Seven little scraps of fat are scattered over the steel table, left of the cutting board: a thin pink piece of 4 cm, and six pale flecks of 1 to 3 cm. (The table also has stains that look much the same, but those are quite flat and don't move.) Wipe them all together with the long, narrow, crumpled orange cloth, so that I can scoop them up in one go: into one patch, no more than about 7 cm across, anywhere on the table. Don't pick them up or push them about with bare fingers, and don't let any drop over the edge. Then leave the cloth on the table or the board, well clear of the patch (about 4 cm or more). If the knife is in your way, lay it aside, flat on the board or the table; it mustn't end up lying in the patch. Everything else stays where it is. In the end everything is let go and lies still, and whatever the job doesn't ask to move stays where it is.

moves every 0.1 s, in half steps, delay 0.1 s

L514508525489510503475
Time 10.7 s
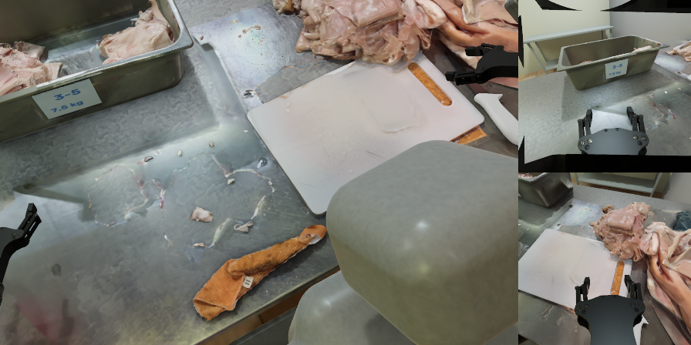C563 R596679403440560553565499576073e649679301 L391679325490529595600502510073e459698229

L529518552478522504475
L523512542483518502484
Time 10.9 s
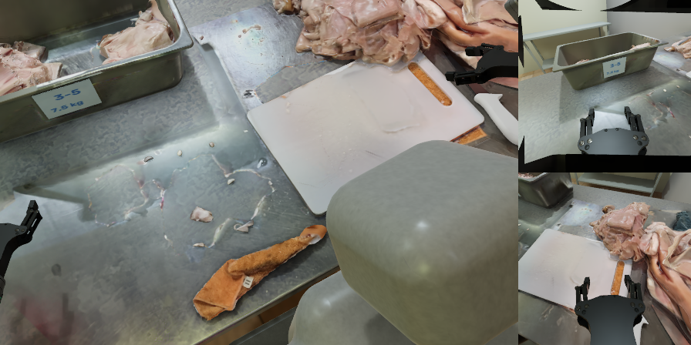C563 R596679403440560553565499576073e649679301 L393680329495534594600503505057e457696229

L526512537482518504500e445454479
L537520545477524506500e429436480
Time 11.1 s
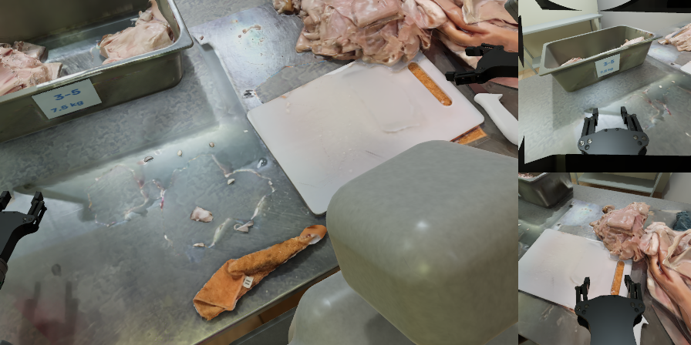C563 R596679403440560553565499576073e649679301 L396681333501539592600504498048e451692229

L542526541470528509500
L544522537471530507500
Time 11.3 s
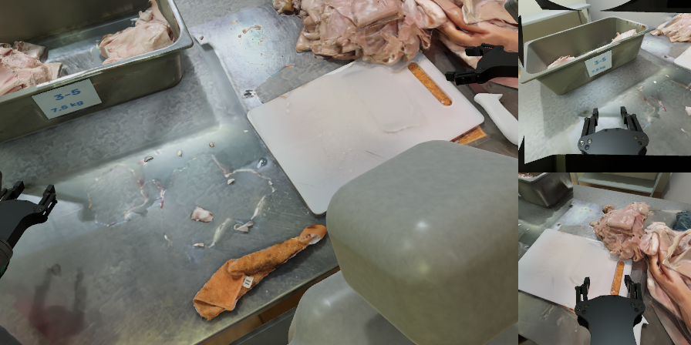C563 R596679403440560553565499576073e649679301 L401683338508548588599506488048e444686227

L546518529473530508500
L545516522475528509500e444426511
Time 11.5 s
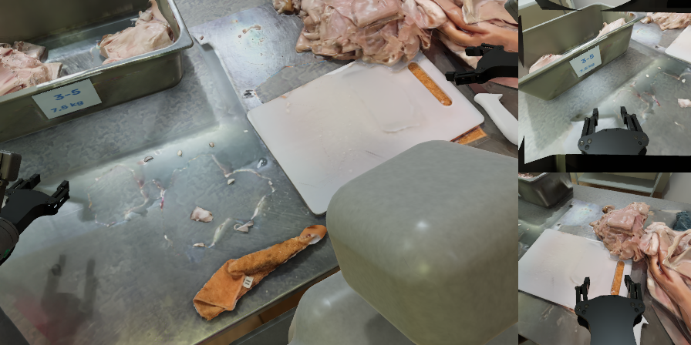C563 R596679403440560553565499576073e649679301 L406685341517556581597506476048e438680229

L551516511476530507500e451424507
L547518501475530509500
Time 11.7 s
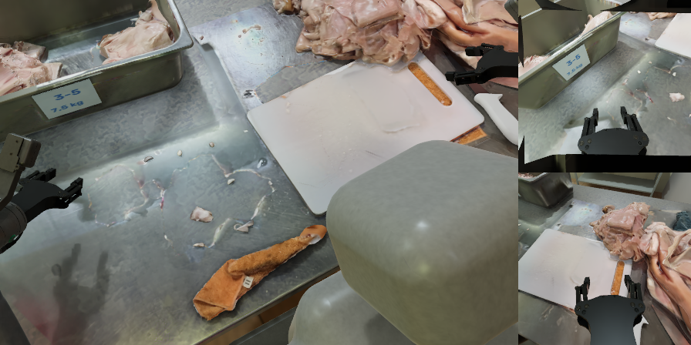C563 R596679403440560553565499576073e649679301 L411687344524564573593506465048e433673230

L553514495477532508500
L555510491479532509500
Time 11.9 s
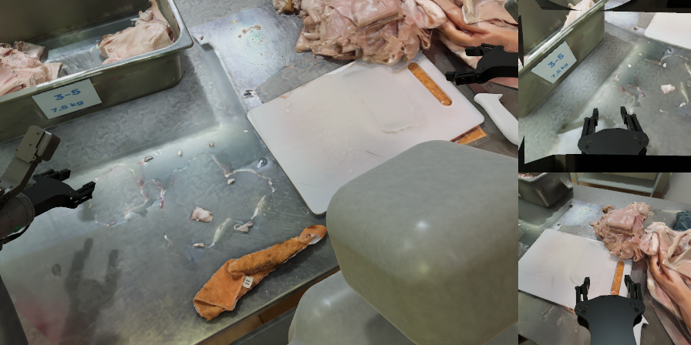C563 R596679403440560553565499576073e649679301 L417689343530571564589505454048e429667232

L558510481479532509500e474434506
L560512473481534510500e472420496
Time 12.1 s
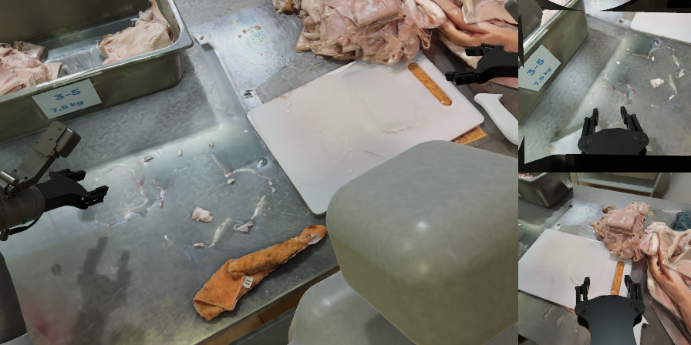C563 R596679403440560553565499576073e649679301 L424690342535576555582503443048e427662234

L554514463483532511500
L554512459484530509500
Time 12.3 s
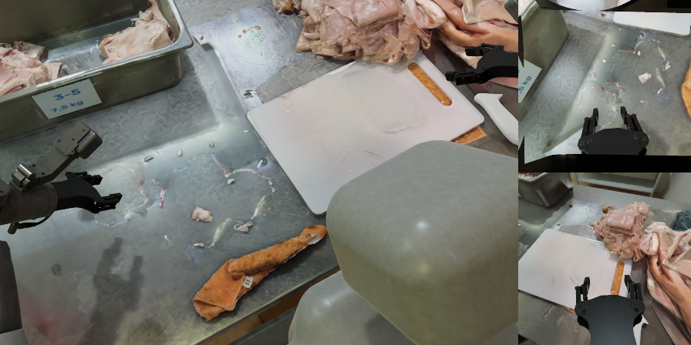C563 R596679403440560553565499576073e649679301 L430692339539581545574501433048e424655234

L539506471490522506500
L536506467492522507500
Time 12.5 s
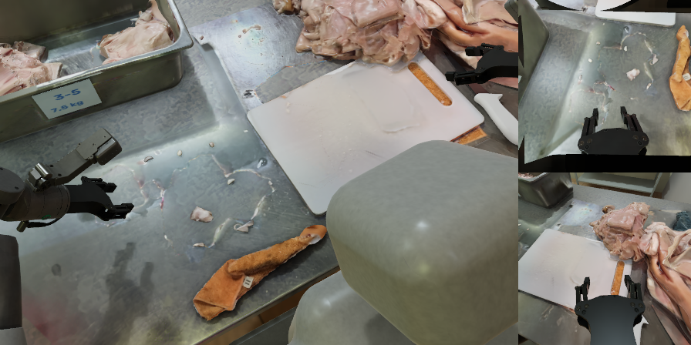C563 R596679403440560553565499576073e649679301 L435693336541584537567500426048e423649233

L548508458490526506500
L542506461490522506500
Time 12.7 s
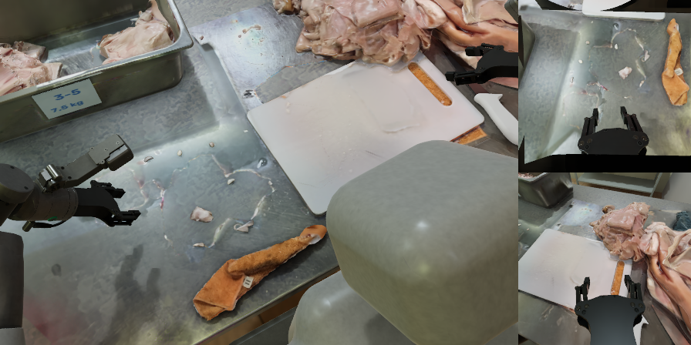C563 R596679403440560553565499576073e649679301 L440694332542585531561498421048e423645233

L540506460493522505500
L546506452493526505500
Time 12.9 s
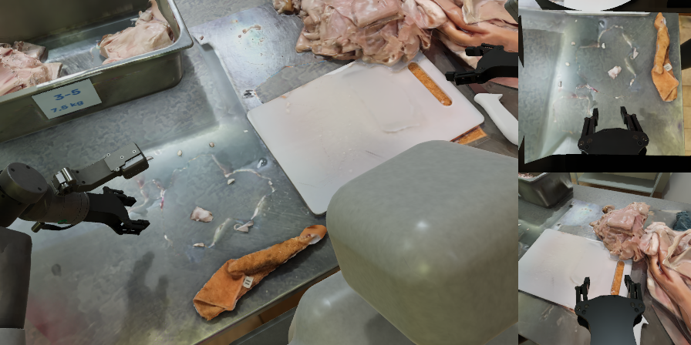C563 R596679403440560553565499576073e649679301 L444695328543587524554497416048e422641232

L545508454493526505500
L544508453495526504500
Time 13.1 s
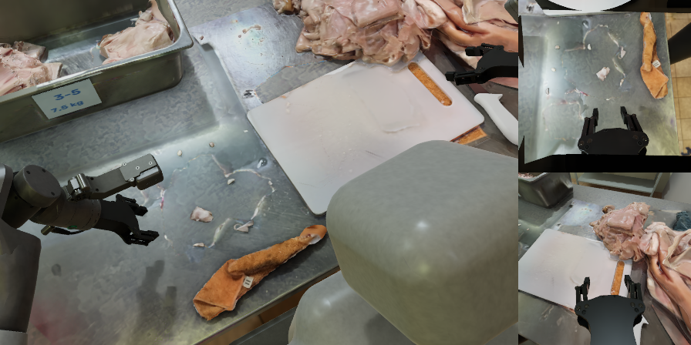C563 R596679403440560553565499576073e649679301 L449696323543588518546495411048e422638231

L545508450496526503500
L543508450496526503500
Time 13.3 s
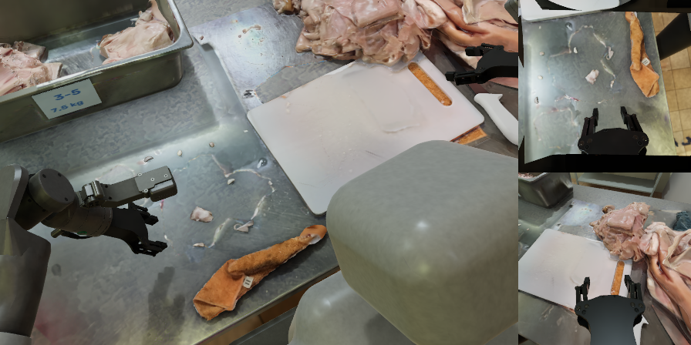C563 R596679403440560553565499576073e649679301 L454697318544589512537494407048e422635230

L545510451498528504500
L545512450498528504500
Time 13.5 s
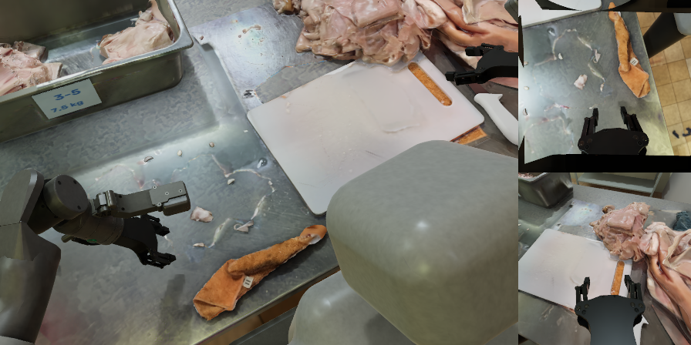C563 R596679403440560553565499576073e649679301 L459698313544590507528494404048e423633228

L541512454498524504500
L540514456499528502500
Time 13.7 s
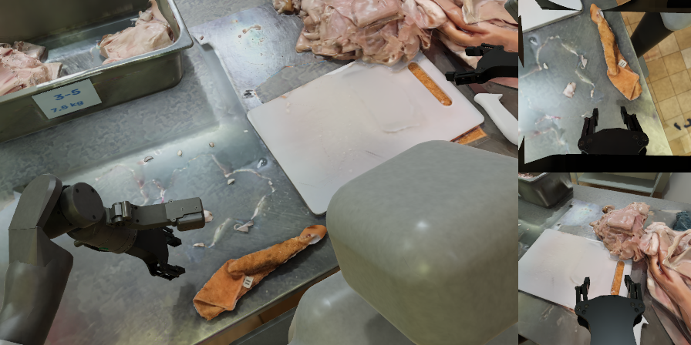C563 R596679403440560553565499576073e649679301 L464699308543590502519493402048e423631227

L543518455502532501500
L532514465502524501500
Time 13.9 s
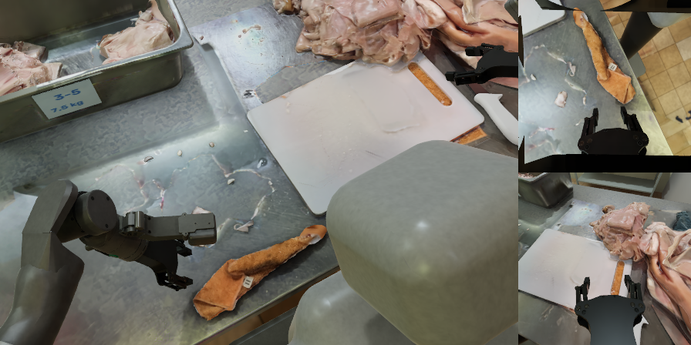C563 R596679403440560553565499576073e649679301 L468701304542590498508494401048e423631227

L529514472501522498500
L525518475503524499500
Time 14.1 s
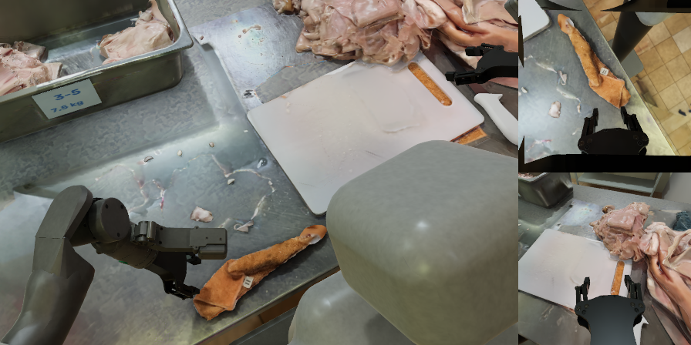C563 R596679403440560553565499576073e649679301 L471702301542591495500495400048e423631226

L523518478503520499500
L520514484501516498500
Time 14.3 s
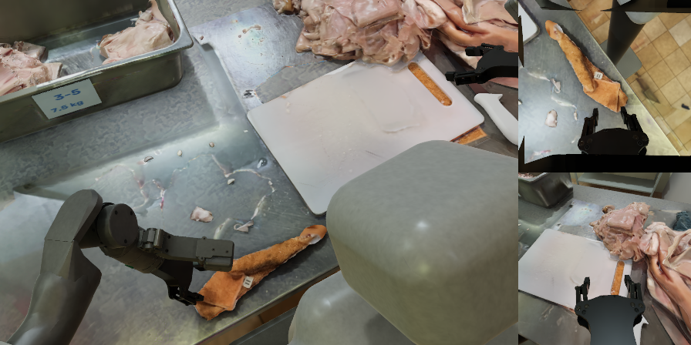C563 R596679403440560553565499576073e649679301 L474704298542591492491496400048e423631226

L515514490501514498500e499488511
L512512495503514499500e498484512
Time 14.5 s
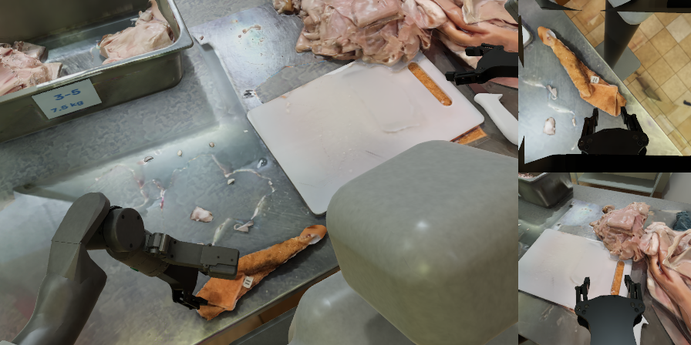C563 R596679403440560553565499576073e649679301 L475705297542590491486496401048e423631227

L509510496503512499500
L508510498503512499500
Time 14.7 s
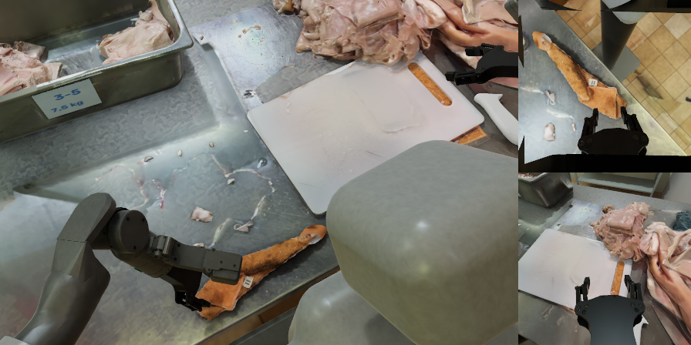C563 R596679403440560553565499576073e649679301 L477706297542590490481497402048e423629228

L508510498503512499500
L508510498503512499500
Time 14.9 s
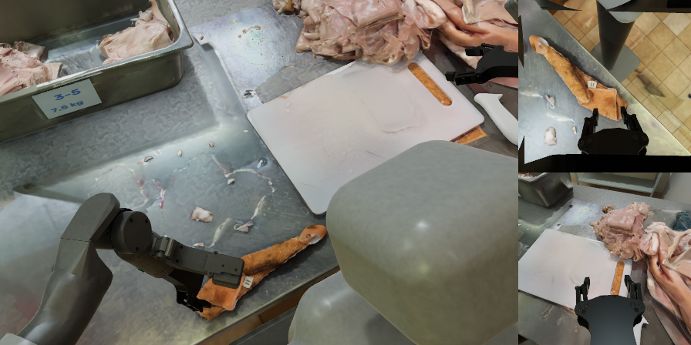C563 R596679403440560553565499576073e649679301 L477707296542590489477499403048e423629229

L509510496501510498500
L506506497e500486509
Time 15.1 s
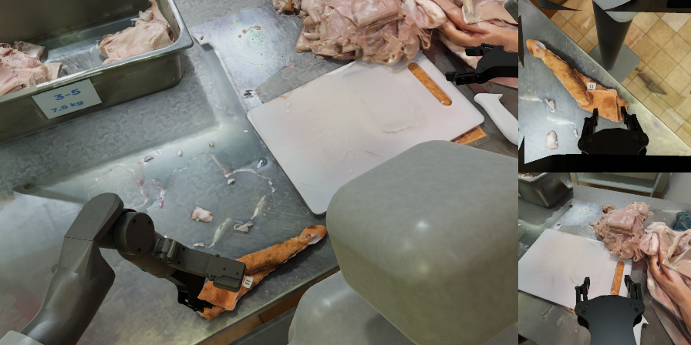C563 R596679403440560553565499576073e649679301 L478708296542590488473500404048e423629230

Le500486504
hold
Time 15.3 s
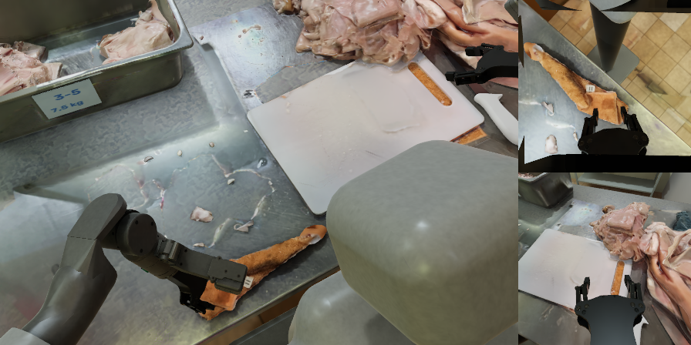C563 R596679403440560553565499576073e649679301 L479709296542590487472500404048e423628231

hold
hold
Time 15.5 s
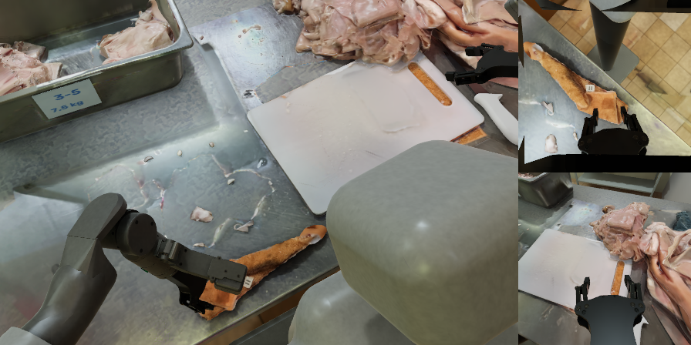C563 R596679403440560553565499576073e649679301 L479709296542590487472500404048e423628231

hold
hold
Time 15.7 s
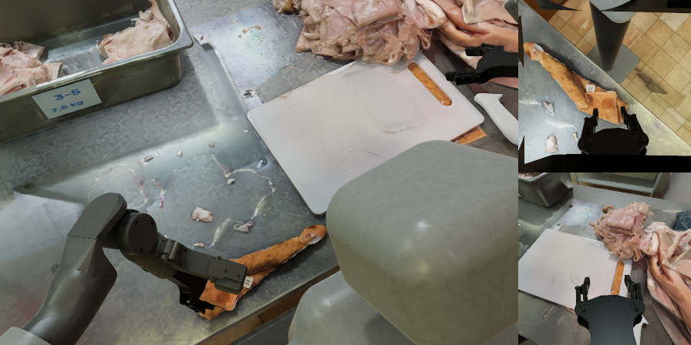C563 R596679403440560553565499576073e649679301 L479709296542590487472500404048e423628231

L500508500
L502516501
L501518498
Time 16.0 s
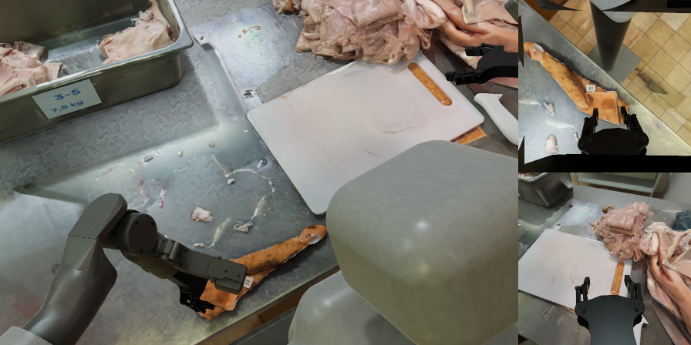C563 R596679403440560553565499576073e649679301 L479710296542590488472500404048e423628231

L502516496500502500500
L501512498
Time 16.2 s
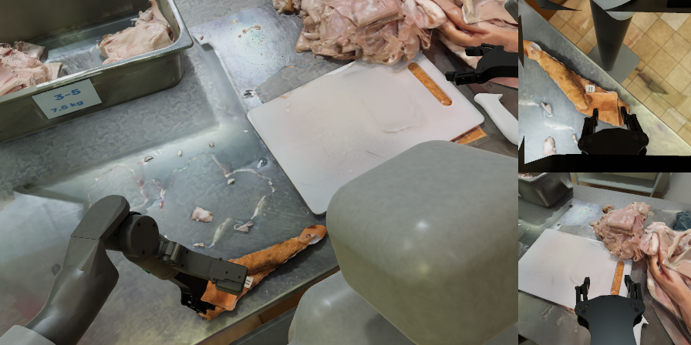C563 R596679403440560553565499576073e649679301 L479711296542590488472500404048e422628232

L499512497
L497512496499500502500
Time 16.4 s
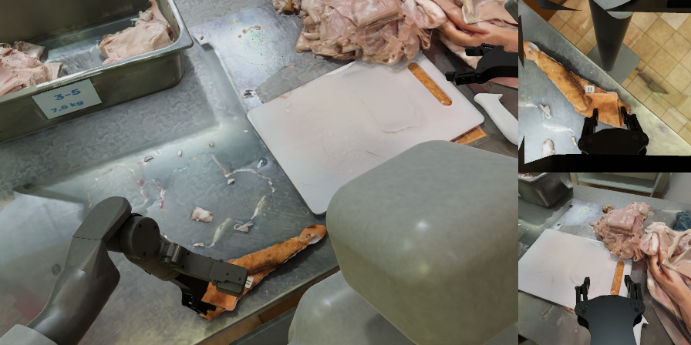C563 R596679403440560553565499576073e649679301 L479712296542590488471500404048e422628232

L497514494
L497510496
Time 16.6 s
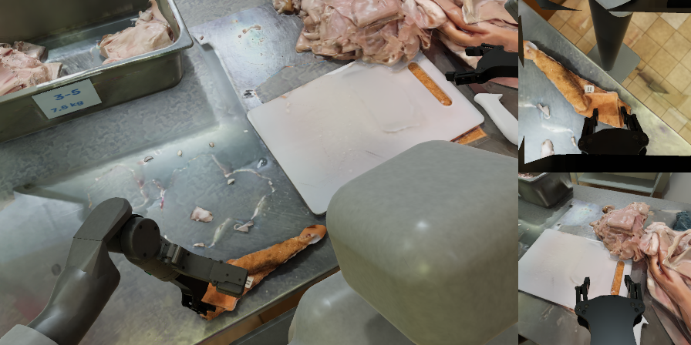C563 R596679403440560553565499576073e649679301 L479713296542590488471500404048e422628232

L497508496e501492507
L497508496
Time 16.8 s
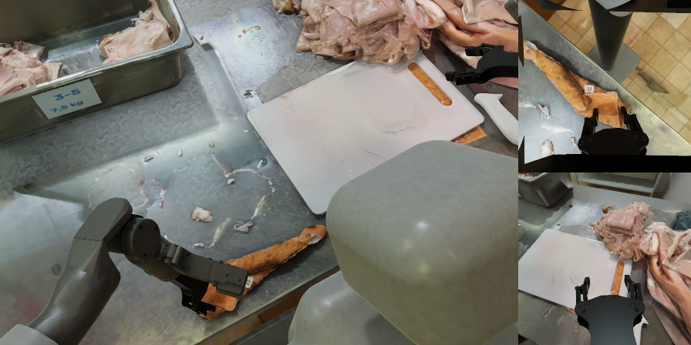C563 R596679403440560553565499576073e649679301 L479713296542590488471500404048e422628232

L496508495
L497508494
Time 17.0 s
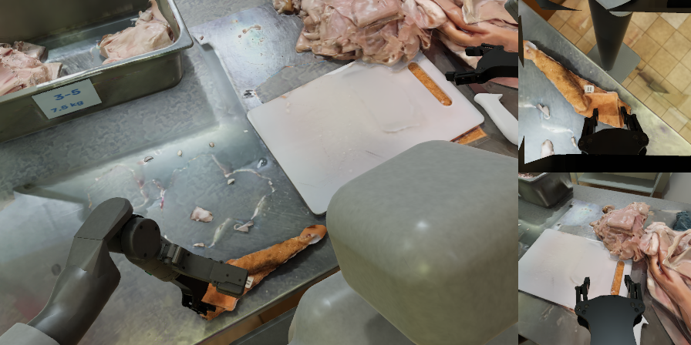C563 R596679403440560553565499576073e649679301 L479713296542590488471500404048e422627233

L498508495
L497508496
L496508495
L486508513500512504500
L474506531502524508500
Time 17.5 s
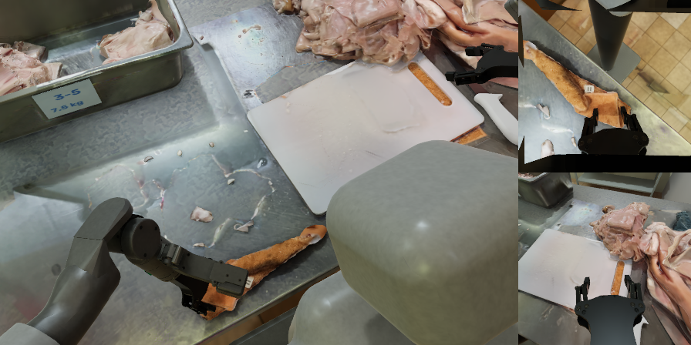C563 R596679403440560553565499576073e649679301 L479713296541590487469501405048e422626234

L465508545504530514500
L460508549504532514500
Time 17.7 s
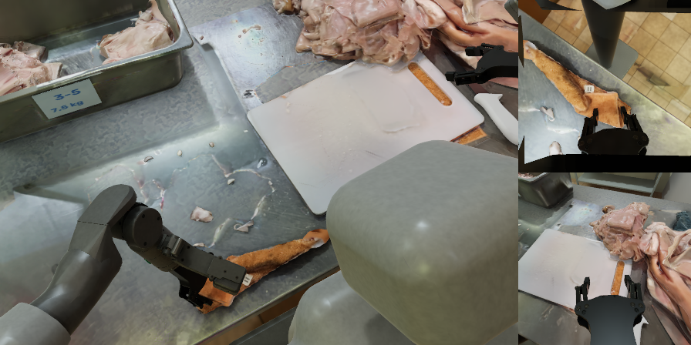C563 R596679403440560553565499576073e649679301 L477713300538591484459501409048e422624240

L460508553505532512500
L459510555507532513500
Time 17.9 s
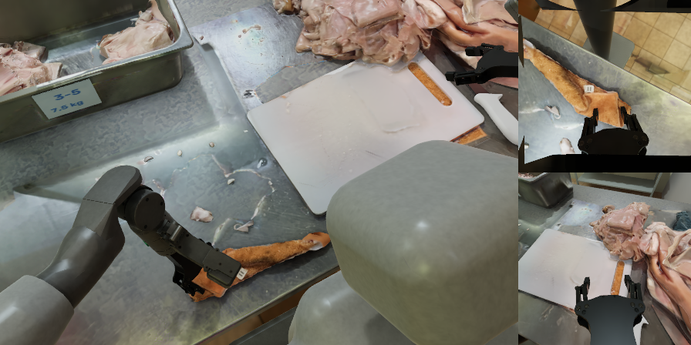C563 R596679403440560553565499576073e649679301 L474713305532593481448501415048e423622247

L457510559507526513500
L453510561505518512500e517474561
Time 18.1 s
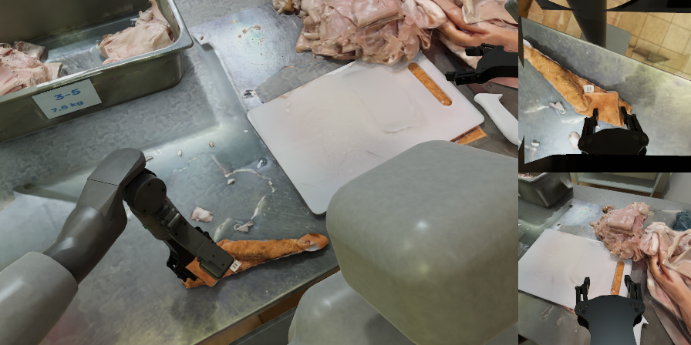C563 R596679403440560553565499576073e649679301 L471713311527594480438501422048e424620254

L464510542501508510500e517472544
L460510540502498508500
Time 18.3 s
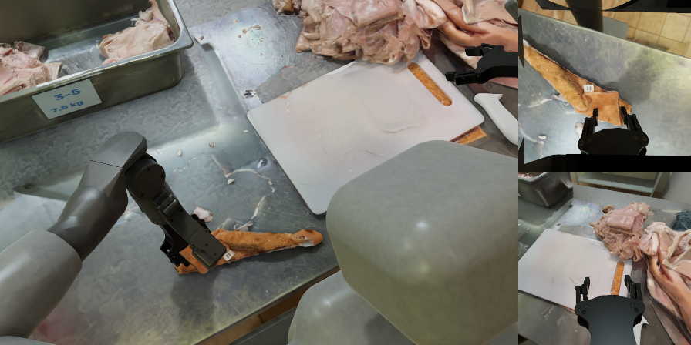C563 R596679403440560553565499576073e649679301 L468713317523595481433501426048e425618259

L454510548502496508500
L461510538501496507500
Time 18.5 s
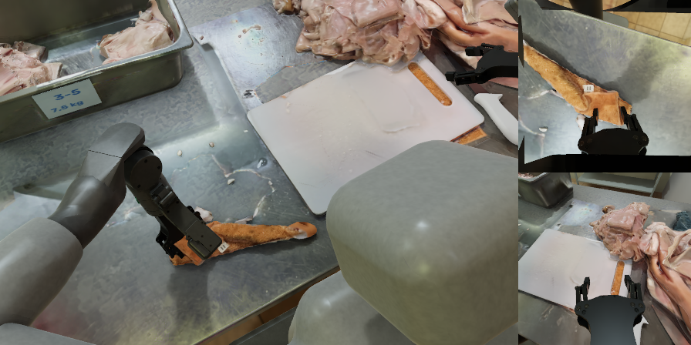C563 R596679403440560553565499576073e649679301 L465713321521596482433501425047e426617262

L462510536502492505500
L455512546502488505500
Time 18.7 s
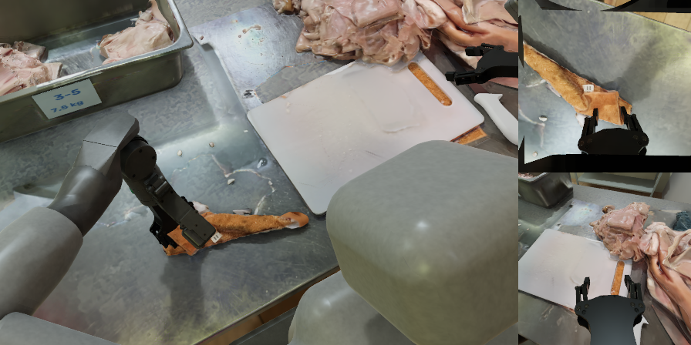C563 R596679403440560553565499576073e649679301 L461713326520597484435501424047e427617265

L462512536502490505500e513492527
L463512535499488506500e514494528
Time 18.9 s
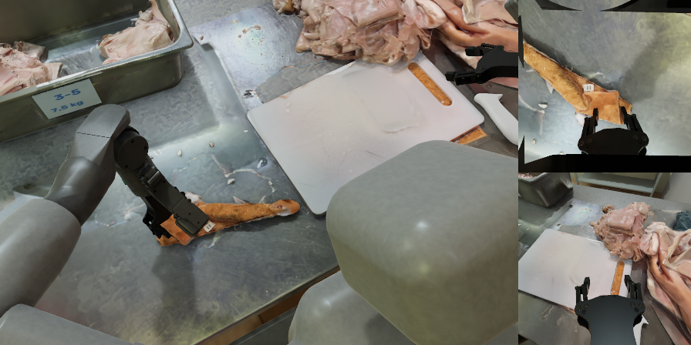C563 R596679403440560553565499576073e649679301 L458713331520597486437501422047e428617268

L450512541501484507500
L460512528499488506500
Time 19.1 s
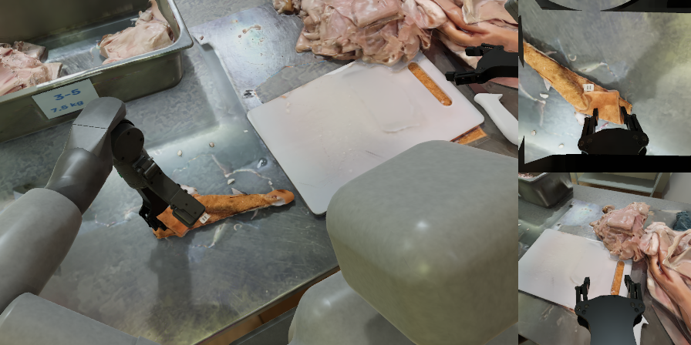C563 R596679403440560553565499576073e649679301 L455713336519597487441501419047e429616270

L463512530498488504500
L457512542500486504500
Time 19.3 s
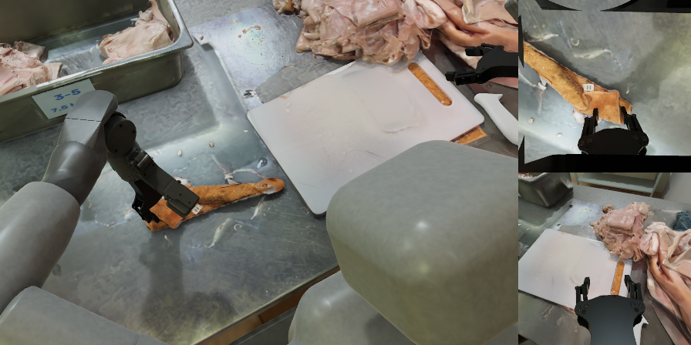C563 R596679403440560553565499576073e649679301 L451713340518598489444501417047e430617273

L463514530500488504500
L464514528498488504500
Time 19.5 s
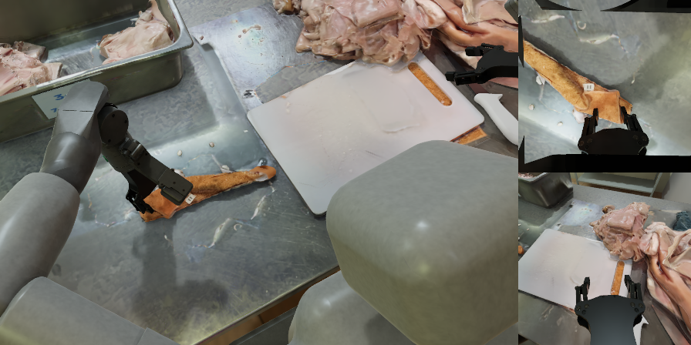C563 R596679403440560553565499576073e649679301 L447713345518598491448501415047e431618276

L455514542498486504500
L465514527498490504500
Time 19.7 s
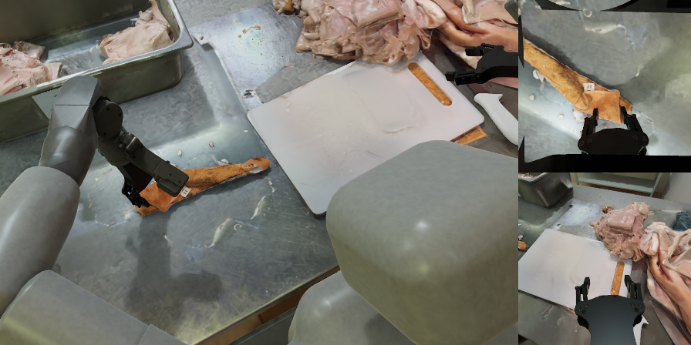C563 R596679403440560553565499576073e649679301 L444713349518598492452501412047e433619278

L470516513496490503500
L467516511496490503500
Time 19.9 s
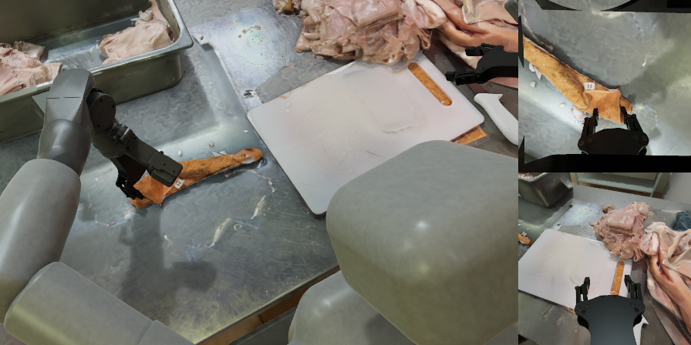C563 R596679403440560553565499576073e649679301 L441713352517598493455501411047e434620281

L464518494495488504500e506504510
L470520472492488502500e496498495
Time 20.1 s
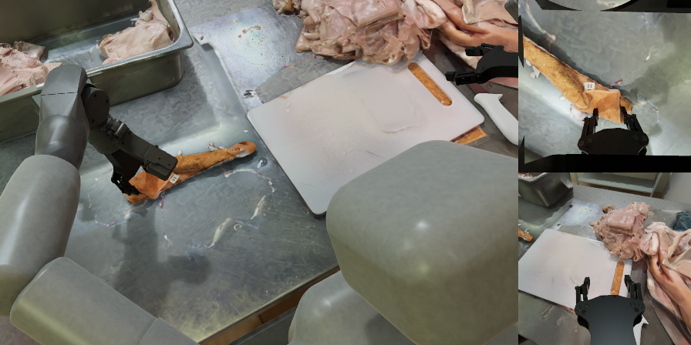C563 R596679403440560553565499576073e649679301 L438713354518598493458501409047e435621282

L476518448492490502500
L482520433492492502500
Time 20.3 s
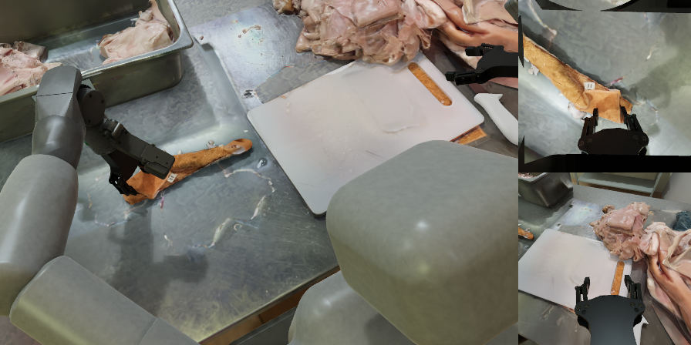C563 R596679403440560553565499576073e649679301 L437713353518598494462501408047e434620281

L489520440492496502500
L495520447493498501500
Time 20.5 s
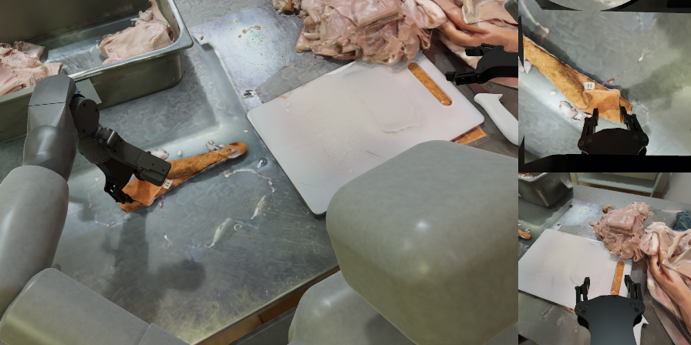C563 R596679403440560553565499576073e649679301 L435713349518598494464501407047e432619277

L497520451493498501500
L496518452493498501500
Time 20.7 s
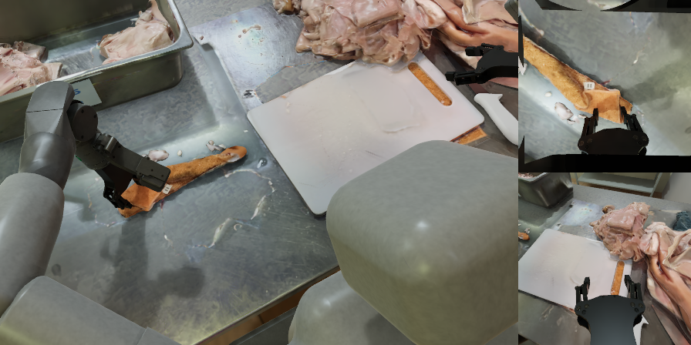C563 R596679403440560553565499576073e649679301 L435713346518598494465501406047e431618275

L496518457493498501500
L496518461493498501500
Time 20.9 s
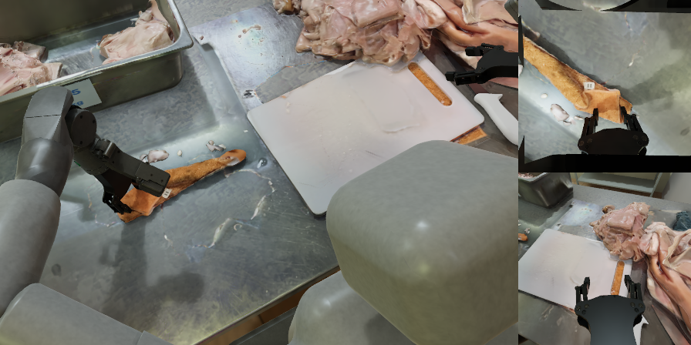C563 R596679403440560553565499576073e649679301 L435713344518598494466501406047e430617273

L497518464495500502500
L497518464495500502500
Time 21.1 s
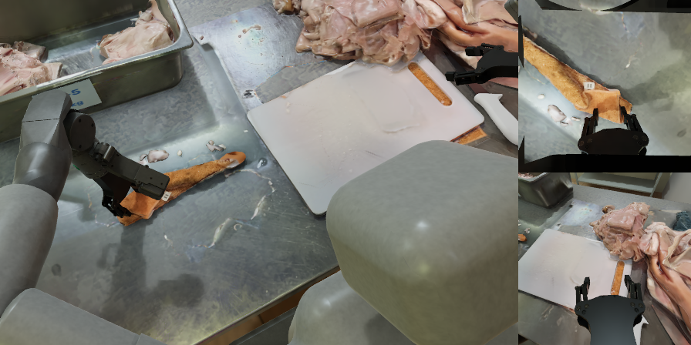C563 R596679403440560553565499576073e649679301 L435713342518598494466501406047e429617271

L497518464493498501500
L497518467493498501500e491512484
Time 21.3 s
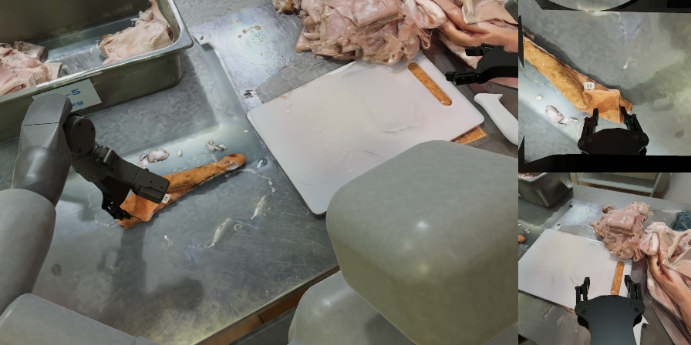C563 R596679403440560553565499576073e649679301 L435713341518598495467501406047e429617269

L497518471493500501500e492514489
L499518477493500501500
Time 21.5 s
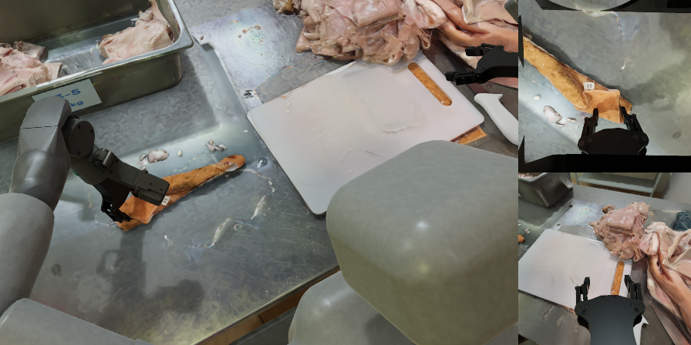C563 R596679403440560553565499576073e649679301 L435714340518598495467501406047e428617268

L498518478493500501500
L498518478495500502500
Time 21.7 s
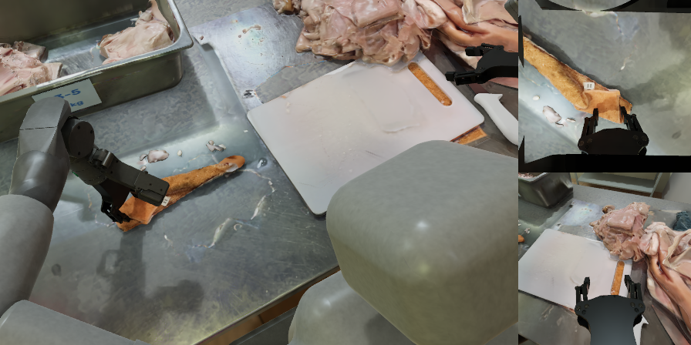C563 R596679403440560553565499576073e649679301 L435714340518598494467501406047e428618268

L498518478495500502500
L498518478493500501500
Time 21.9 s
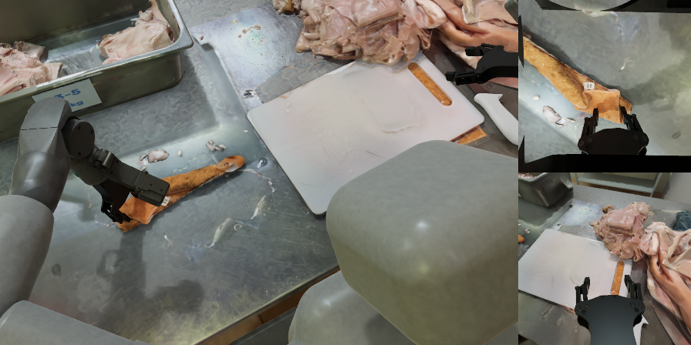C563 R596679403440560553565499576073e649679301 L435714340518598495467501406047e428618268

L498518478493500501500
L498518478493500501500
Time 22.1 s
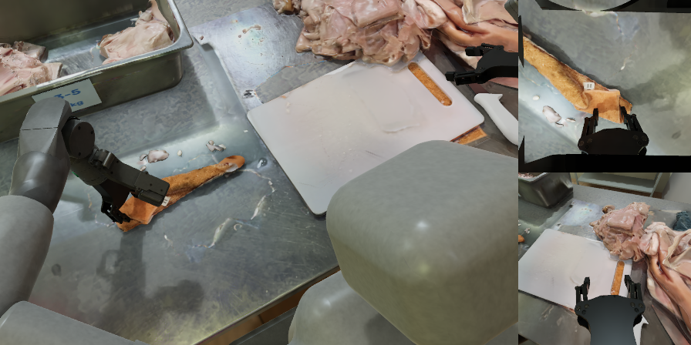C563 R596679403440560553565499576073e649679301 L435714340518598495467501405047e428618268

L498518478493500501500
L498518478493500501500
L479516468495498502500
L460516456494494503500
L443516442495492504500
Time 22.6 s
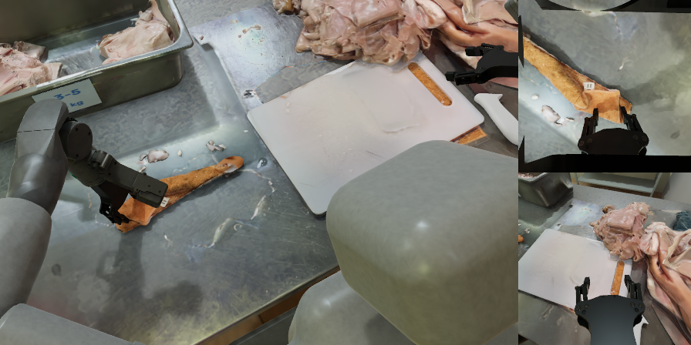C563 R596679403440560553565499576073e649679301 L434713338518598495468501405047e427618266

L436516434495492504500
L452516447494492503500
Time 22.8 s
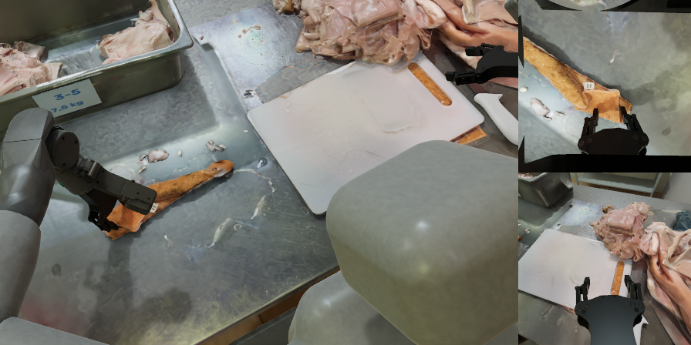C563 R596679403440560553565499576073e649679301 L428713334517598496471501404047e426618262

L453516448494492503500e488520464
L442516439494490503500e486524454
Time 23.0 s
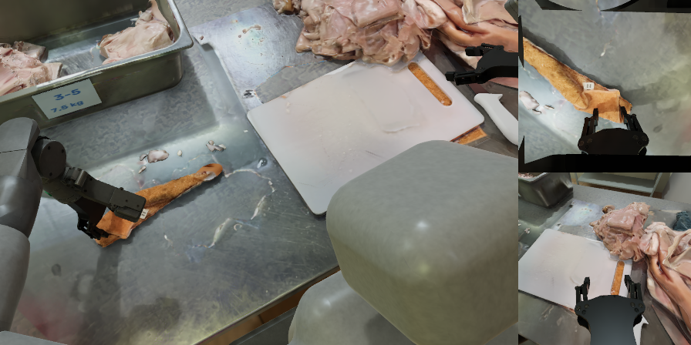C563 R596679403440560553565499576073e649679301 L424713331516599496473501404047e425619258

L455516448495490502500
L453516448495492502500
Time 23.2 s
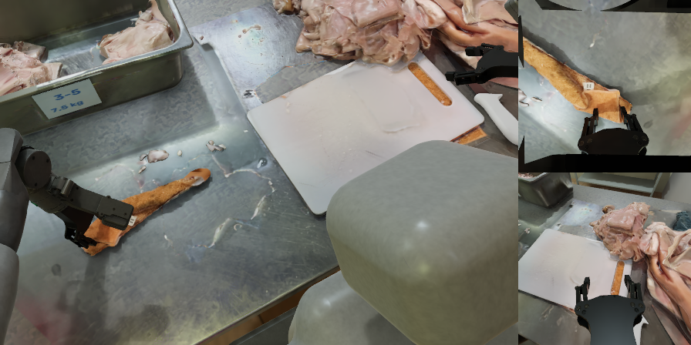C563 R596679403440560553565499576073e649679301 L419714327516599497476501403047e424620254

L442516439495490502500
L449516447494490503500
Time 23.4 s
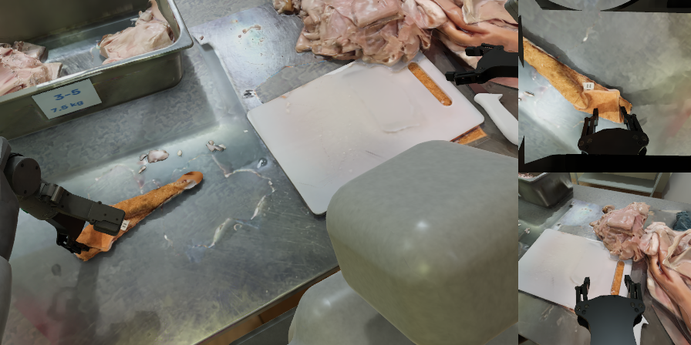C563 R596679403440560553565499576073e649679301 L415713324516599498478501402047e423621251

L449516447494488503500
L439516440493486501500
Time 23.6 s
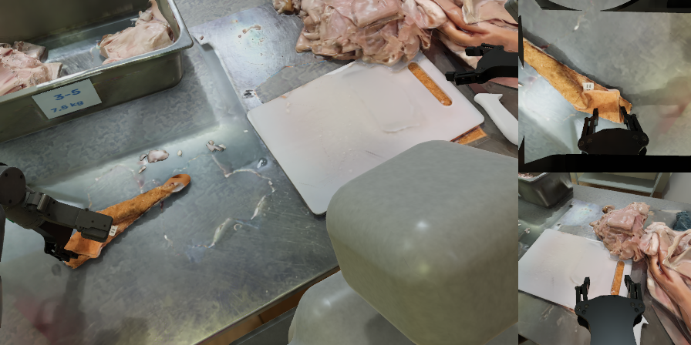C563 R596679403440560553565499576073e649679301 L410714321516599498482501402047e423622248

L448516445493488501500
L451516448495486502500
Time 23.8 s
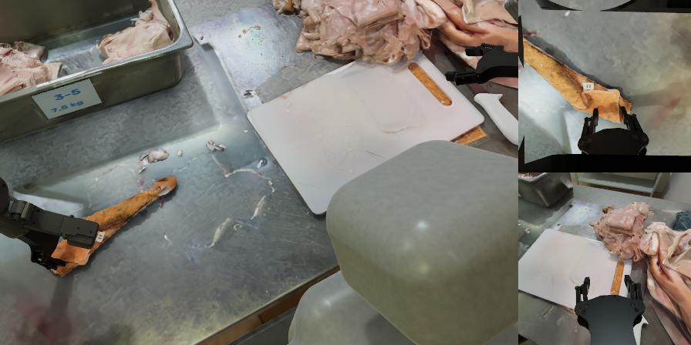C563 R596679403440560553565499576073e649679301 L405714317516599499486501401047e422623246

L440514443495480502500
L451514451493484501500
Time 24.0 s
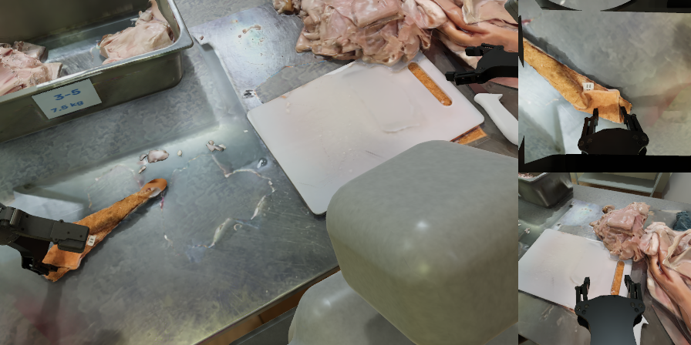C563 R596679403440560553565499576073e649679301 L400714314516599500491501400047e422623244

L462514466493482501500
L459514471496476500500e497518494
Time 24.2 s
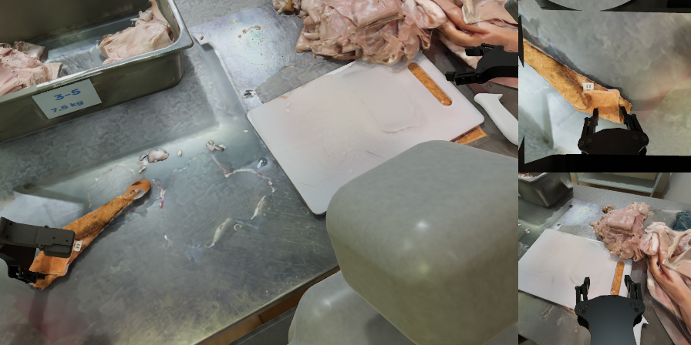C563 R596679403440560553565499576073e649679301 L396714311516599500496501400047e422624243

L464512483497472501500e496516498
L477510497497472501500
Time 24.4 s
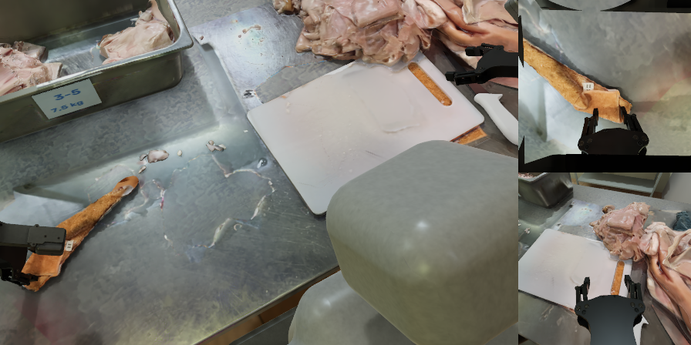C563 R596679403440560553565499576073e649679301 L392714311516599502505501400047e422625243

L497510510496474498500
L510510519498476499500
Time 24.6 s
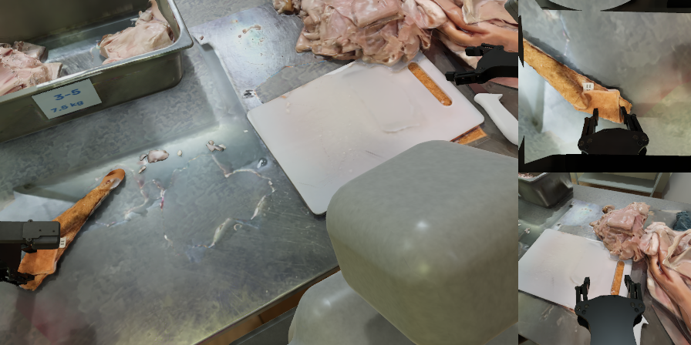C563 R596679403440560553565499576073e649679301 L390714311516599503516501401047e422625243

L526512528498476495500
L540512535500474491500
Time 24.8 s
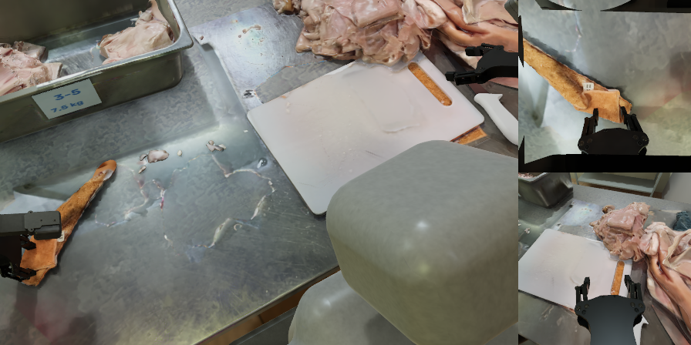C563 R596679403440560553565499576073e649679301 L391714314516599505525501403047e422625245

L551512537500474491500
L562512540500476491500
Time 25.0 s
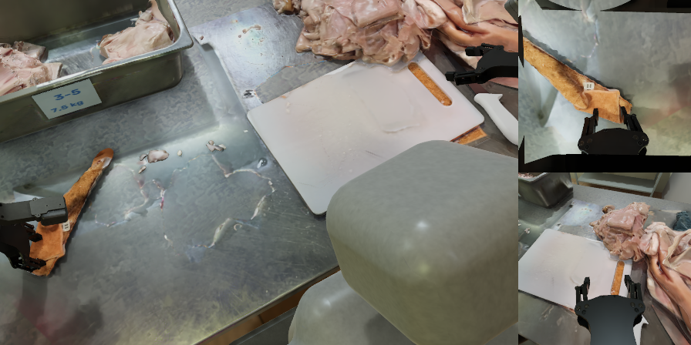C563 R596679403440560553565499576073e649679301 L394714318518598508536501407047e422625246

L547514523499488493500
L546514520499490493500
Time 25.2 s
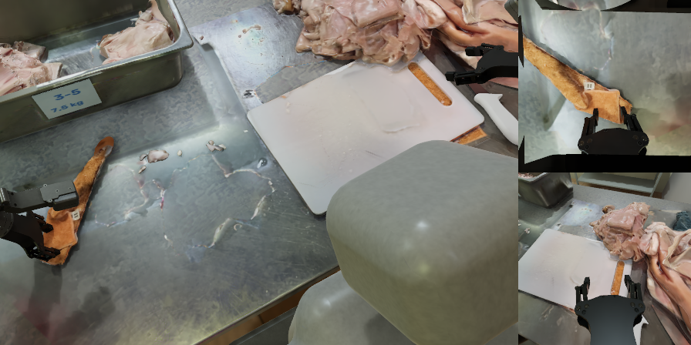C563 R596679403440560553565499576073e649679301 L399713323519598511543501410047e422625247

L557514529499482490500
L551514523499488493500
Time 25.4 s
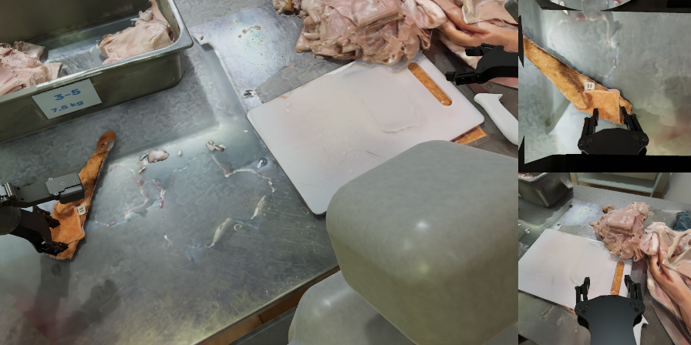C563 R596679403440560553565499576073e649679301 L402713326521597513549501413047e422625247

L550514520499492493500
L562514529500488491500
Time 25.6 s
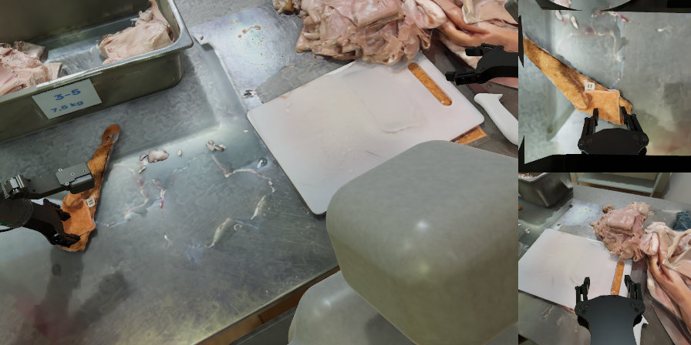C563 R596679403440560553565499576073e649679301 L407713330522596515553501415047e422625248

L551514519499492493500
L552514517499496493500
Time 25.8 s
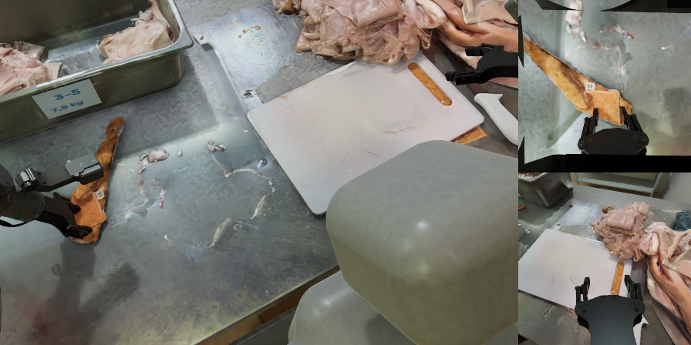C563 R596679403440560553565499576073e649679301 L412713333524595518557501418047e422625249

L561514526500496491500
L551516519499500493500
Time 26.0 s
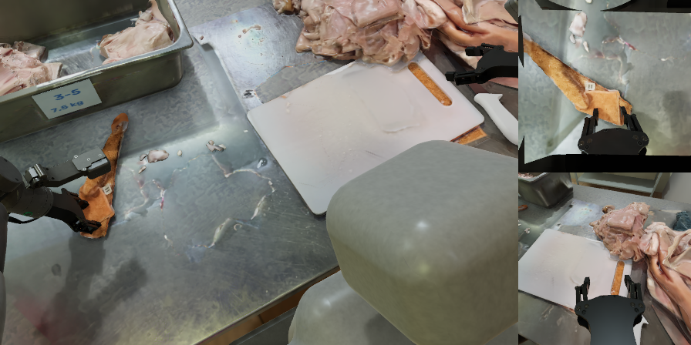C563 R596679403440560553565499576073e649679301 L416713337526595520559501419047e422625250

L550516516499502493500
L561516522501504494500
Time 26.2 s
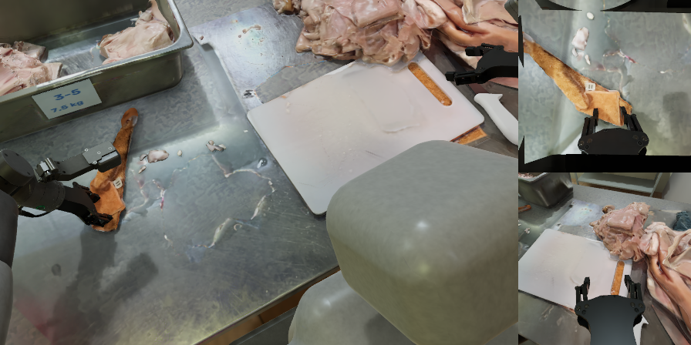C563 R596679403440560553565499576073e649679301 L420713340528594521559500420047e422625252

L550516513498506495500
L551516511497508496500
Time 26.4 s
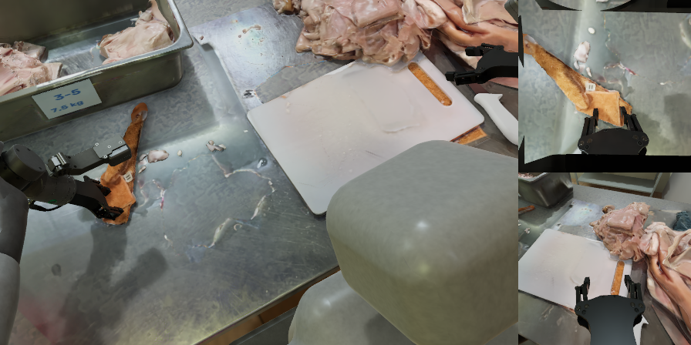C563 R596679403440560553565499576073e649679301 L426713343530593523558501419047e423626253

L560516519497512496500
L551516511497512496500
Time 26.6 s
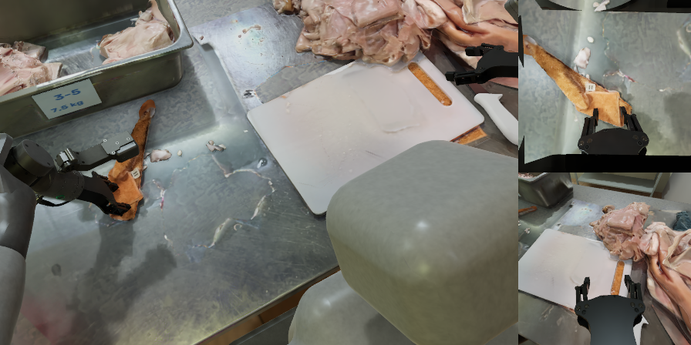C563 R596679403440560553565499576073e649679301 L430713346531592522556501417047e423626255

L549518511497516496500
L561516517498522495500
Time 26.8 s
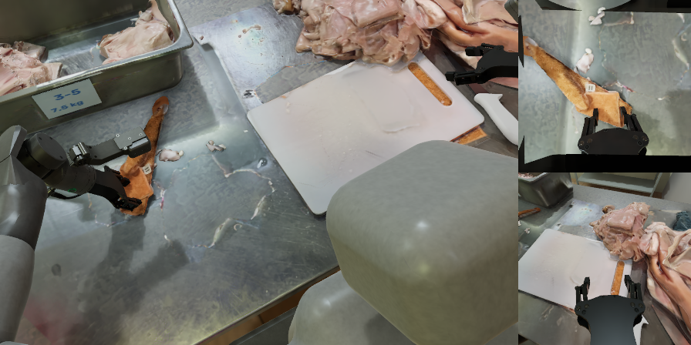C563 R596679403440560553565499576073e649679301 L435713348533592522553501415047e424626258

L546516507496516495500
L543518505496514495500
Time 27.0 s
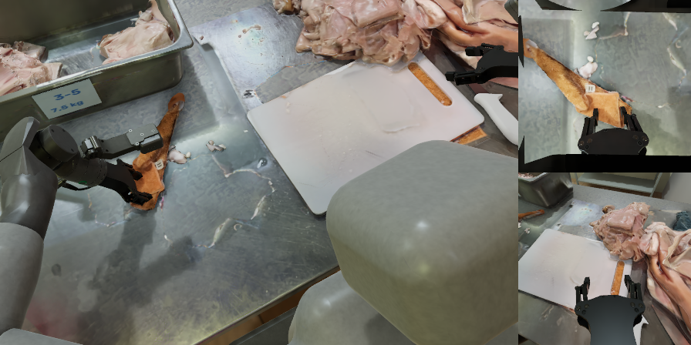C563 R596679403440560553565499576073e649679301 L440713351536591520546501411047e424626262

L559516514497522496500
L569518512497520496500
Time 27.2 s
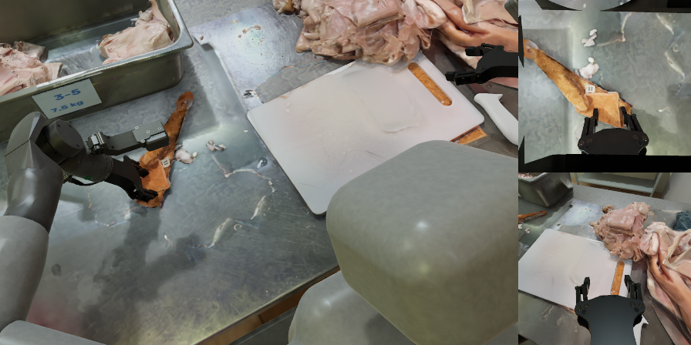C563 R596679403440560553565499576073e649679301 L444713353539590518542501409047e425626265

L562518504496514495500
L554518493496504495500
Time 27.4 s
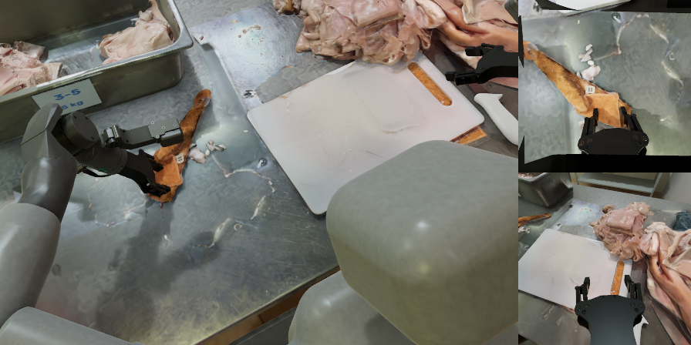C563 R596679403440560553565499576073e649679301 L450713356541590516536501407047e426626268

L551520486496498495500
L539520474495490497500
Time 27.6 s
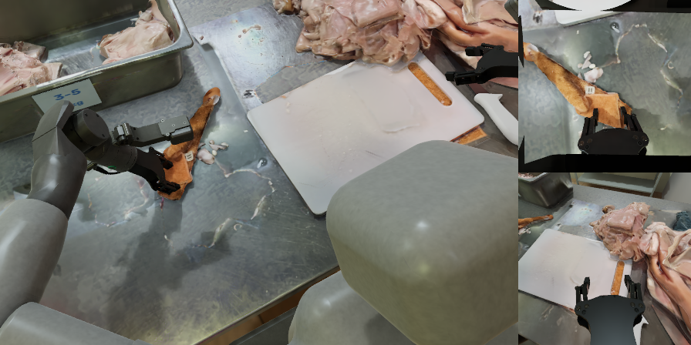C563 R596679403440560553565499576073e649679301 L455713357542589517536501407047e427626269

L529522463495484497500
L518522455494478494500
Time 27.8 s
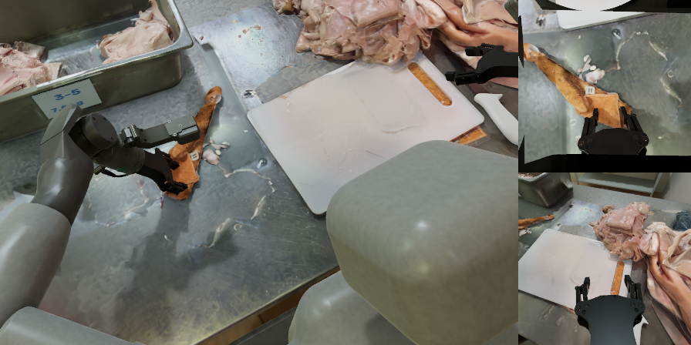C563 R596679403440560553565499576073e649679301 L458713356542589520541501409047e426626267

L507522449494472494500
L501524448495468497500
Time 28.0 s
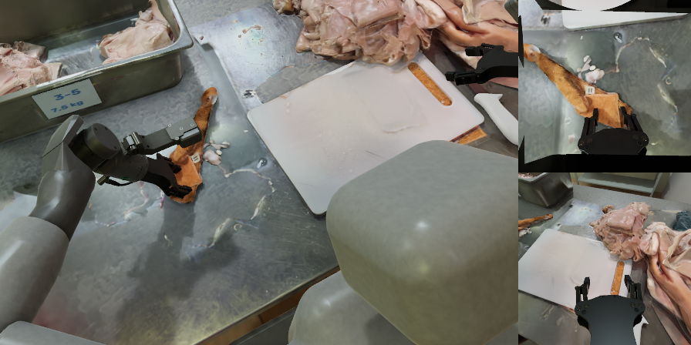C563 R596679403440560553565499576073e649679301 L459713354542587525550501413047e424627262

L501524448494466499500
L502522458491480500500e491522461
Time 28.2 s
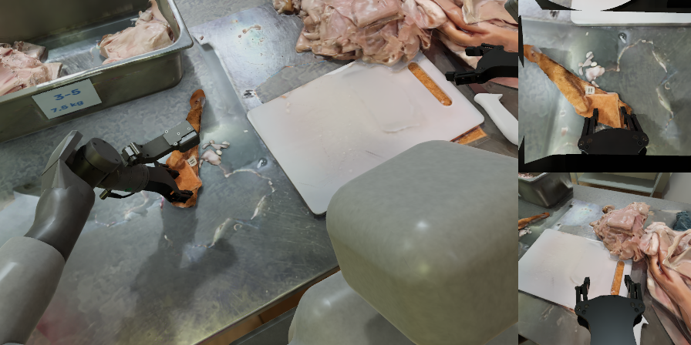C563 R596679403440560553565499576073e649679301 L459713351539587531560501420047e423628256

L508522464491482500500e494524469
L511522467492474498500
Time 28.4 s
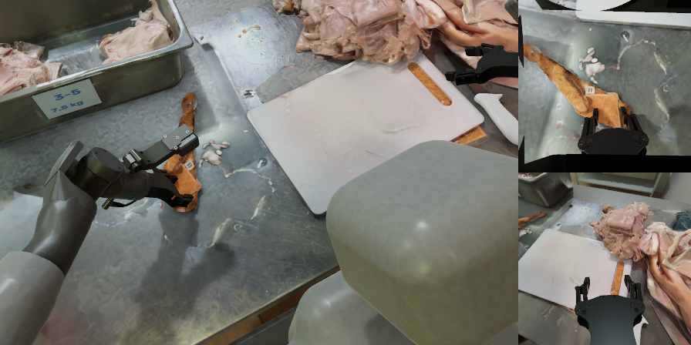C563 R596679403440560553565499576073e649679301 L459713349537587533566501425047e422630252

L512522465492478498500
L514522469492484498500
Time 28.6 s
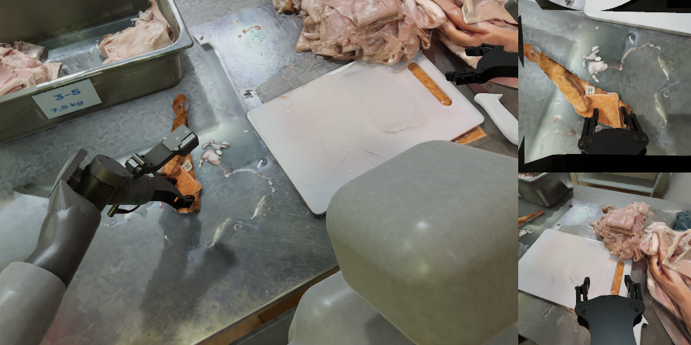C563 R596679403440560553565499576073e649679301 L459713348534587537573500432047e422631249

L517520473492484498500
L520520475494484499500
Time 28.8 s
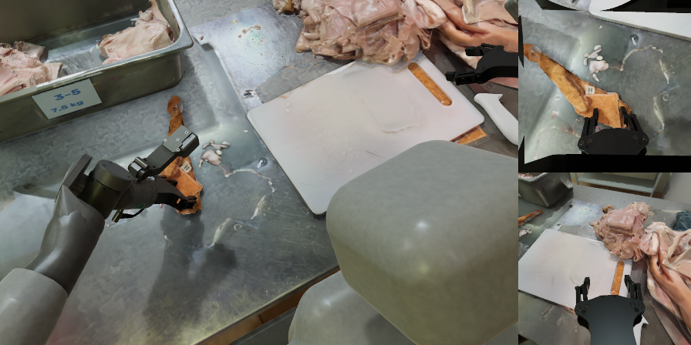C563 R596679403440560553565499576073e649679301 L460713348531587539577500437047e421632248

L520520475494486499500
L518520476492492498500
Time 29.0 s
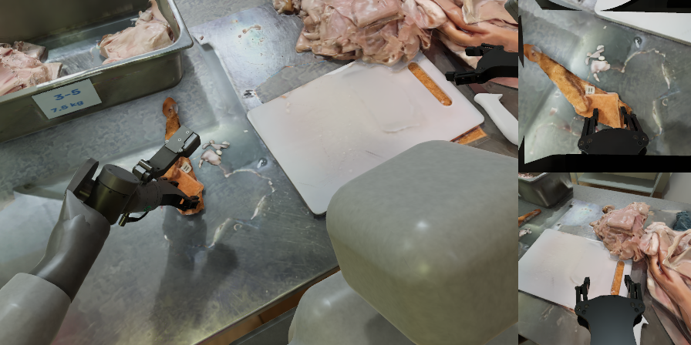C563 R596679403440560553565499576073e649679301 L461713347529587541581501442047e421633247

L514520478492498498500
L509520480492500498500
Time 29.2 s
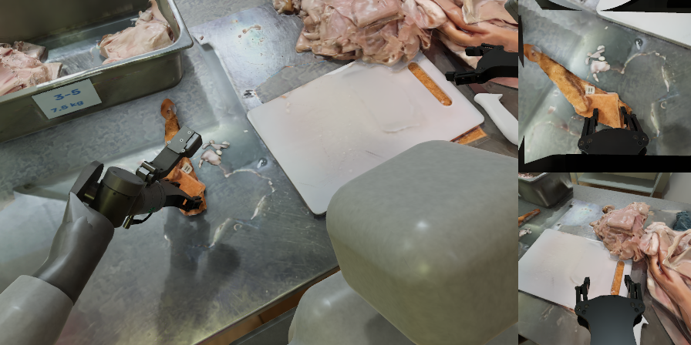C563 R596679403440560553565499576073e649679301 L462713347528587542583501444047e421633246

L509520480492500498500
L509520480492500498500
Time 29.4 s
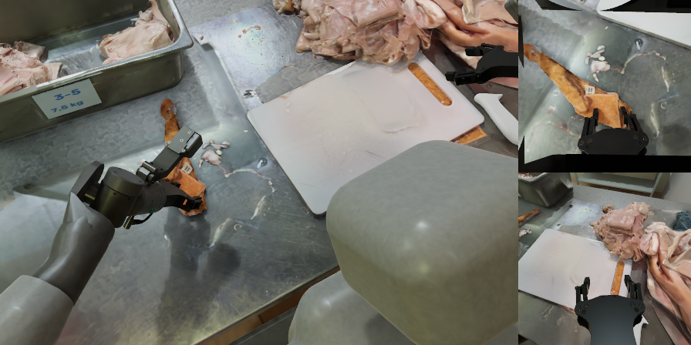C563 R596679403440560553565499576073e649679301 L462713347527587542583500444047e421633246

L509520480492502498500
L509518480492502498500
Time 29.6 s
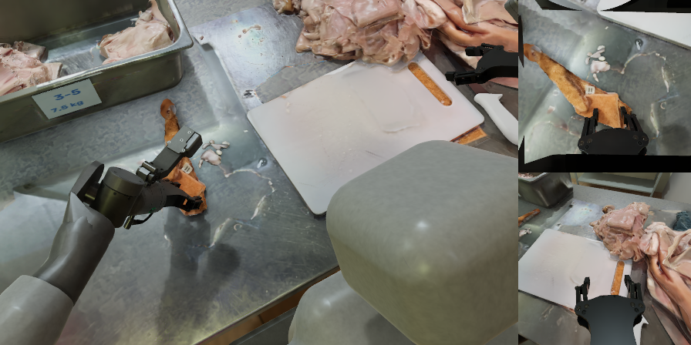C563 R596679403440560553565499576073e649679301 L462713347528587542583500444047e421633246

L509518480494502499500
L509520480494502499500
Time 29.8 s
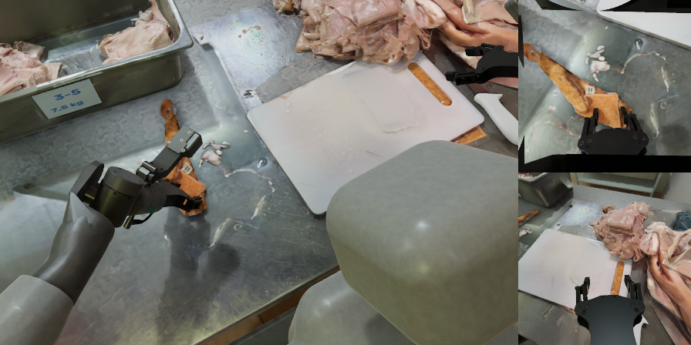C563 R596679403440560553565499576073e649679301 L462713347528587542583500444047e421633247

L509520480492500498500
L509520480492500498500
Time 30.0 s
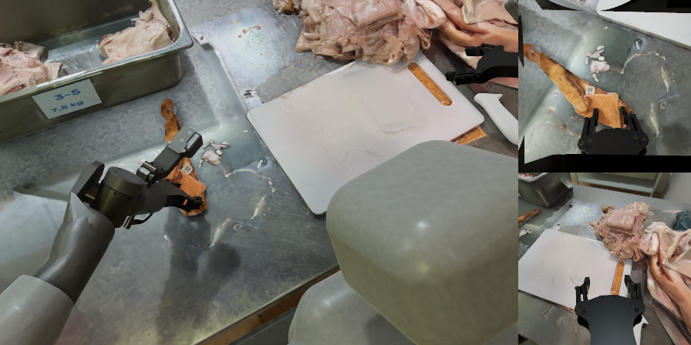C563 R596679403440560553565499576073e649679301 L462713347528587542583500444047e421633246

L509520480494502499500
L507518479494502499500
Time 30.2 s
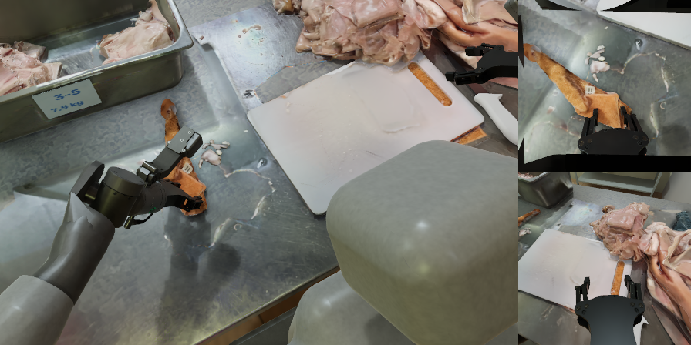C563 R596679403440560553565499576073e649679301 L462713347528587542583500444047e421633246

L507518479492502498500
L506520481492500498500
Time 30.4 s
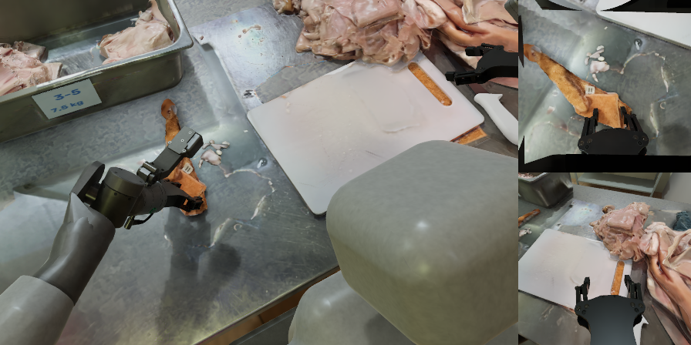C563 R596679403440560553565499576073e649679301 L462713347528587542583500444047e421633246

L506520481494500499500
L506520481494500499500
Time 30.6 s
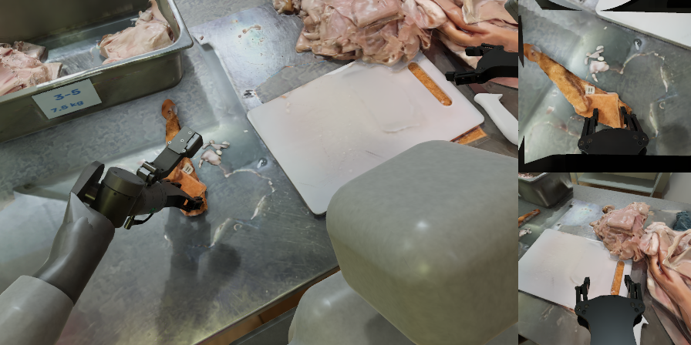C563 R596679403440560553565499576073e649679301 L462713347528587542583500444047e421633246

L506520481494500499500
L506518481492500498500
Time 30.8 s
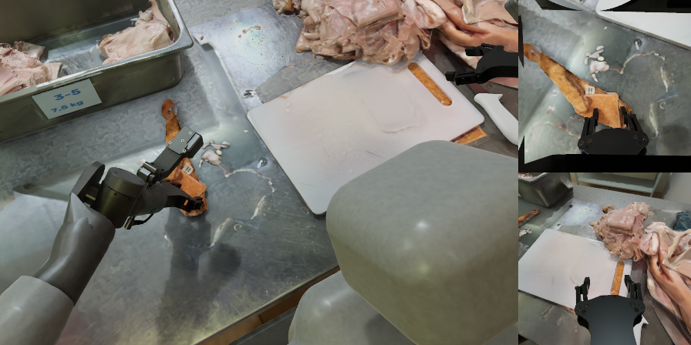C563 R596679403440560553565499576073e649679301 L462713347528587542583500444047e421633246

L506518481492502498500
L505520482492502498500
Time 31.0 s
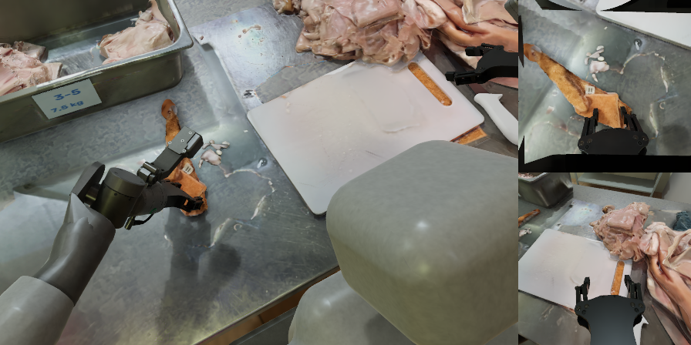C563 R596679403440560553565499576073e649679301 L462713347528587542583500444047e421633246

L505520482494500499500
L505518482494500499500
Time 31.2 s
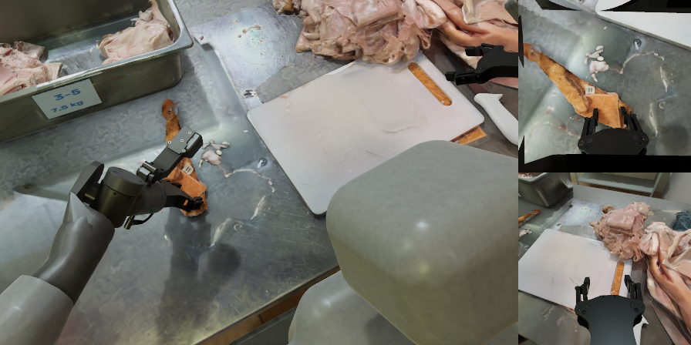C563 R596679403440560553565499576073e649679301 L462713347528587541583500444047e421633246

L505518482494500499500
L505520482494500499500
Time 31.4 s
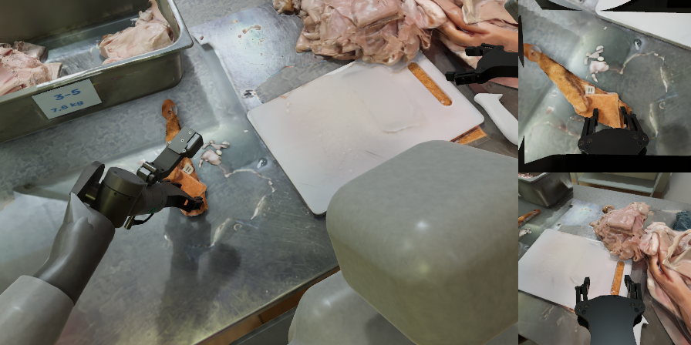C563 R596679403440560553565499576073e649679301 L462713347528587542583500444047e421633246

L505520482494500499500
L519518485494494499500
L535516489494486499500
L552516492494484499500
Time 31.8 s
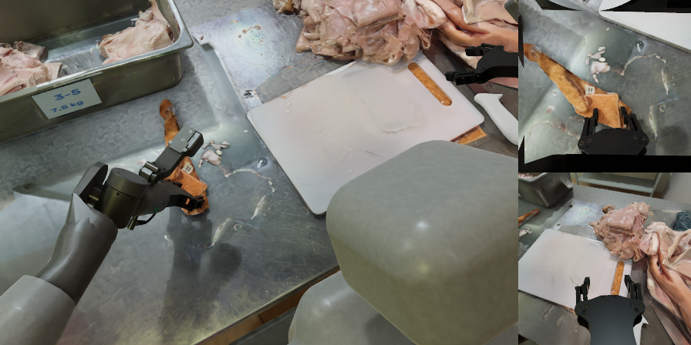C563 R596679403440560553565499576073e649679301 L463713348526586543586500448047e421634247

L561516492494486499500
L563516493494492499500
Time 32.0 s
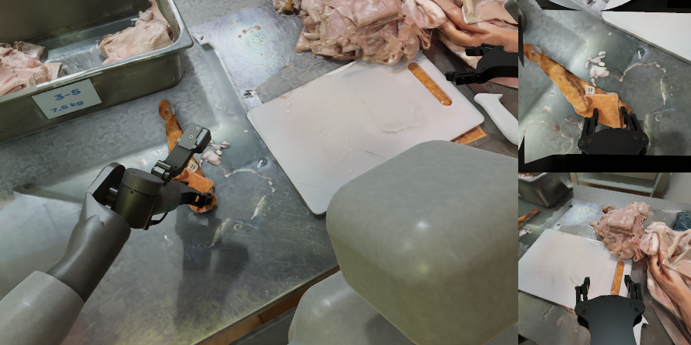C563 R596679403440560553565499576073e649679301 L468713349522586545589500455047e421635249

L563516498494498499500
L552516496
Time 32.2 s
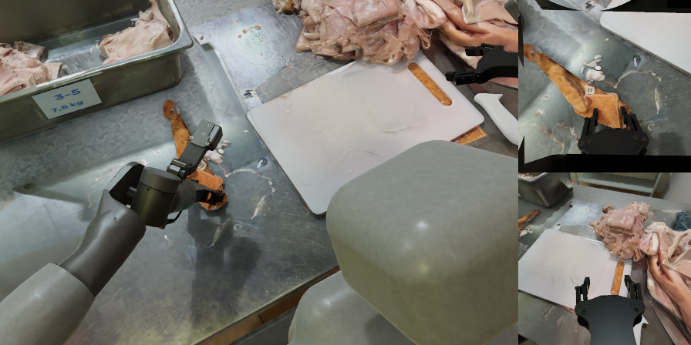C563 R596679403440560553565499576073e649679301 L473713350521587546591500458047e422636253

L542516493494504499500
L497518485495500502500
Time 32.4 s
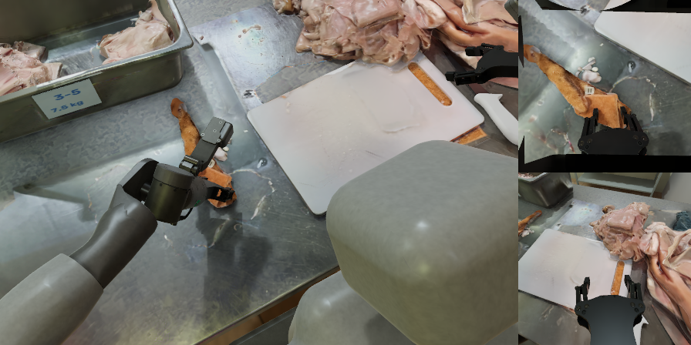C563 R596679403440560553565499576073e649679301 L477713351520587545591500458047e422637256

L454520475
L456518476495498502500
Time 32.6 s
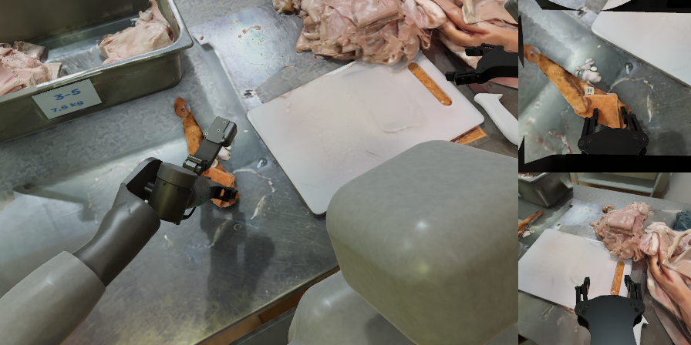C563 R596679403440560553565499576073e649679301 L477713351521587545590500457047e422637256

L450520475494494503500
L445520472494496503500
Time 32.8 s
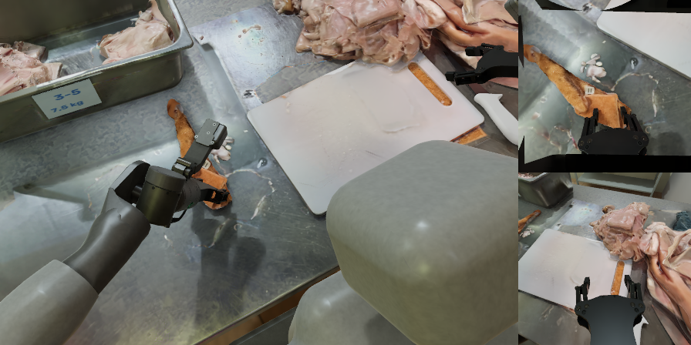C563 R596679403440560553565499576073e649679301 L473713350521586546591500458047e422636253

L441520470494496503500
L457520474494496503500
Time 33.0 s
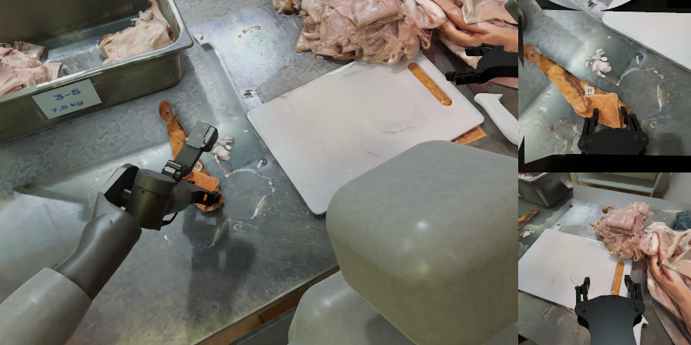C563 R596679403440560553565499576073e649679301 L468713349521586546591501458047e421636250

L462520477494498503500
L464518478495498502500
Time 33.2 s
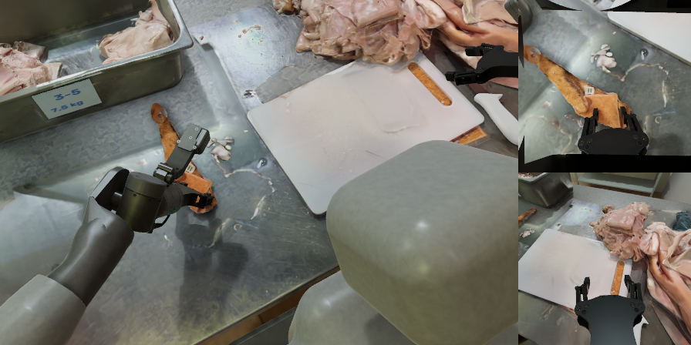C563 R596679403440560553565499576073e649679301 L465713348520587546591501458047e421636247

L464518478493496501500
L470520479493496501500
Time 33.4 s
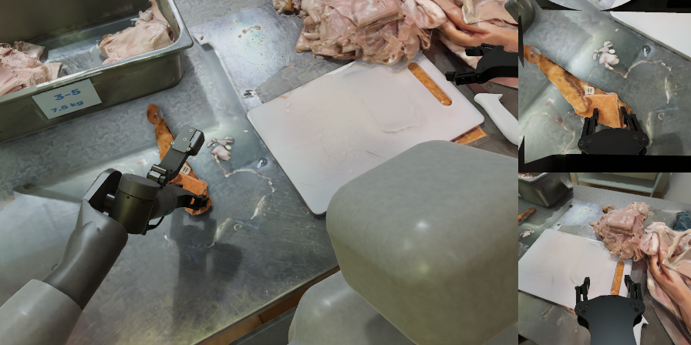C563 R596679403440560553565499576073e649679301 L463713347520587546591501458047e421635246

L472520480494498503500
L474518481494498503500
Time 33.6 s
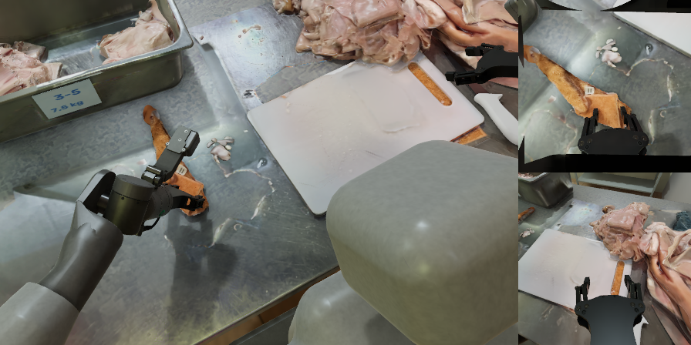C563 R596679403440560553565499576073e649679301 L461713346520587546591500459047e421635245

L476518480495496502500
L475518480495496502500
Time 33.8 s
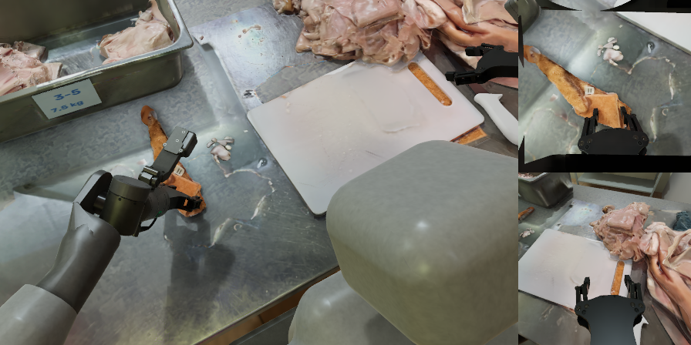C563 R596679403440560553565499576073e649679301 L460713346520587546591501459047e421635244

L478518481495498502500
L484518484495498502500
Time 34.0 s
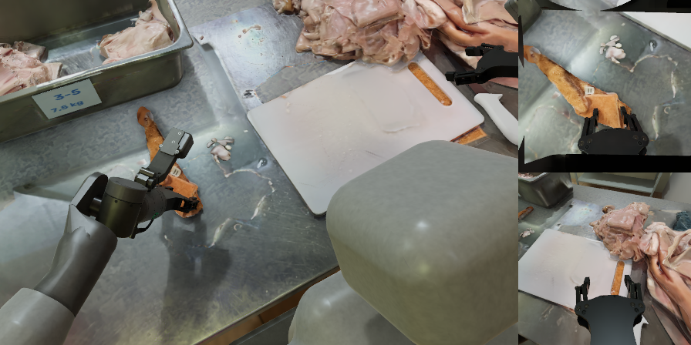C563 R596679403440560553565499576073e649679301 L458713346520587546591501459047e421635243

L487518486495498502500
L488518484495498502500
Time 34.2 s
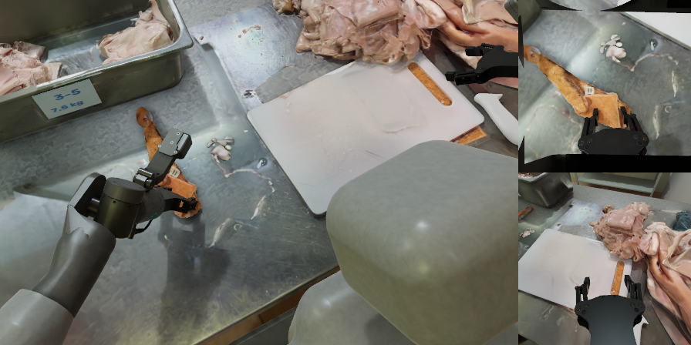C563 R596679403440560553565499576073e649679301 L458713345520587546591501459047e421635242

L490518485495498502500
L490518485495498502500
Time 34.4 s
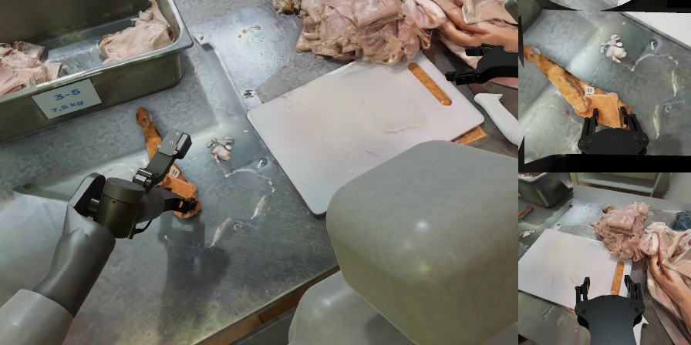C563 R596679403440560553565499576073e649679301 L458713345520587546591500459047e421635242

L490518485495498502500
L490518485495498502500
L490518485495498502500
L495504493495498502500
L500490500495498502500
L501466498
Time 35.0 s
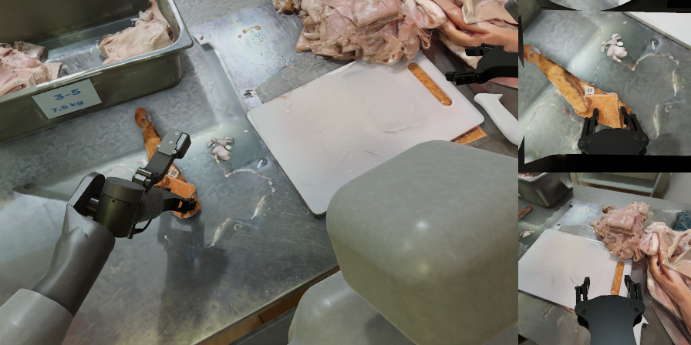C563 R596679403440560553565499576073e649679301 L458713345519587544592500460047e421635243

L500444500
L496424495502500501525
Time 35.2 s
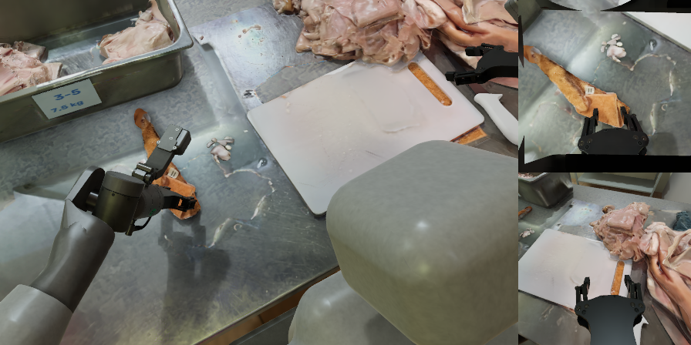C563 R596679403440560553565499576073e649679301 L458709345519588543592500460047e421633243

L494416490500500500525
L491416486502500501516
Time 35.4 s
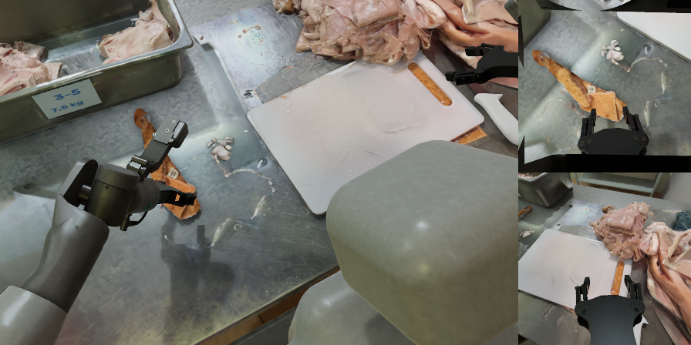C563 R596679403440560553565499576073e649679301 L457701344519588543592500460063e421632241

L491420484
L495454488
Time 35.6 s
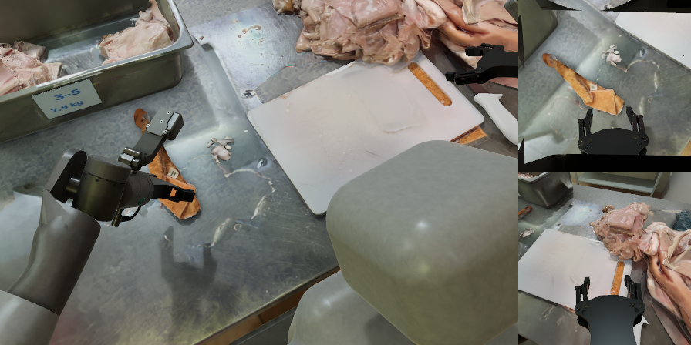C563 R596679403440560553565499576073e649679301 L456693342519588543592500460072e422630239

L498484499
hold
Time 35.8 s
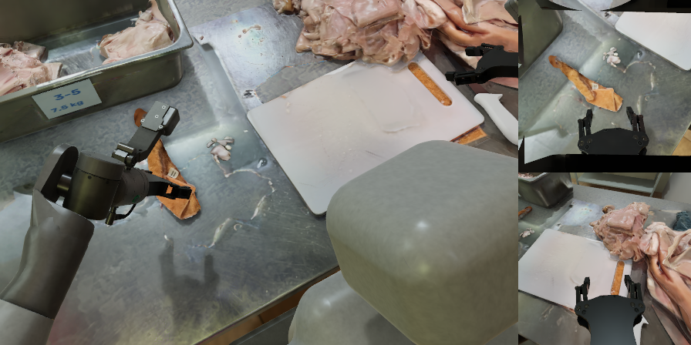C563 R596679403440560553565499576073e649679301 L456689342518588544592501460072e422629238

hold
hold
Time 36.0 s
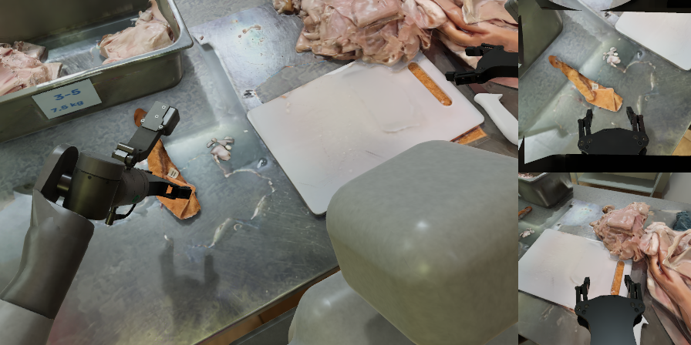C563 R596679403440560553565499576073e649679301 L456689342518588544592501460072e422629238

hold
hold
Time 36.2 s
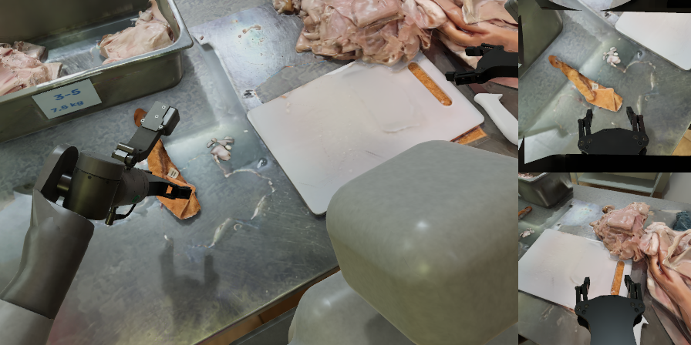C563 R596679403440560553565499576073e649679301 L456689342518588544592501460072e422629238

hold
hold
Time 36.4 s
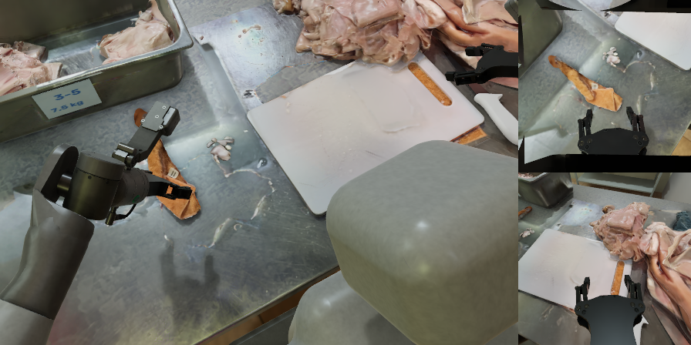C563 R596679403440560553565499576073e649679301 L456689341518588544592501460072e422629238

hold
hold
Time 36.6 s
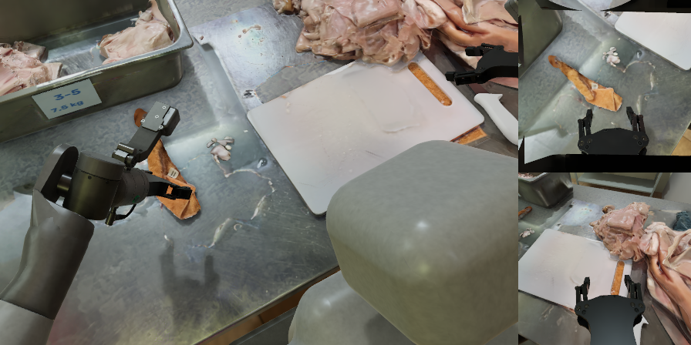C563 R596679403440560553565499576073e649679301 L456689341518588544592500460072e422629238

hold
hold
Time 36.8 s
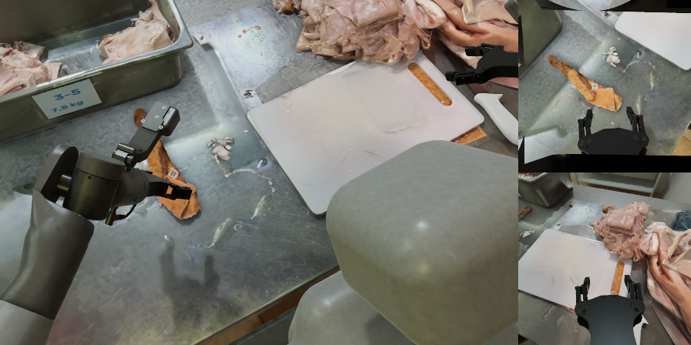C563 R596679403440560553565499576073e649679301 L456689341518588544592500460072e422629238

hold
hold
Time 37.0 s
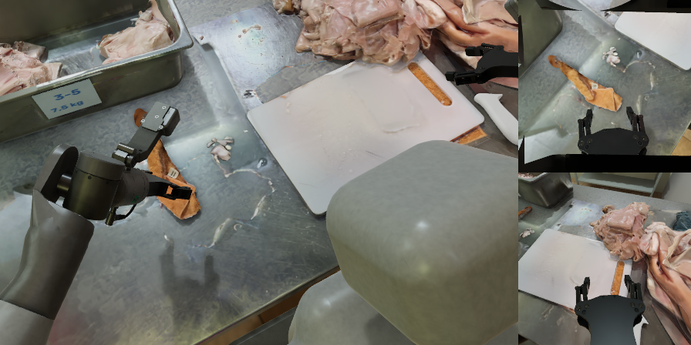C563 R596679403440560553565499576073e649679301 L456689341518588544592500460072e422629238

done
